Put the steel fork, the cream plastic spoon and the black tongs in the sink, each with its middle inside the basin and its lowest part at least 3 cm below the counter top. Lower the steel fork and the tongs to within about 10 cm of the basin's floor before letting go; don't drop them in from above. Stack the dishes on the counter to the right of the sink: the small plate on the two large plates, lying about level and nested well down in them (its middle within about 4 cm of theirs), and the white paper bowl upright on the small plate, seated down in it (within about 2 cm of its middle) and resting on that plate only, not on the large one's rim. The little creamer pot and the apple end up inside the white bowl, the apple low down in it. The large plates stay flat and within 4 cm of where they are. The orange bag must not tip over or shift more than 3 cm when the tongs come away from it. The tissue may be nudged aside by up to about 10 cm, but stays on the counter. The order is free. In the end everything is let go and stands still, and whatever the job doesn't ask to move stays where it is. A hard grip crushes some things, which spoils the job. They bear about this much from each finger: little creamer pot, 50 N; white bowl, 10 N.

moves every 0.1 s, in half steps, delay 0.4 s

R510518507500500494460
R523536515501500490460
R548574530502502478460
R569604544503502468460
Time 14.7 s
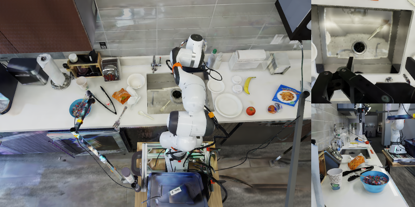C563 R547809462493600498401493491088e538734344

R582628554503504461463
R587642560502506457472
R588644562504506457481
R588644564504506457490
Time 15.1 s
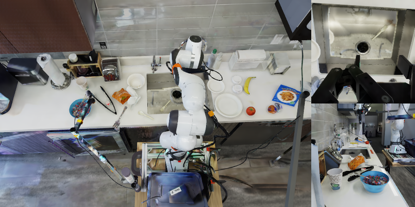C563 R552816464501600498400501491059e538734348

R589642567504504457500
R589642567504504455500
R589642569506504458500
R588642571506506458500
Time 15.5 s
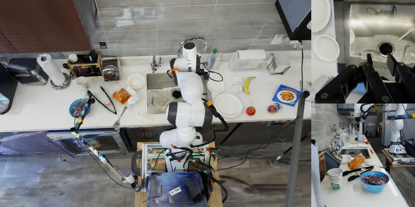C563 R566838472523597499403523493030e538735360

R589640575506506458500
R593640582506506458500
R593638584508504458500
R590634586508504458500
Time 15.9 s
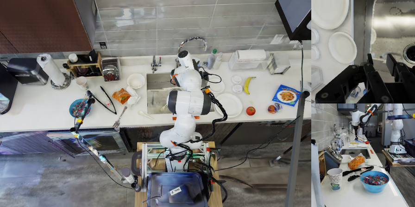C563 R579859479544590499410544494030e540739378

R579618581506502462500
R568602577507502467500
R552574567508500473500
R542550558507500477500
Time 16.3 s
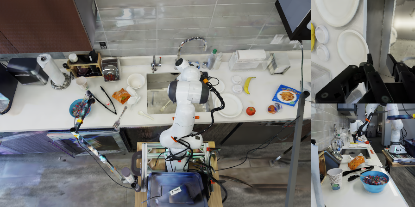C563 R592880486561579499421561496030e541750397

R529524544507500483500
R519504535505500489500
R514492525505500491500
R509488519504500493500
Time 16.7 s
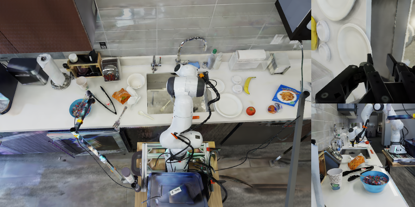C563 R600895492571571499429571497030e540762411

R508488515504500493500
R509490513502500492500
R506494508502502494500
R505498505
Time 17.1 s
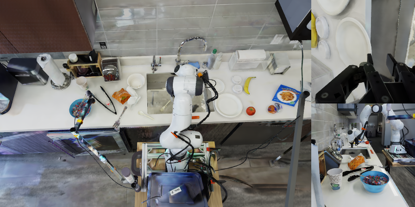C563 R601897495572569500431572498030e540766415

R503500503
hold
hold
hold
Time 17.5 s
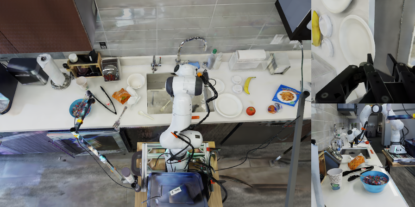C563 R602895496574567500433574499030e539766415

hold
hold
hold
R515512500
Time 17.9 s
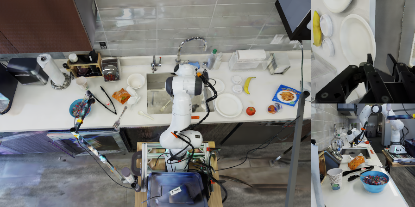C563 R603896496575567500433575499030e539768416

R531526500
R543536502
R546542505
R542544508
R535540510503496503500
R522530510503496505500
R509520511503496505500
R503512511503496505470
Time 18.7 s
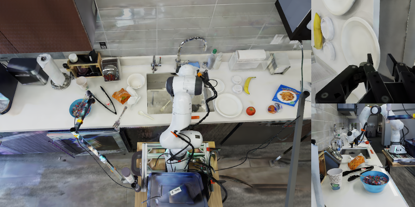C563 R609899495575566498434575499030e540770417

R499508510503496505470
R500508508503498505472
R500508506503498505482
R501508504503498505491
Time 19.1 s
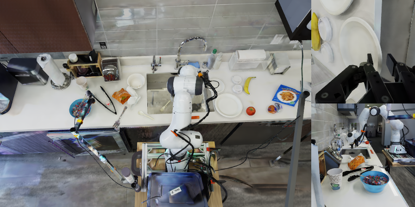C563 R612902496576565499435576499028e542773419

R499508502503498505493
R498508499501498504493
R496508499501500502493
R497508497
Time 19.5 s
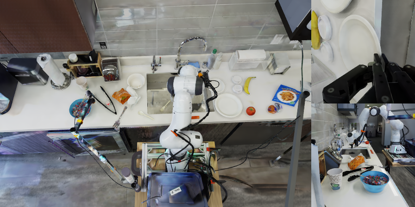C563 R612902496575566500434575499007e542773419

R495508496
R495508496
R495508496
R495508496
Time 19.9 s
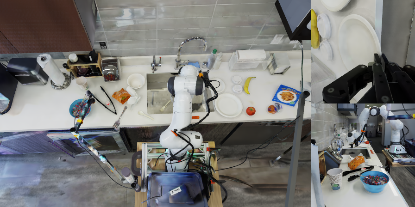C563 R612902497575566501434575499007e542772419

R495508496
R495508496
R497486495
R498466491
R505436474499502502493
R513406456499504502493
R530404415498512499493
R542414381496516499493
R550440352494520500493
R552460338494522500493
R552470338496524499493
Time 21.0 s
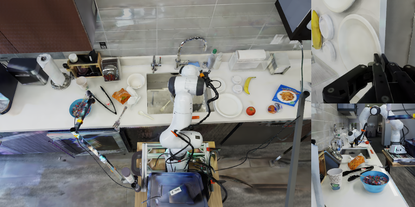C563 R614897495574567501433574503007e544768416

R551474340498524499493
R543484356499522498493
R538494372499518498493
R521512412499512498493
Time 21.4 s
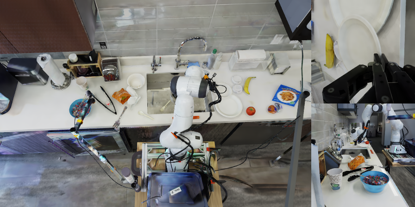C563 R624893475573568491433574508007e546761410

R506528448499508498493
R499526475
R501526490
R504512495497500495493
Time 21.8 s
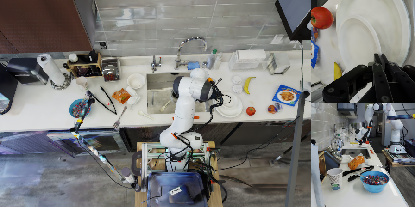C563 R631895457572568484434573515007e549758407

R506500502498500493493
R506496502
R504494501
R504494501
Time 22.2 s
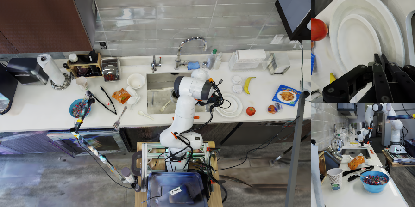C563 R630900453571569483433573516007e550759408

R504494501
R504494501
R504494499
R504494499
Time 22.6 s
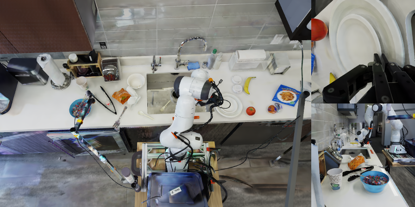C563 R630901453571569483433573516007e550760408

R504492499
R504492499
R504492499
R504492499
R502494499
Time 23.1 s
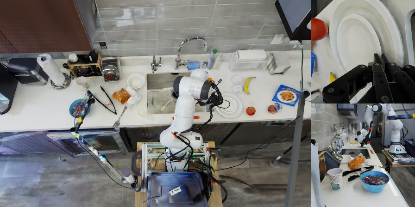C563 R630901453572568483434574516007e549760409

R500496500
hold
hold
hold
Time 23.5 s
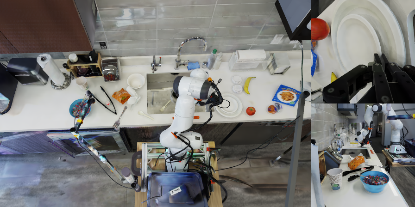C563 R631900453572567482435575516007e549761409

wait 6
R498498499499500502514
R499498498499500502511
R483484501499500502511
R468470503
R433458502
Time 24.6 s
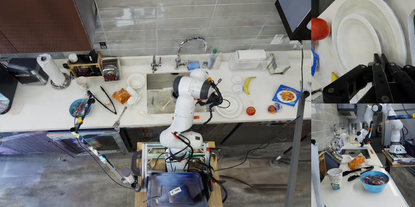C563 R631900454573567483435575516007e549760409

R402450495
R362458473498500506521
R336468454498500508521
R321478435498502508519
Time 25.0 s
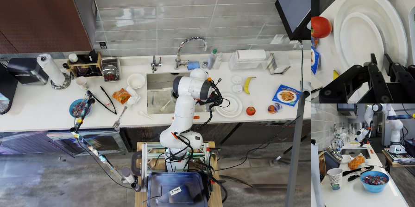C563 R629897456573566484436575516019e547758407

R319482428500506506510
R319484426502506507500
R323484427504506507500
R326482430505506505500
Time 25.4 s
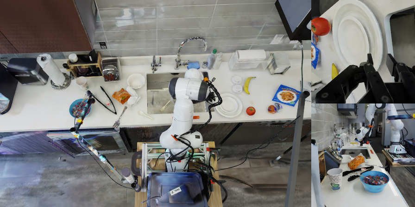C563 R609892454573567484435574514038e541751400

R328482431503506505500
R330482433503506505500
R330484433503506505500
R331484436505506505500
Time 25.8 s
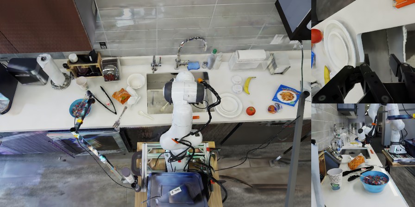C563 R581890446571569484433573514040e534745391

R333484436505506505500
R334486439503506505500
R334486439503506505500
R333488443503506505500
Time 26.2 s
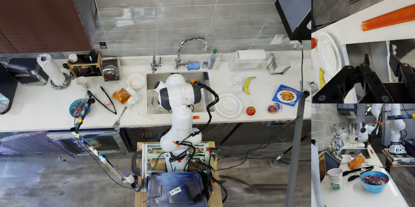C563 R555888437570570484432571515040e527742384

R331488450505506505500
R328490460506508508500
R325492465505508512500
R323496471506510516500
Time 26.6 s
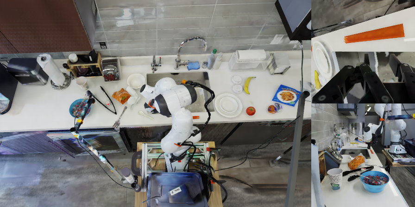C563 R529885428568572485430569516040e522740379

R320502474505510518500
R318508482506512523500
R315512487507512525500
R311518499510514532500
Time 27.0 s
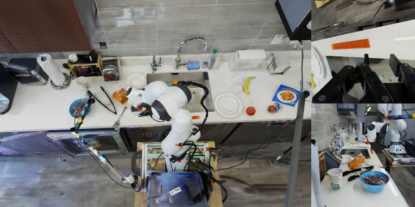C563 R503883422563577488426564518040e517740375

R307524508511514541500
R305530522515516550500
R306532530517518557500
R313532537517518557500
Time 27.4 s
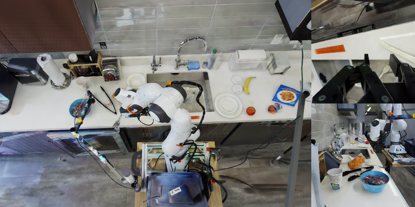C563 R474881420551586492417551524040e512741375

R317530536517518557500
R342540530513516549500
R364550524510514544500
R406558517504512530500
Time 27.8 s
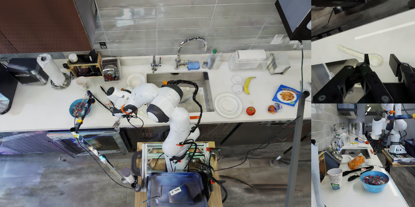C563 R450883424528596498409527531040e509743376

R440562514501510517500
R463548512502508509500
R473534513502506507500
R477520514502506507500
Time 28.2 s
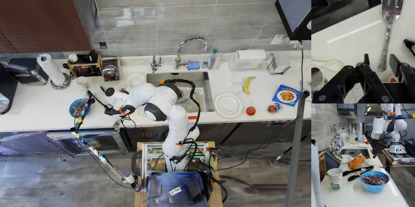C563 R430887427506600505407504535040e506745379

R480514513501506504500
R482512514501506504500
R482512512501506504500
R485512510501504504500
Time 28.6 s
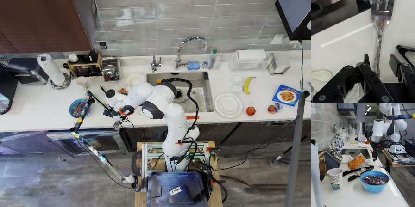C563 R428891427504600504407502536040e503748382

R490510506
R495506503
hold
hold
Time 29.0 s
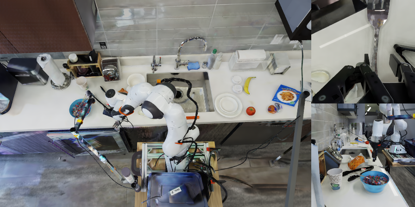C563 R427892428502600505408500538040e503749383

hold
hold
hold
hold
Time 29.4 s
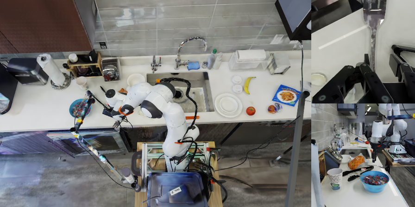C563 R426893428502600505408500539040e501750384

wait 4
R501506490
R498516479
R497528472
R497538466
R501546473
R503550482
R505550491
R504546495
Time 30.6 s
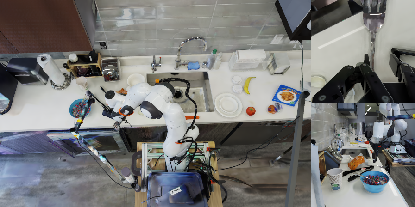C563 R425895426502600505408500538040e500750384

R503534497
R501524498
R499514498
R498510499
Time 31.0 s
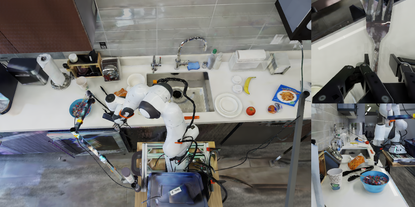C563 R425900424502600505408500538040e498752385

R498510499500502500460
R498510499500502500460
R498510499500500500463
R498508499500500500472
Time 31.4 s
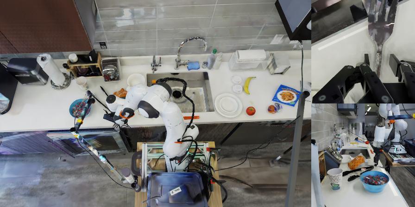C563 R426902423502600505408500538039e497753386

R498506501500500500481
R498502501500500500490
R498502501500500500491
R498502501500500500491
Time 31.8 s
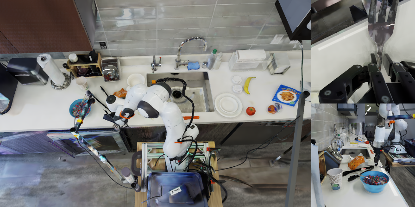C563 R426903423502600505408500539010e497753386

R499480498500500500491
R499460496
R503456451
R508456405
R553462394499510498491
R598470403497522497491
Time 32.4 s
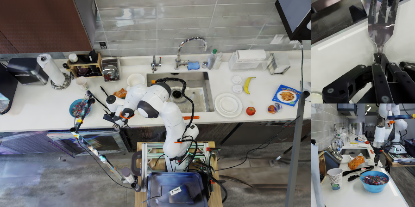C563 R425903423502600505408499539009e497753385

R641464465498532499491
R664458522499538502491
R673450564499540502491
R672446582501542502491
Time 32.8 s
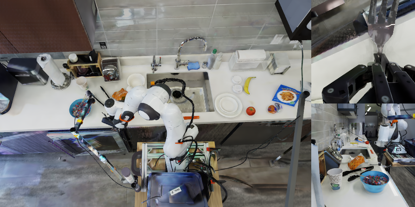C563 R427901412502600505409500541009e499750381

R665446586499538504491
R658450582499536504491
R654456579499532504491
R653464576499532504491
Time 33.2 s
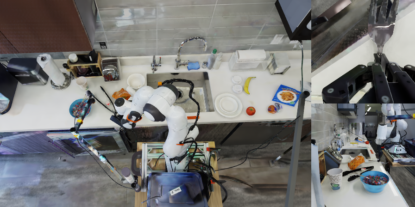C563 R449898420504600504420501560009e508744378

R654476573499530502491
R653486570498528501491
R652500566497526503491
R650512563497524503491
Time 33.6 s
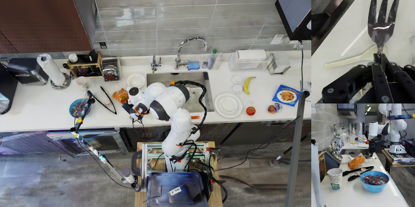C563 R471893436504600504434500575009e517741377

R647530560497522503491
R644548557497518503491
R638570556497514503491
R634584555497512503491
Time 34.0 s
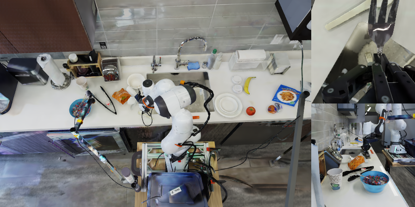C563 R494893449505600503448500585009e523740380

R630600549497508503491
R626608546497506503491
R625614544497506503491
R623616543499506504491
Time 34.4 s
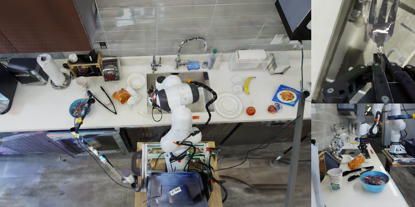C563 R517900458504600502457500590009e527744388

R609620541
R595624539499502504491
R562620532
R534614526
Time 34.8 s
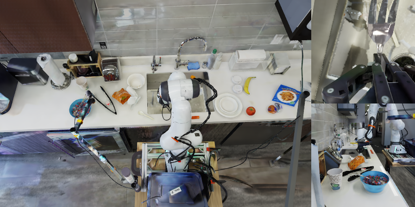C563 R538915464505600501462501593009e532755403

R507590519500500506491
R494570513500498506491
R490538512502498507491
R491514510502498507491
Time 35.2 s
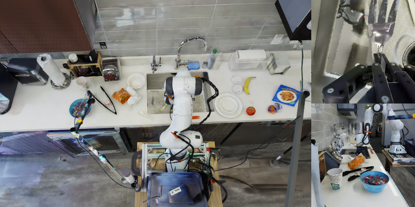C563 R552933467506600501464502593009e538768416

R494500507502498507491
R496492505
R495490503
R496492501
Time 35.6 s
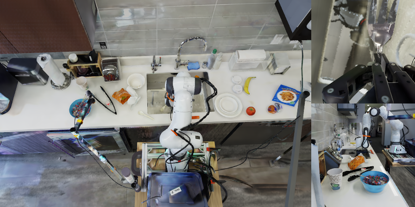C563 R552942469505600501464501593009e540777421

R496492501
R498492499
R498492499
R499492498
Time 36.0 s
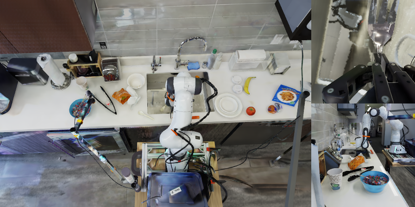C563 R552942469504600501464500593009e541778422

R497492497
R497494495
R498496493
R500498492
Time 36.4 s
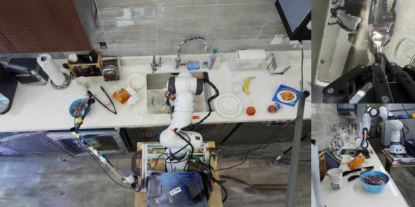C563 R552942470503600502463499593009e542777422

R500498492
R500498494
hold
hold
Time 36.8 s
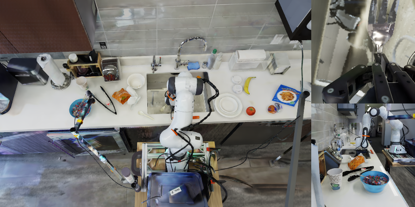C563 R551941470502600502463499593009e542777421

hold
hold
hold
R500500500498500499522
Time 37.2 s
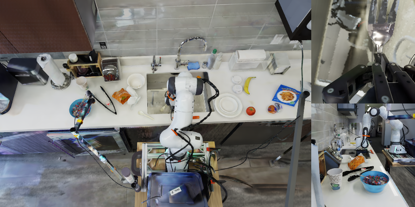C563 R551941469502600502463499593009e542777421

R500500500498500499522
R500480500498500499522
R500458500498500499513
R481420493499484498505
R465390484499470498500
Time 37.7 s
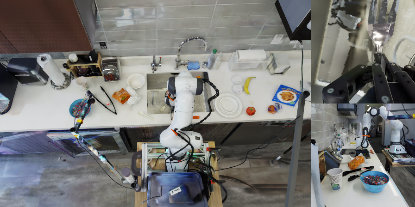C563 R551941469502600501463500593022e542775420

R438380470499446498505
R420380459498430499505
R412392450498420499500
R411404448498414499500
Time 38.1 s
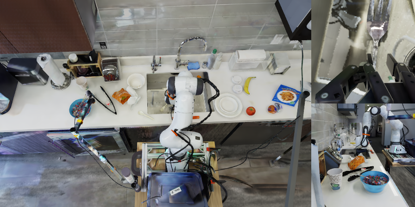C563 R549934470502600501459500591031e540770417

R411412448498412499500
R410418450499412498500
R410422450499412498500
R410424450499410498500
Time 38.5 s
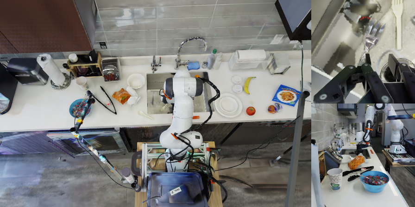C563 R536917465501600502428500570036e536757406

R411430448499410498500
R411432446501410498500
R416440443501410498500
R419444442501412498500
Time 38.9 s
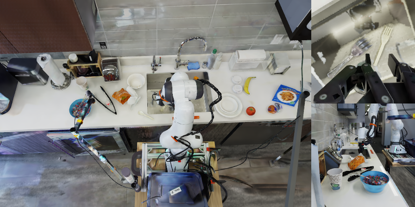C563 R520906458501600501405500531036e534748395

R420452438501412498500
R418456437500412500500
R416460437500412500500
R414464436502414501500
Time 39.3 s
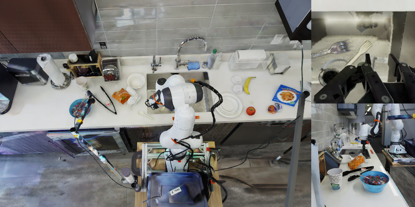C563 R505897449501600500401501485036e531742384

R415466439502416501500
R414468438502418501500
R423482447502428501500
R433496458502438501500
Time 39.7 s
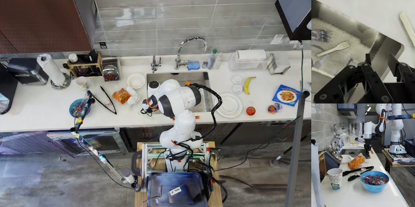C563 R491892438500600499418500443036e527738375

R455516475502458501500
R471528492501476502500
R482526505501488502500
R482522512501494504500
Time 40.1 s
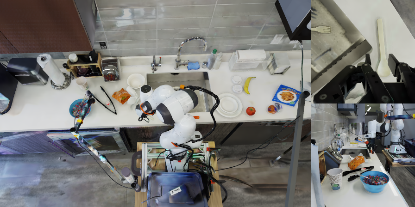C563 R479889427501600499448500415036e524737368

R481516515
R482512518503500505500
R482508520505500505500
R479508521505500505500
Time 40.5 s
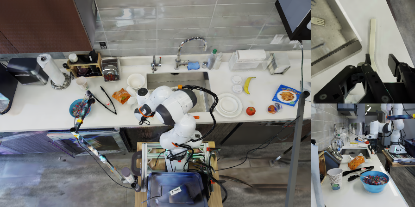C563 R479892424503600498455500411036e523737369

R483508516
R487506511
R490504507
R495502505
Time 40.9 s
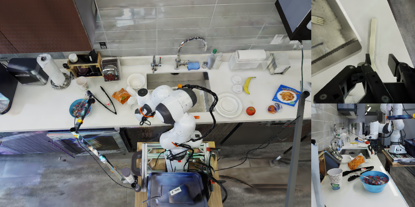C563 R478892425502600500456501410036e523737370

hold
hold
R502496501
R504496501
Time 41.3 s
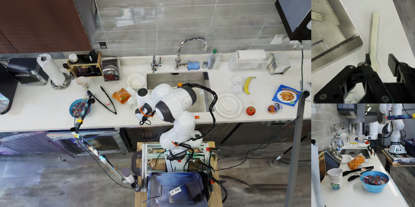C563 R476893426500600500455500411036e523738373

R504496501
R504496499
R502498499
R502498499
R502498499
R502498499
R508512502500504500500
R511528505500506500500
R512542503500508500500
R507556498498506501500
R500560492495504503500
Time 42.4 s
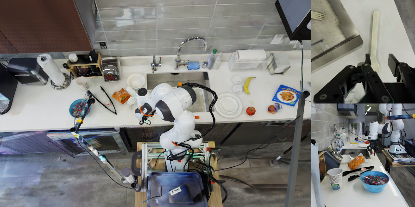C563 R476893427500600500455500411036e523738374

R493558490495502503500
R488544492
R485530496
R485518500
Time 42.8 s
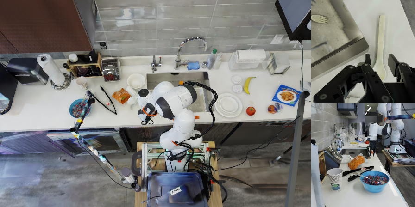C563 R479898428501600501453502412036e524740379

R487512501
R489510501
R490510499
R490510499499502502464
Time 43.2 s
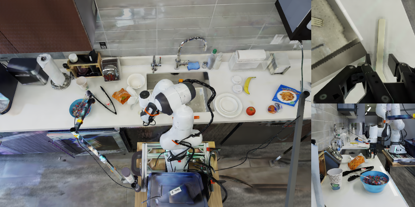C563 R479902427501600500453500412036e523742384

R492508500499502502464
R496506499500500500467
R500502500500500500476
R500500500500500500485
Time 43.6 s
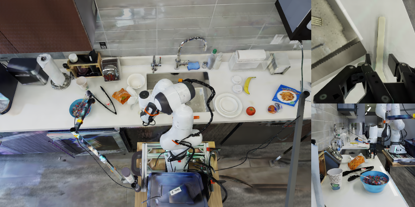C563 R478903427500600500452500412033e522743385

R502500501500500500488
R502500501500500500488
R504478501500500500488
R505456504
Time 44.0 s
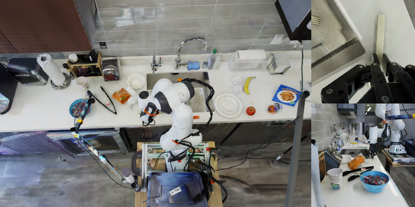C563 R478904427500600500452500412012e522743386

R534434533500492500490
R572418560501482496490
R612424588502474494490
R633436602502468494490
R634468608499454496490
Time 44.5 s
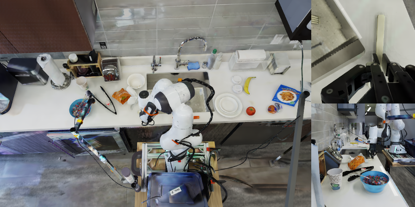C563 R476901428498600499451498413012e524742384

R624496612497442497490
R594538601494428498490
R564574591494416498490
R530608571492410500490
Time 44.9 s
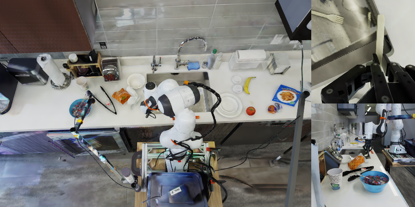C563 R493892444500600502463502407012e529740380

R506628560493408502490
R489638555495406503490
R482640555497406503490
R479646552497412503490
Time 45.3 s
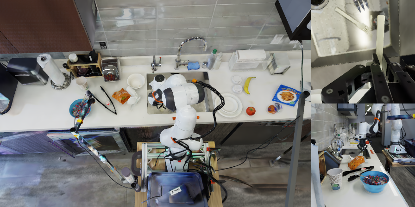C563 R507898458502600502500502400012e534745390

R478650554497418503490
R483638547499436504490
R485626539501454502490
R489596530501472502490
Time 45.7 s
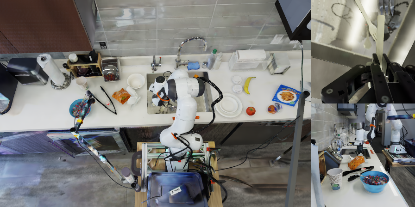C563 R507918464502600500544499410012e538759408

R491570524503482503490
R491536524503488503490
R492510523504492501490
R494496521504494501490
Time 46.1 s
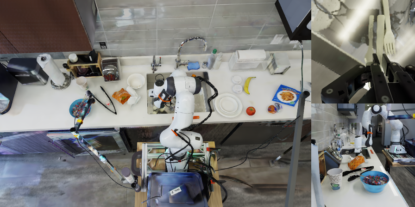C563 R506938467501600498565498424012e537775420

R495488517504494501490
R496488515504494501490
R497488512504494501490
R497490510
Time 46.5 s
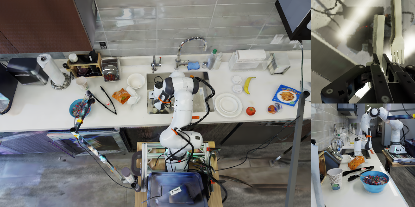C563 R505944468501600498567498425012e536781424

R498490506
R501492502
R502492501
R502494499
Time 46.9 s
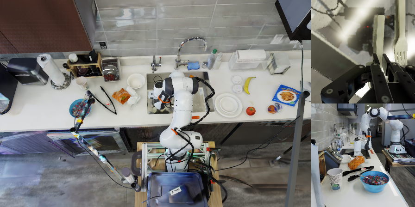C563 R504943470500600500568499427012e536781424

R501494498
R501496496
R502498494
R502498492
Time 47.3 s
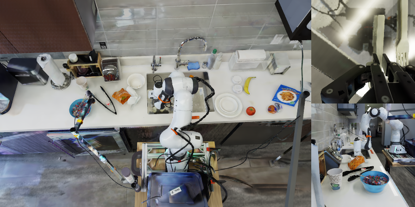C563 R504943471500600500569500427012e535781424

R502500492
R500498494
R499498498
hold
hold
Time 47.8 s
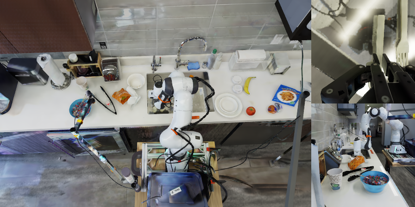C563 R505942471500600500569500427012e535781424

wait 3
R500502500498502501519
R500500500498502501519
R498478499498502501519
R498454499498500499511
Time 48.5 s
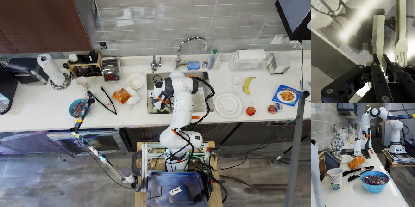C563 R505942470501600500569500428012e535780423

R492410492498500501500
R488374482
R476344466496502501524
R469328454496502499523
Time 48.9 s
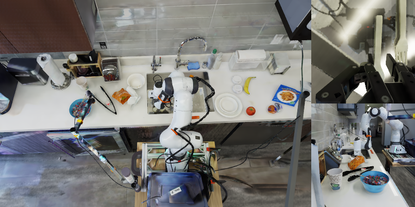C563 R503940471500600501568501427031e536777421

R462322442496504499521
R462322437496502499512
R458326436494502498500
R457330440496504499500
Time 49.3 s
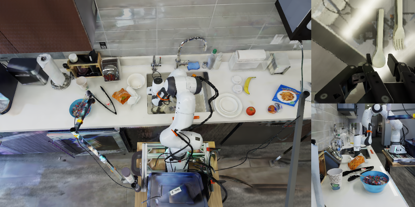C563 R498922470497600500567502426042e538766414

R443340451496504499500
R430348460496504499500
R405370475496506499500
R384388492496506501500
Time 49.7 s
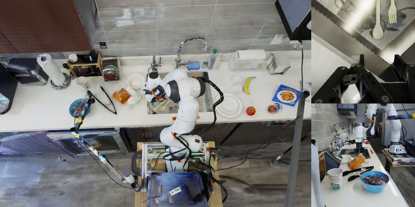C563 R488897462495600498564502423055e537750397

R361422515495508503500
R339448533492512506500
R324480542492514508500
R319506546489514509500
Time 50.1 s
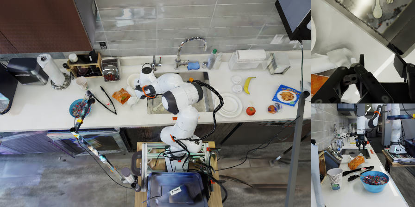C563 R474876456495600497563501422055e531741383

R316532540487514509500
R316548533485516508500
R319562515488514507500
R322570504491514504500
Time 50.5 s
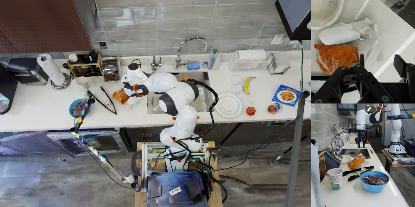C563 R447868458492600498559503419055e525745388

R332576490491512502500
R340578484494510500500
R368580490496510501500
R394582499496510499500
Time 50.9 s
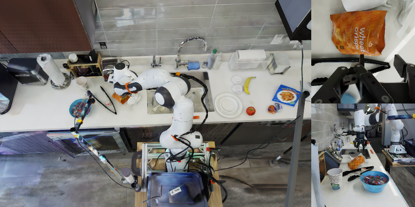C563 R424874457488599494556502417055e518754399

R432574514498508499500
R459566526500508500500
R478546533502508501500
R486528535502508501500
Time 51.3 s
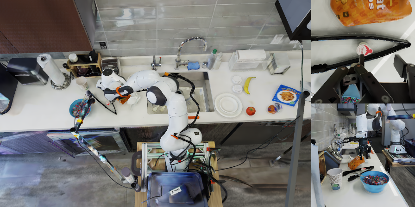C563 R403884449487599491554500416055e507764406

R487514532504506501500
R486508527504506501500
R487508525504504501500
R487508523
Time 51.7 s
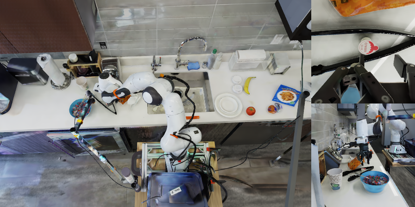C563 R400891449487599490553498415055e502770409

R488510520
R492510514
R496508507
R497502503
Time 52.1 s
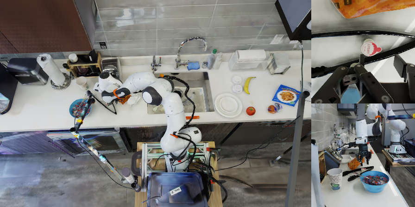C563 R399891451487599491553499415055e502772410

hold
R501496498
R502496499
R505498497
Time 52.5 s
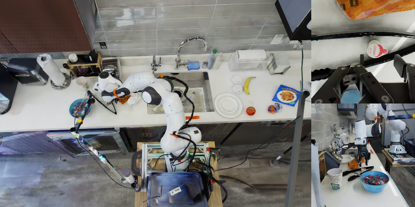C563 R398893453486599492551500414055e501773411

R504498499
R504498499
R504498499
R504498499
R504498499
R504514501
R503528503
R502544501
R499554498
R495556496
R495552496
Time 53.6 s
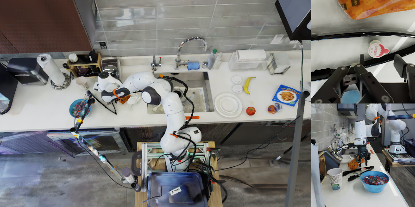C563 R398893453487599492551500414055e501774411

R492536498
R492522500
R491512502
R491506502
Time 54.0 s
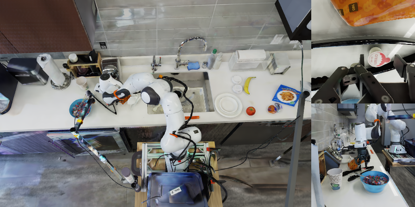C563 R399900453487599492552500414055e500776412

R491506502500500500460
R491508502500500500460
R493508502500500500460
R495506503500502500460
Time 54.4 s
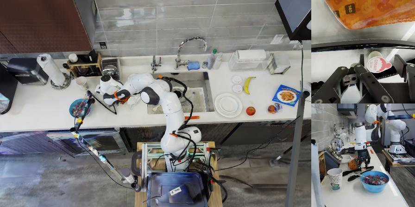C563 R400902453487599492552500414055e499778412

R499504502500502500466
R500504500498500499467
R502504501498500499467
R502504499
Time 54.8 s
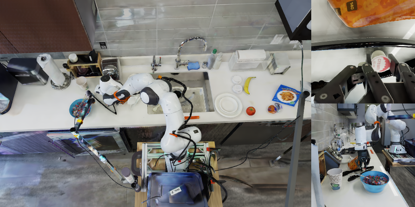C563 R398903453487599492552500414034e499779413

R502504499
R503504497
R503504497
R503504497
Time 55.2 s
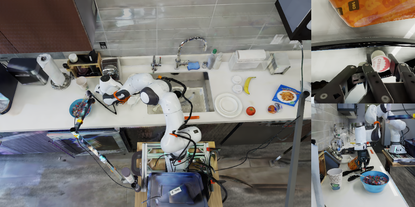C563 R398903453486599492551500414034e499779413

R503504497
R503504497
R503504497
R504480499
R504458499
R515418519498514499490
R525378536500530500490
R548350566500552500490
R568338584501570498490
R593360597499580498490
R612388604499586498490
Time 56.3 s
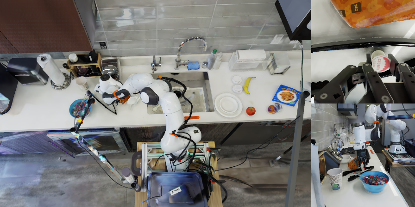C563 R398899456486599492546500411034e500777412

R628432607499588498490
R635464605499588498490
R639490597498588499490
R637502595500588500490
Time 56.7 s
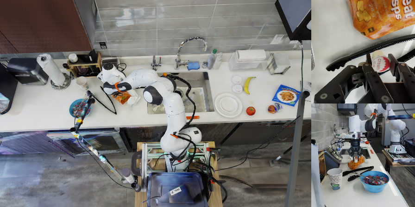C563 R408879473484599498510500401034e506769410

R638514587501588502490
R639520581501588502490
R621538565501578504490
R599552555503568505490
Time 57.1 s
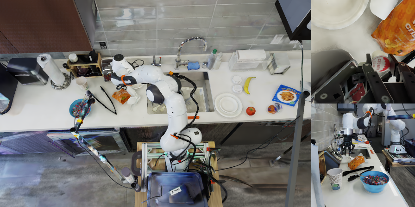C563 R428879492487599505466500406034e511766410

R552566536503544505490
R513574520500526506490
R492562506501514504490
R486546504503508505490
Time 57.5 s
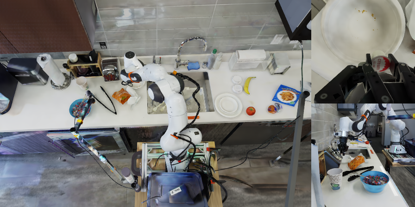C563 R449886506491599510431501427034e513768412

R490526507503506503490
R493510509503504503490
R497496512
R497488512505504504490
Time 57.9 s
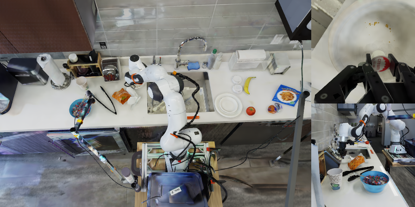C563 R451899507491599510425500434034e513773415

R497486510
R500486508
R500486506
R500486506
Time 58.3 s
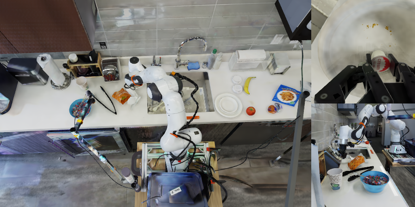C563 R451902507491599510424500435034e512775417

R499488502
R500488500
R501490496
R504490495
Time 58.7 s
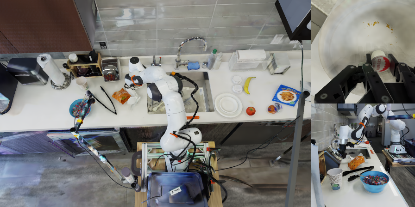C563 R450902508490599511424500435034e512776417

R504492495
R504494495
R504496493
R504498493
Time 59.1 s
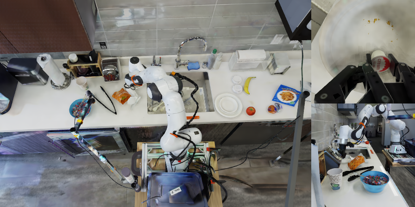C563 R450901509490599512423500436034e512775417

R502500492
R502500494
hold
hold
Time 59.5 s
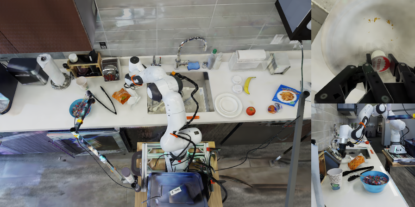C563 R450900509490599512423500436034e512775416

hold
hold
R499500502500498500514
R499500502500498500511
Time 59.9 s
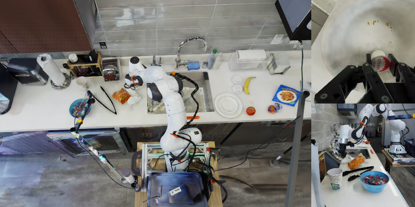C563 R451900508490599512423500436034e512774416

R502480499500498500511
R504460495500498500505
R494428477500500500500
R484404460500502500500
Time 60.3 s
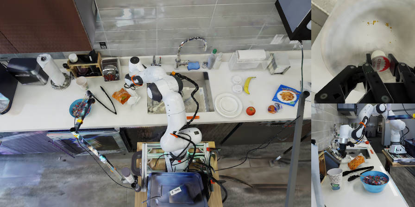C563 R451900508490599512423500436039e512774416

R455396431501504502492
R428394409503506503492
R410404391505508504495
R402412385507510504500
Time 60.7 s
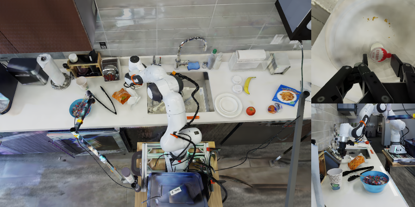C563 R450893508489598514423501436045e512769412

R404420385509512507500
R407426388510512507500
R420450386513512506500
R430472380513512504500
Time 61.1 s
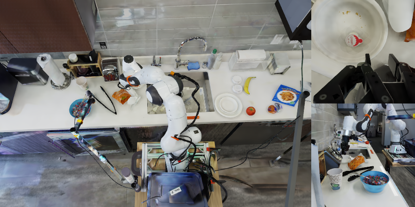C563 R436877495487598517421500439037e510759403

R441520379515512504500
R446560381515512506500
R453590393514512508500
R456606405512512508500
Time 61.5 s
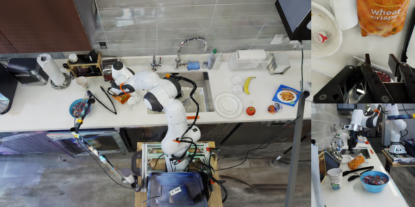C563 R420867477484596522417499444037e506752392

R463604431511508505500
R467600453507506504500
R474584480505502504500
R482568499
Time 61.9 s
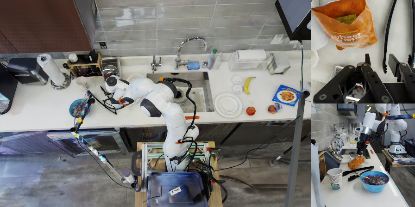C563 R412876458483594530413500451037e500751385

R485546508
R486528513
R482518512
R481514509
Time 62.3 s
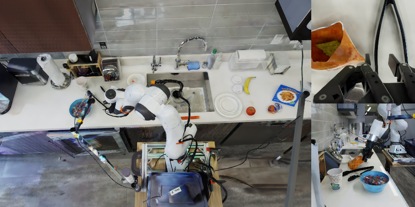C563 R410888451482593533411500454037e494754383

R481514507
R481514507
R483514508
R488512507
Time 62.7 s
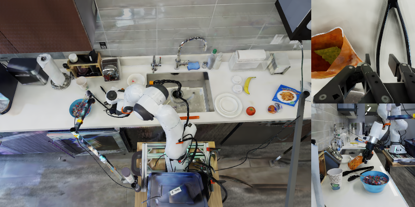C563 R410890451482593533411499454037e492756384

R492510506
R495504503
hold
R502496501
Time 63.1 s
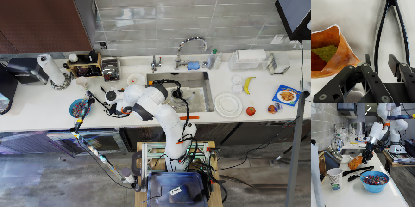C563 R408891452482592534412500453037e491757384

R502496499
R505496497
R505496497
R505496497
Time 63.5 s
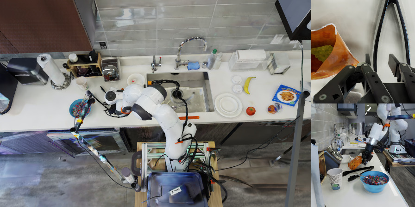C563 R407892453482592534412500452037e490758385

R505496497
R505496497
R505496497
R502512499
R502528499
R502542499
R503556497
R499560496
R497556497
R494540500
R491526504
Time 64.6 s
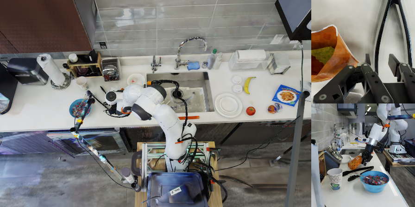C563 R409896453482592534412500453037e488760385

R488516507
R488510507
R490510507502498501463
R490512507502498501463
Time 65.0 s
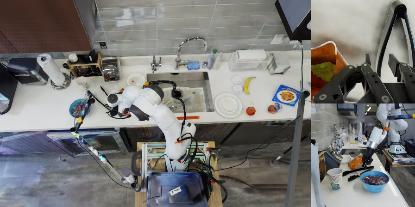C563 R409901451482593533412500453037e486762386

R490512506502498501465
R493510504500500500474
R496506501500500500484
R498502501500500500493
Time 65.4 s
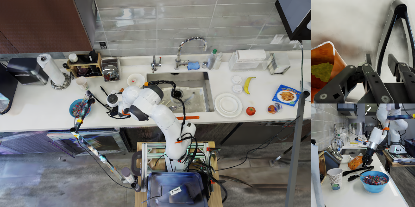C563 R409901452482592534412500452026e485763386

R501502498500500500493
R502502499500500500494
hold
R502478499
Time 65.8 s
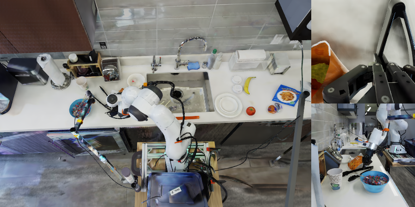C563 R408902453481592534412500452007e484764386

R501456498
R495412496496498501494
R490368493491496502494
R484328489485492500494
R487306488481488501494
R523306484482484499494
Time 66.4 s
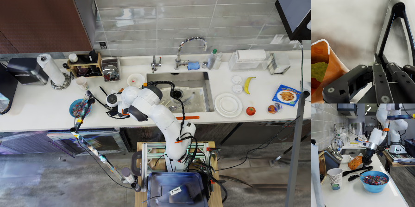C563 R407900453480592534412499452007e486762386

R562320480484480499494
R616358479488478497494
R659392474493478496494
R691426473498478493494
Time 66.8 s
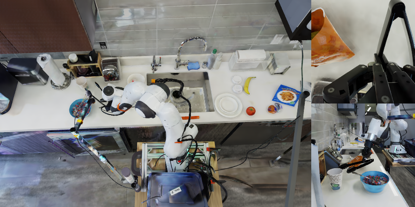C563 R401876453476594526413492451007e498753385

R704446468500478492494
R707460465502480492494
R706466463504480493494
R706472463506480493494
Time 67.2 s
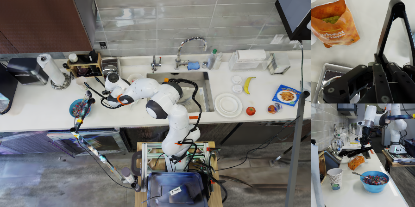C563 R415858455473594520417488446007e512743378

R705474466506480493494
R702478468507480496494
R698480469507482496494
R693490473507482498494
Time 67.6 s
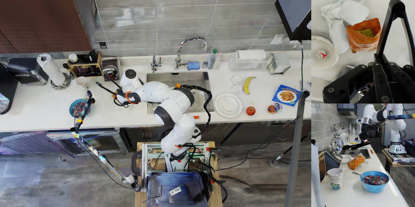C563 R443854456473594519421490440007e523736364

R688498476505480497494
R681512485504480499494
R673522491504480499494
R663540503504480501494
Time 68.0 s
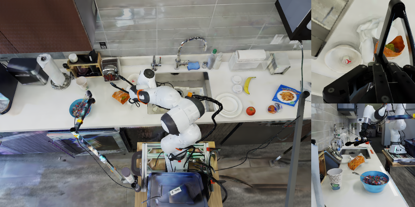C563 R472852457474594521424494435007e532734353

R653552510504480501494
R641570523504482501494
R633586538504482499494
R620606553504484499494
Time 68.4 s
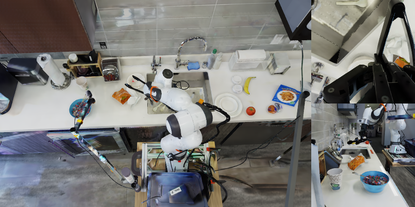C563 R500855459474594522428497431007e538734349

R608616568504484499494
R594628581503484497494
R585638588504484495494
R575646594503484497494
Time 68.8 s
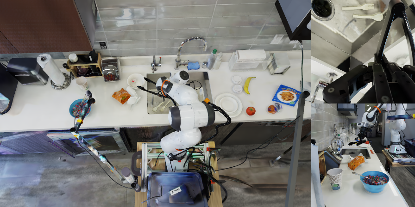C563 R522866463472593522432496427007e539735359

R569652594502484499494
R568654596501486502494
R566652596503486505494
R563652599503486505494
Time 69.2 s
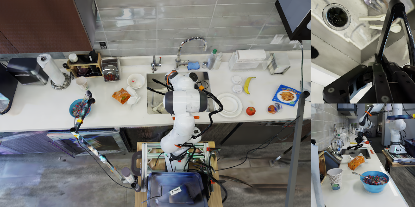C563 R538883473473594523434499425007e534741381

R561650600504488507494
R551648593506488508494
R544648587508490508494
R524634569508492508494
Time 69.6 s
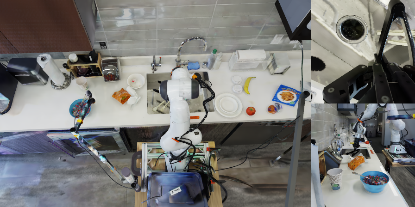C563 R551905484474595520438500422007e531756405

R509622555508494508494
R495590540507494510494
R486564534507496510494
R486532529510496509494
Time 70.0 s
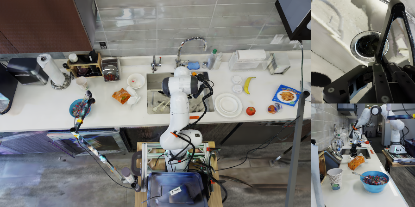C563 R561927494474595519440500420007e535775420

R484508527510498509494
R485494523510498509494
R484486518510498509494
R485486515508498508494
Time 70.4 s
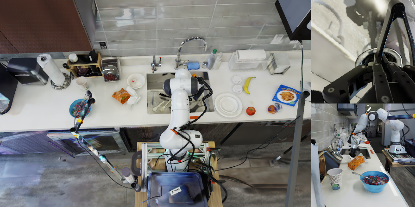C563 R562940496474595517441499419007e537787426

R484488512508498508494
R487488509506498508494
R490488506505498505494
R493490502
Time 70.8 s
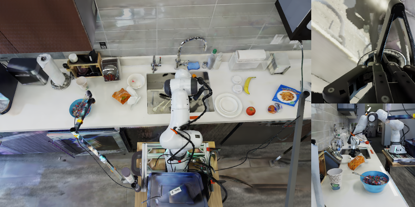C563 R562941498473595519441499419007e538789427

R494490498
R495492496
R495494495
R498498493
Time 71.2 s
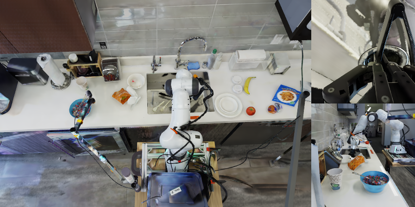C563 R561941499471593521442500419007e539789427

R498500491
R498500491
R500500494
R499500496
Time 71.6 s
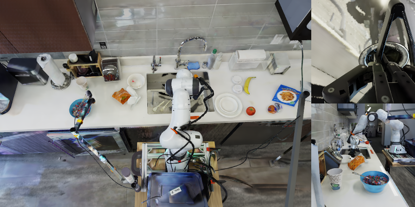C563 R560940500470593522442500418007e540789427

hold
hold
hold
hold
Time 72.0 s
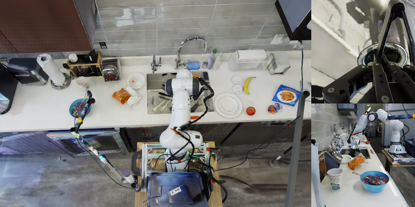C563 R560940499470593521442500419007e540788427

R500500500500500500525
R500500500500500500525
R500478500500500500523
R498456499500500500514
R476418495496512507506
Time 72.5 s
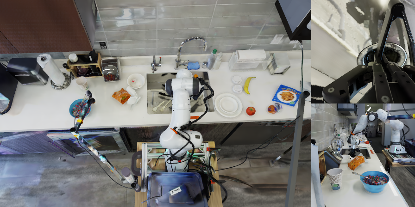C563 R560940499470593521442500419007e540788426

R454388487490524514500
R417378477481544524507
R391380465474558532507
R373392458471568537505
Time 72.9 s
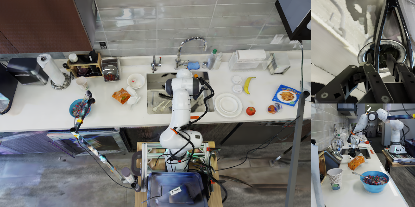C563 R559935500469592523441500419031e539784425

R366402454468574541500
R359410456469578543500
R358414460469578543500
R355418461469578543500
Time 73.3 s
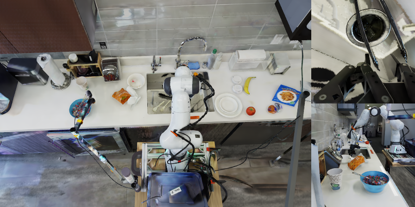C563 R545918498461589523425484436038e535771418

R356422464469578543500
R358426466470580541500
R359430469468580539500
R361436471469578537500
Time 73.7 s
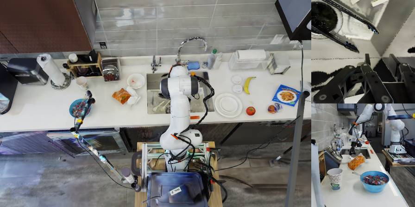C563 R521905494451582528414458471038e530760409

R364438474469574537500
R382448477472566534500
R401456482475558528500
R432470489479546521500
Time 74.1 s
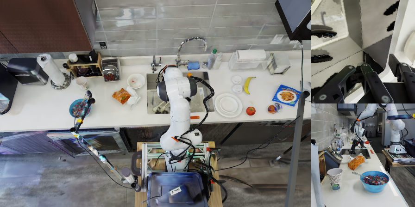C563 R497894489445575537422438510038e526752401

R454480495483536516500
R481490503489524509500
R496498507492516506500
R504502509493512502500
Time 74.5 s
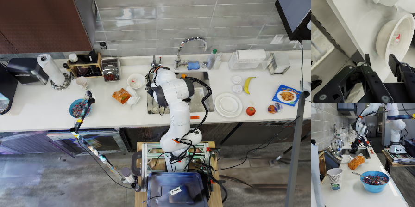C563 R478886485445570545440429537038e522749395

R506504508494510500500
R506504508494508500500
R504502507494508500500
R502502509496506501500
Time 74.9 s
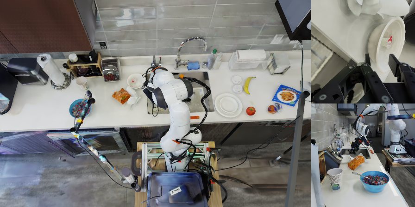C563 R475885485445569547446428543038e520748393

R500500508
R498500508
R498502506
R499504504
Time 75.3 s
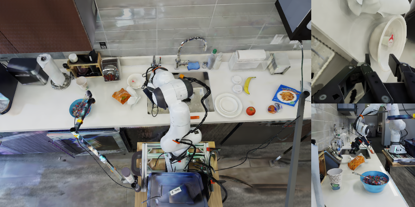C563 R476885485447570547448429546038e520748393

R499506502
R499506502
R499506502
R499506502
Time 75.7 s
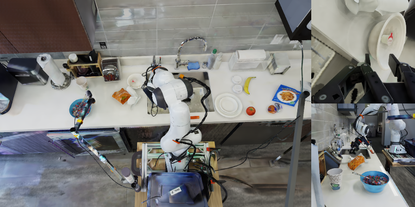C563 R475884485447570548448429547038e520748393

R502506501
R502506501
R502504501
hold
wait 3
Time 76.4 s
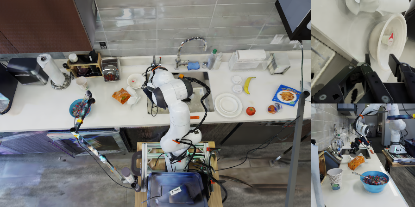C563 R475885485447570547448429547038e520748393

hold
R490508507
R479518515
R468530524
R462542531
R464546533
R468544533
R475540530
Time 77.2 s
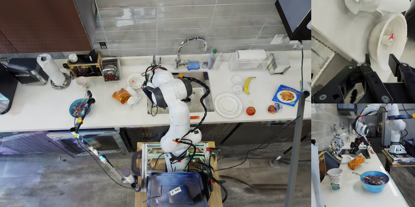C563 R473886487447570547447429547038e519750395

R479534529
R484528527
R487526525
R493518519
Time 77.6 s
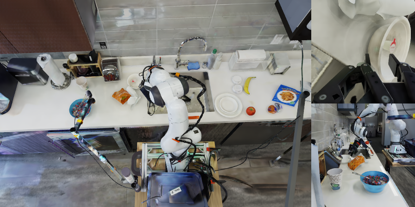C563 R468892490446571546448429547038e516754400

R496510513
R499504510
R502500509
R502500507505500497476
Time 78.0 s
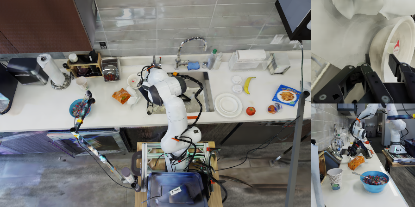C563 R465896493446571546448429548038e514758403

R501500504505500497476
R501500502505500497479
R499502502502500499488
R500488500
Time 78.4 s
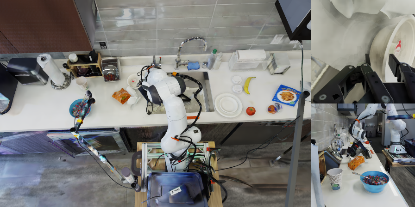C563 R465897494446571546448429548035e513759404

R502474501
R500466500
R501456498
R500460494
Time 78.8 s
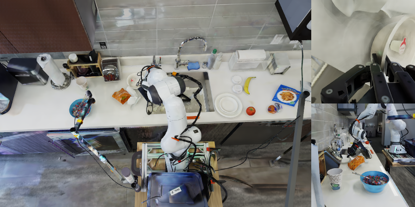C563 R465897494447570547447429547013e513759404

R498468491
R496476486
R496482484
R497484482
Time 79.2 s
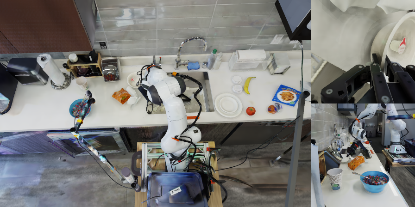C563 R466894496448570548447429546013e513759404

R497484482
R499486483
R500488485
R503492490
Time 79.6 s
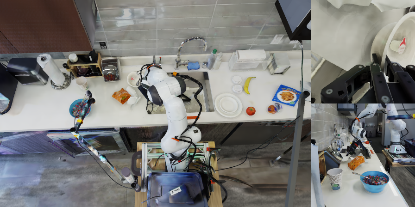C563 R465893496448570549447429546013e513758403

R503496497
hold
R503502503
R501504502
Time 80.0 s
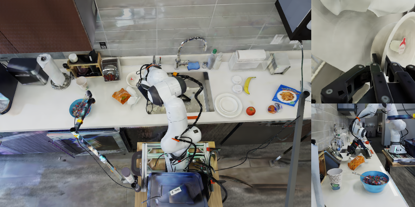C563 R465891494447571547447429547013e514756402

R499502504
R497502503
R495502503
R497502503
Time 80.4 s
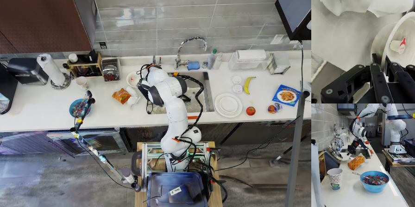C563 R466891494447571547447429547013e514756401

R497502503
R499502504
R499502504
R521502500
R543502495
R585500487500504500500
R621498478
R646490470500506500500
R655484465
R655480461500506500500
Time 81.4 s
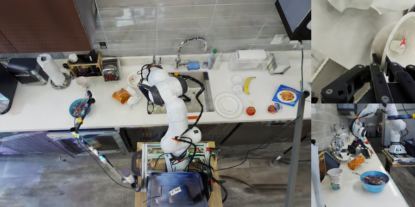C563 R470892494448571547447430548013e517755401

R650478455
R646478454499506502500
R642480453499506502500
R642480453499506502500
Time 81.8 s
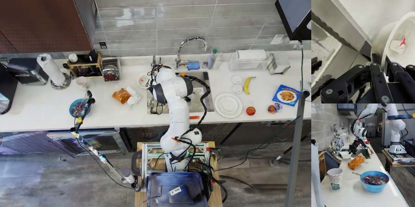C563 R493893491450572548448431550013e524752400

R642482455499506502500
R642482455499506504500
R641482457501506504500
R642484455501508502500
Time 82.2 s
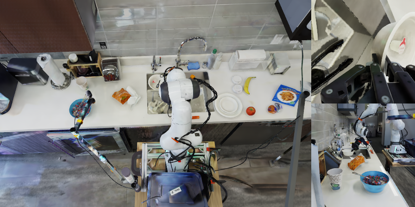C563 R517893486452573549448432552013e532749397

R642484455501508502500
R640484454499506502500
R639484456499506502500
R639484456499506502500
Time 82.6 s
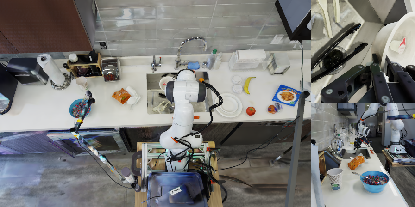C563 R540892480454573550450432554013e539747394

R639486456502508501500
R641486459502508501500
R644486462502506501500
R648488463500506500500
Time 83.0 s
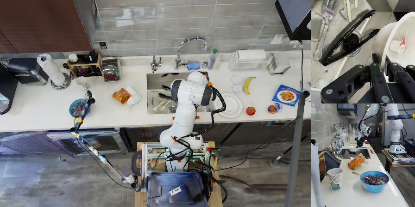C563 R562892473455574550451433556013e547746392

R650492463
R650496463498506499500
R650500461
R651500459498506499500
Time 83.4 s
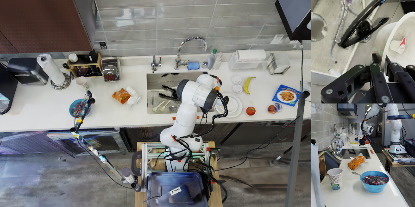C563 R584889464457574552453433557013e553747390

R653500458
R653498458498504499500
R654496456498504499500
R654496456498504499500
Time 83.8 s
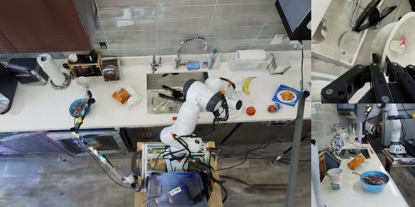C563 R605887456459574553455433559013e561749390

R656496457498504499500
R651500458496504499500
R648504461
R622524472
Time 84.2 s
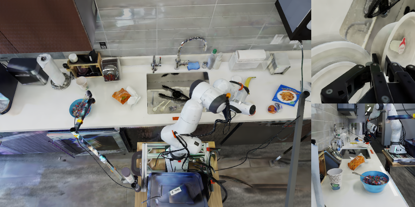C563 R627886448461575554456433560013e569753391

R598542484
R565556498
R542562508
R525554515
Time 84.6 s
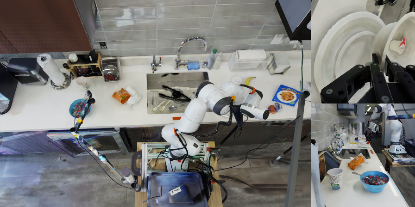C563 R647885439464575555458434562013e578760391

R519542520
R519524520505500497500
R522510519507500496500
R522502517507500496500
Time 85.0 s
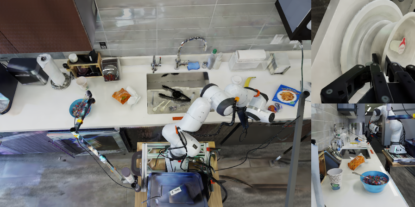C563 R653893436462576552458436564013e585767393

R521498514507500496500
R520498516507500496500
R518498516507500496500
R515500513505500495500
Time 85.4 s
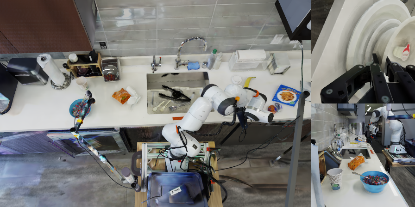C563 R653896437461576552459436564013e586770395

R508502508
R503502505
hold
hold
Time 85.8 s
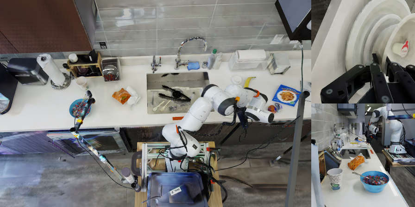C563 R655896439463576554458435563013e587770395

hold
hold
R498498499500500500513
R499498498500500500513
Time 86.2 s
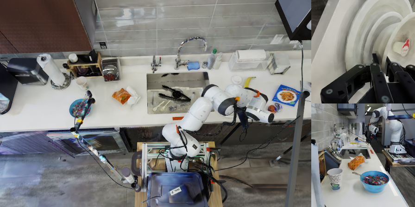C563 R656896439463576554457435563013e587771395

R506484487500500500510
R515468477
R533448466487508501500
R548430455475516499500
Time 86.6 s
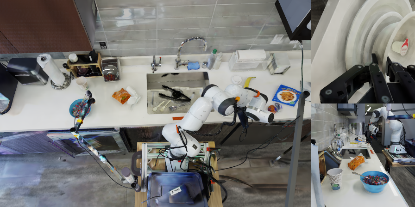C563 R656896439463576554457435563025e587771395

R558430464456532500540
R562436480440542498540
R568452494431548495540
R574464502425552493540
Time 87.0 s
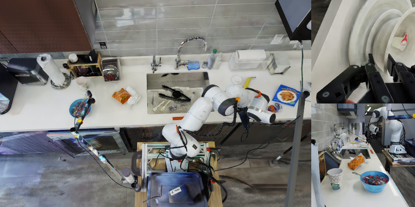C563 R660893436466578553458437566026e586770395

R587476502425552493540
R601484495427552492534
R603506488434546492525
R594522485441540494517
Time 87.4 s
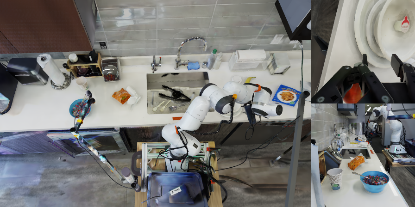C563 R670884434475590535475459587054e583768397

R567536484455528496508
R546544486469518498500
R529530485480510498500
R521512485486508498500
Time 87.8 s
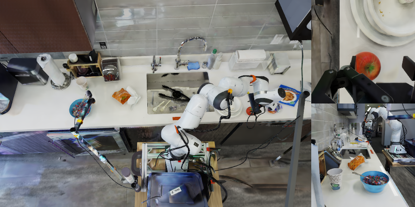C563 R682882435483598512495487599088e583775403

R516494486490506499500
R513484489492506498500
R512482489492506498500
R507486490492506500500
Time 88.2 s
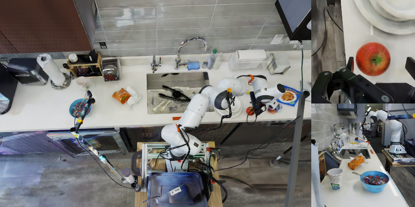C563 R686889435484599504500496600088e586784406

R505490491494504500500
R504496495
R503500497
hold
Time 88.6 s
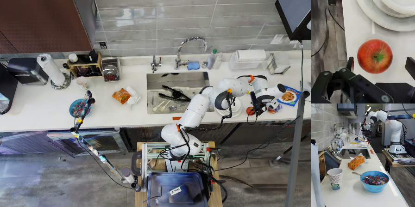C563 R687888434484599502502498600088e587785406

hold
hold
hold
hold
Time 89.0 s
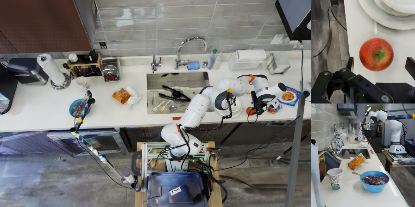C563 R688887433484599501503500600088e587785406

hold
hold
R499514502
R499528504500498500500
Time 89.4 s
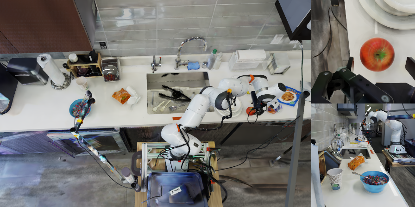C563 R688887433484599500503500600088e587786406

R498542506
R500552508
R501554511
R506554510
R507548510505498495500
R509544513505498495500
R508530515507500496500
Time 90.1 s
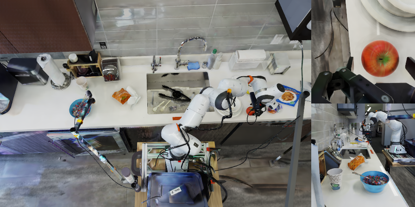C563 R687893432482598498502503600088e588788406

R508518515507500496500
R508510515509500496500
R508506515509500496500
R508506517509500496460
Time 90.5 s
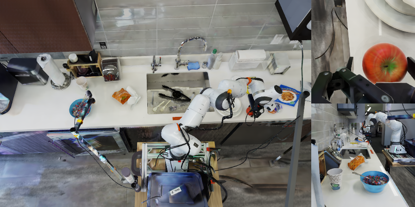C563 R686899432483598496502504600088e588791407

R508506517509500496460
R504506514507498498460
R502502507504498499460
R499500502502498499460
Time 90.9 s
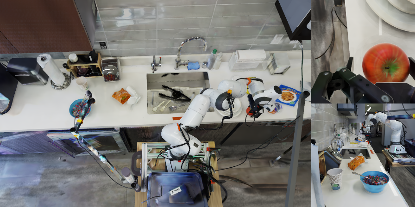C563 R687900432483599497502503600086e589791407

R499500502502498499460
R498500501502498501460
hold
R496500501
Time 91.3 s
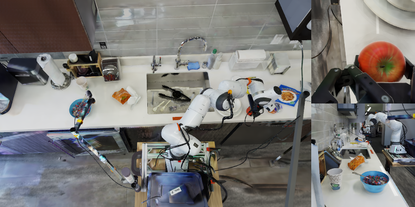C563 R688900434484599499502501600069e589792407

R496500501
R496480501
R496458501
R481422509499510498490
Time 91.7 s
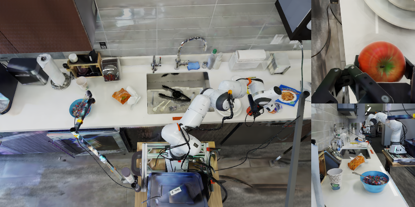C563 R688900434484599500501500600069e589791407

R465388515497520497490
R425372529493544494490
R390372537490562491490
R354400538489576488490
R334432530487584486490
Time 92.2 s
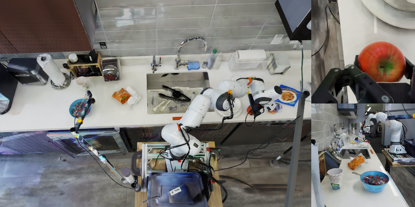C563 R688895436486599502503498600069e586787407

R325476509489586487490
R328506491489584488490
R365536476490568491490
R406552471494552492490
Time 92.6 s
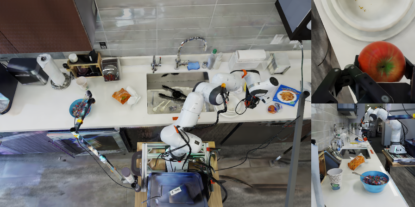C563 R674880446493600504534499594069e571775410

R452554470497534495490
R485552473499522496490
R504540480501514498490
R513534489499510498490
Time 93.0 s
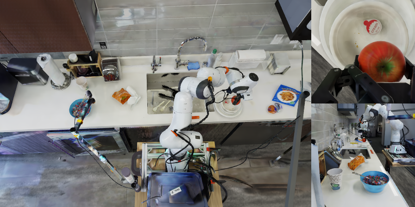C563 R650887448499600500564501577069e553767413

R516524494499508498490
R515516498499506498490
R516506501499506498490
R516498502
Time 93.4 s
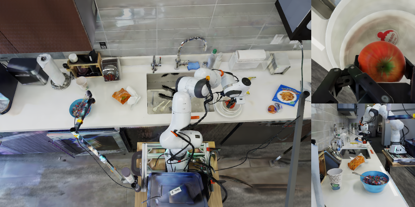C563 R648895446499600500568501573069e551768414

R518494503
R517492505
R517492505
R517492505
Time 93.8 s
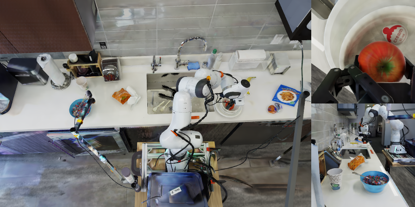C563 R647898445499600499569501572069e552769415

R516492502
R512494501
R509496498
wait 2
R496500499
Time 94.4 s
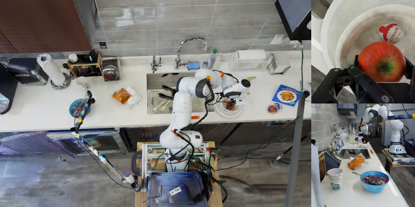C563 R649897446500600500570500572069e552770416

R494500498
R494498500
R494498500
R496498501
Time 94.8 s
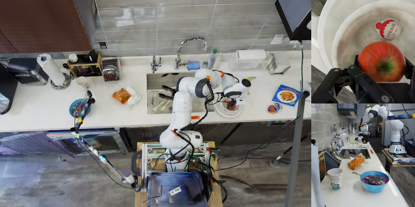C563 R651897445501600499570500571069e552771416

R496498501
hold
hold
hold
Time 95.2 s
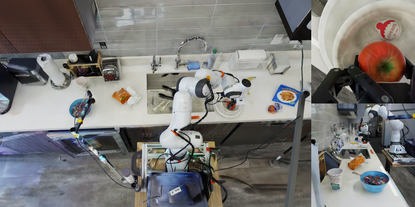C563 R650897445500600499570501571069e552771416

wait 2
R499500498500500500514
R499500498500500500510
R499482498500500500510
R499464498
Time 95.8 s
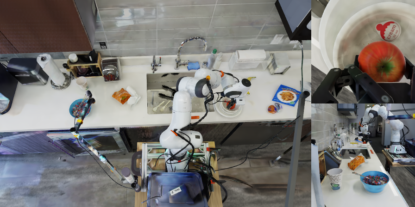C563 R650897446500600499570501571069e552771416

R494442498
R488424499
R479402494
R468386487
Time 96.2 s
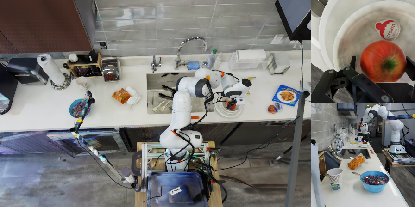C563 R651895445501600499571500571079e551770416

R461388483
R455396481503498505500
R459424482503498505500
R463446483
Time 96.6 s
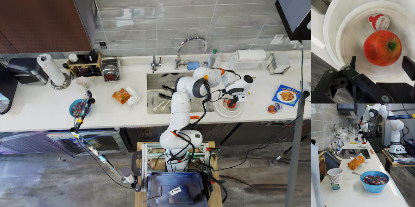C563 R651883446502600498571500571079e547765413

R471474486
R479490488
R484500489
R488502490
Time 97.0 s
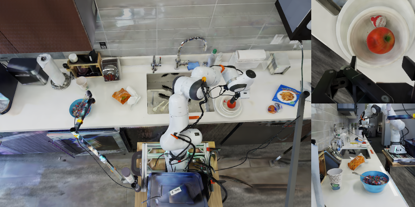C563 R648868445502600499571499571079e543757406

R488502490
R490502493
R491500495
R494500500
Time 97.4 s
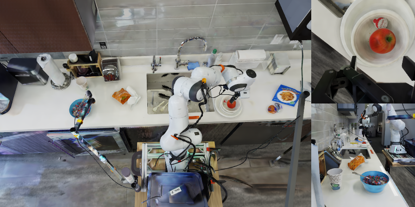C563 R647867444501600500571500571079e543754404

R496500501
hold
hold
R503502503
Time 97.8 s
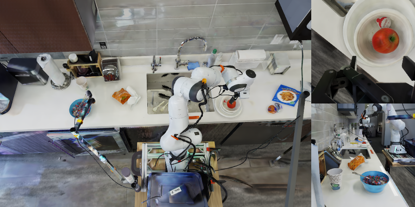C563 R645867443500600499570501571079e543754403

R505502504
R506502502
R506502500
R504502499
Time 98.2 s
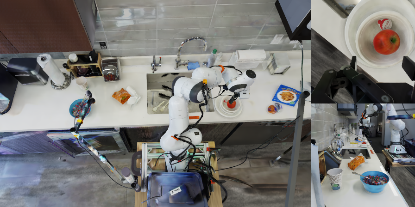C563 R645866443499600499570501571079e543753402

R505502497
R504502499
R504502499
hold
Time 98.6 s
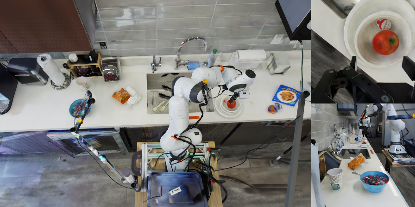C563 R645867443500600500570500571079e543753402

hold
hold
hold
hold
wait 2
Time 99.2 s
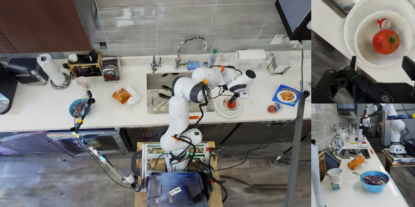C563 R645867443500600500570500571079e543753402

hold
hold
hold
hold
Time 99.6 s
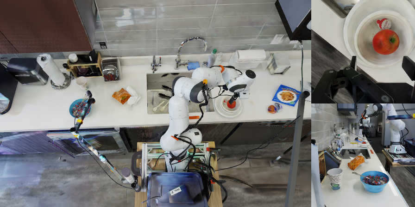C563 R645867443500600500570500571079e543753402

done
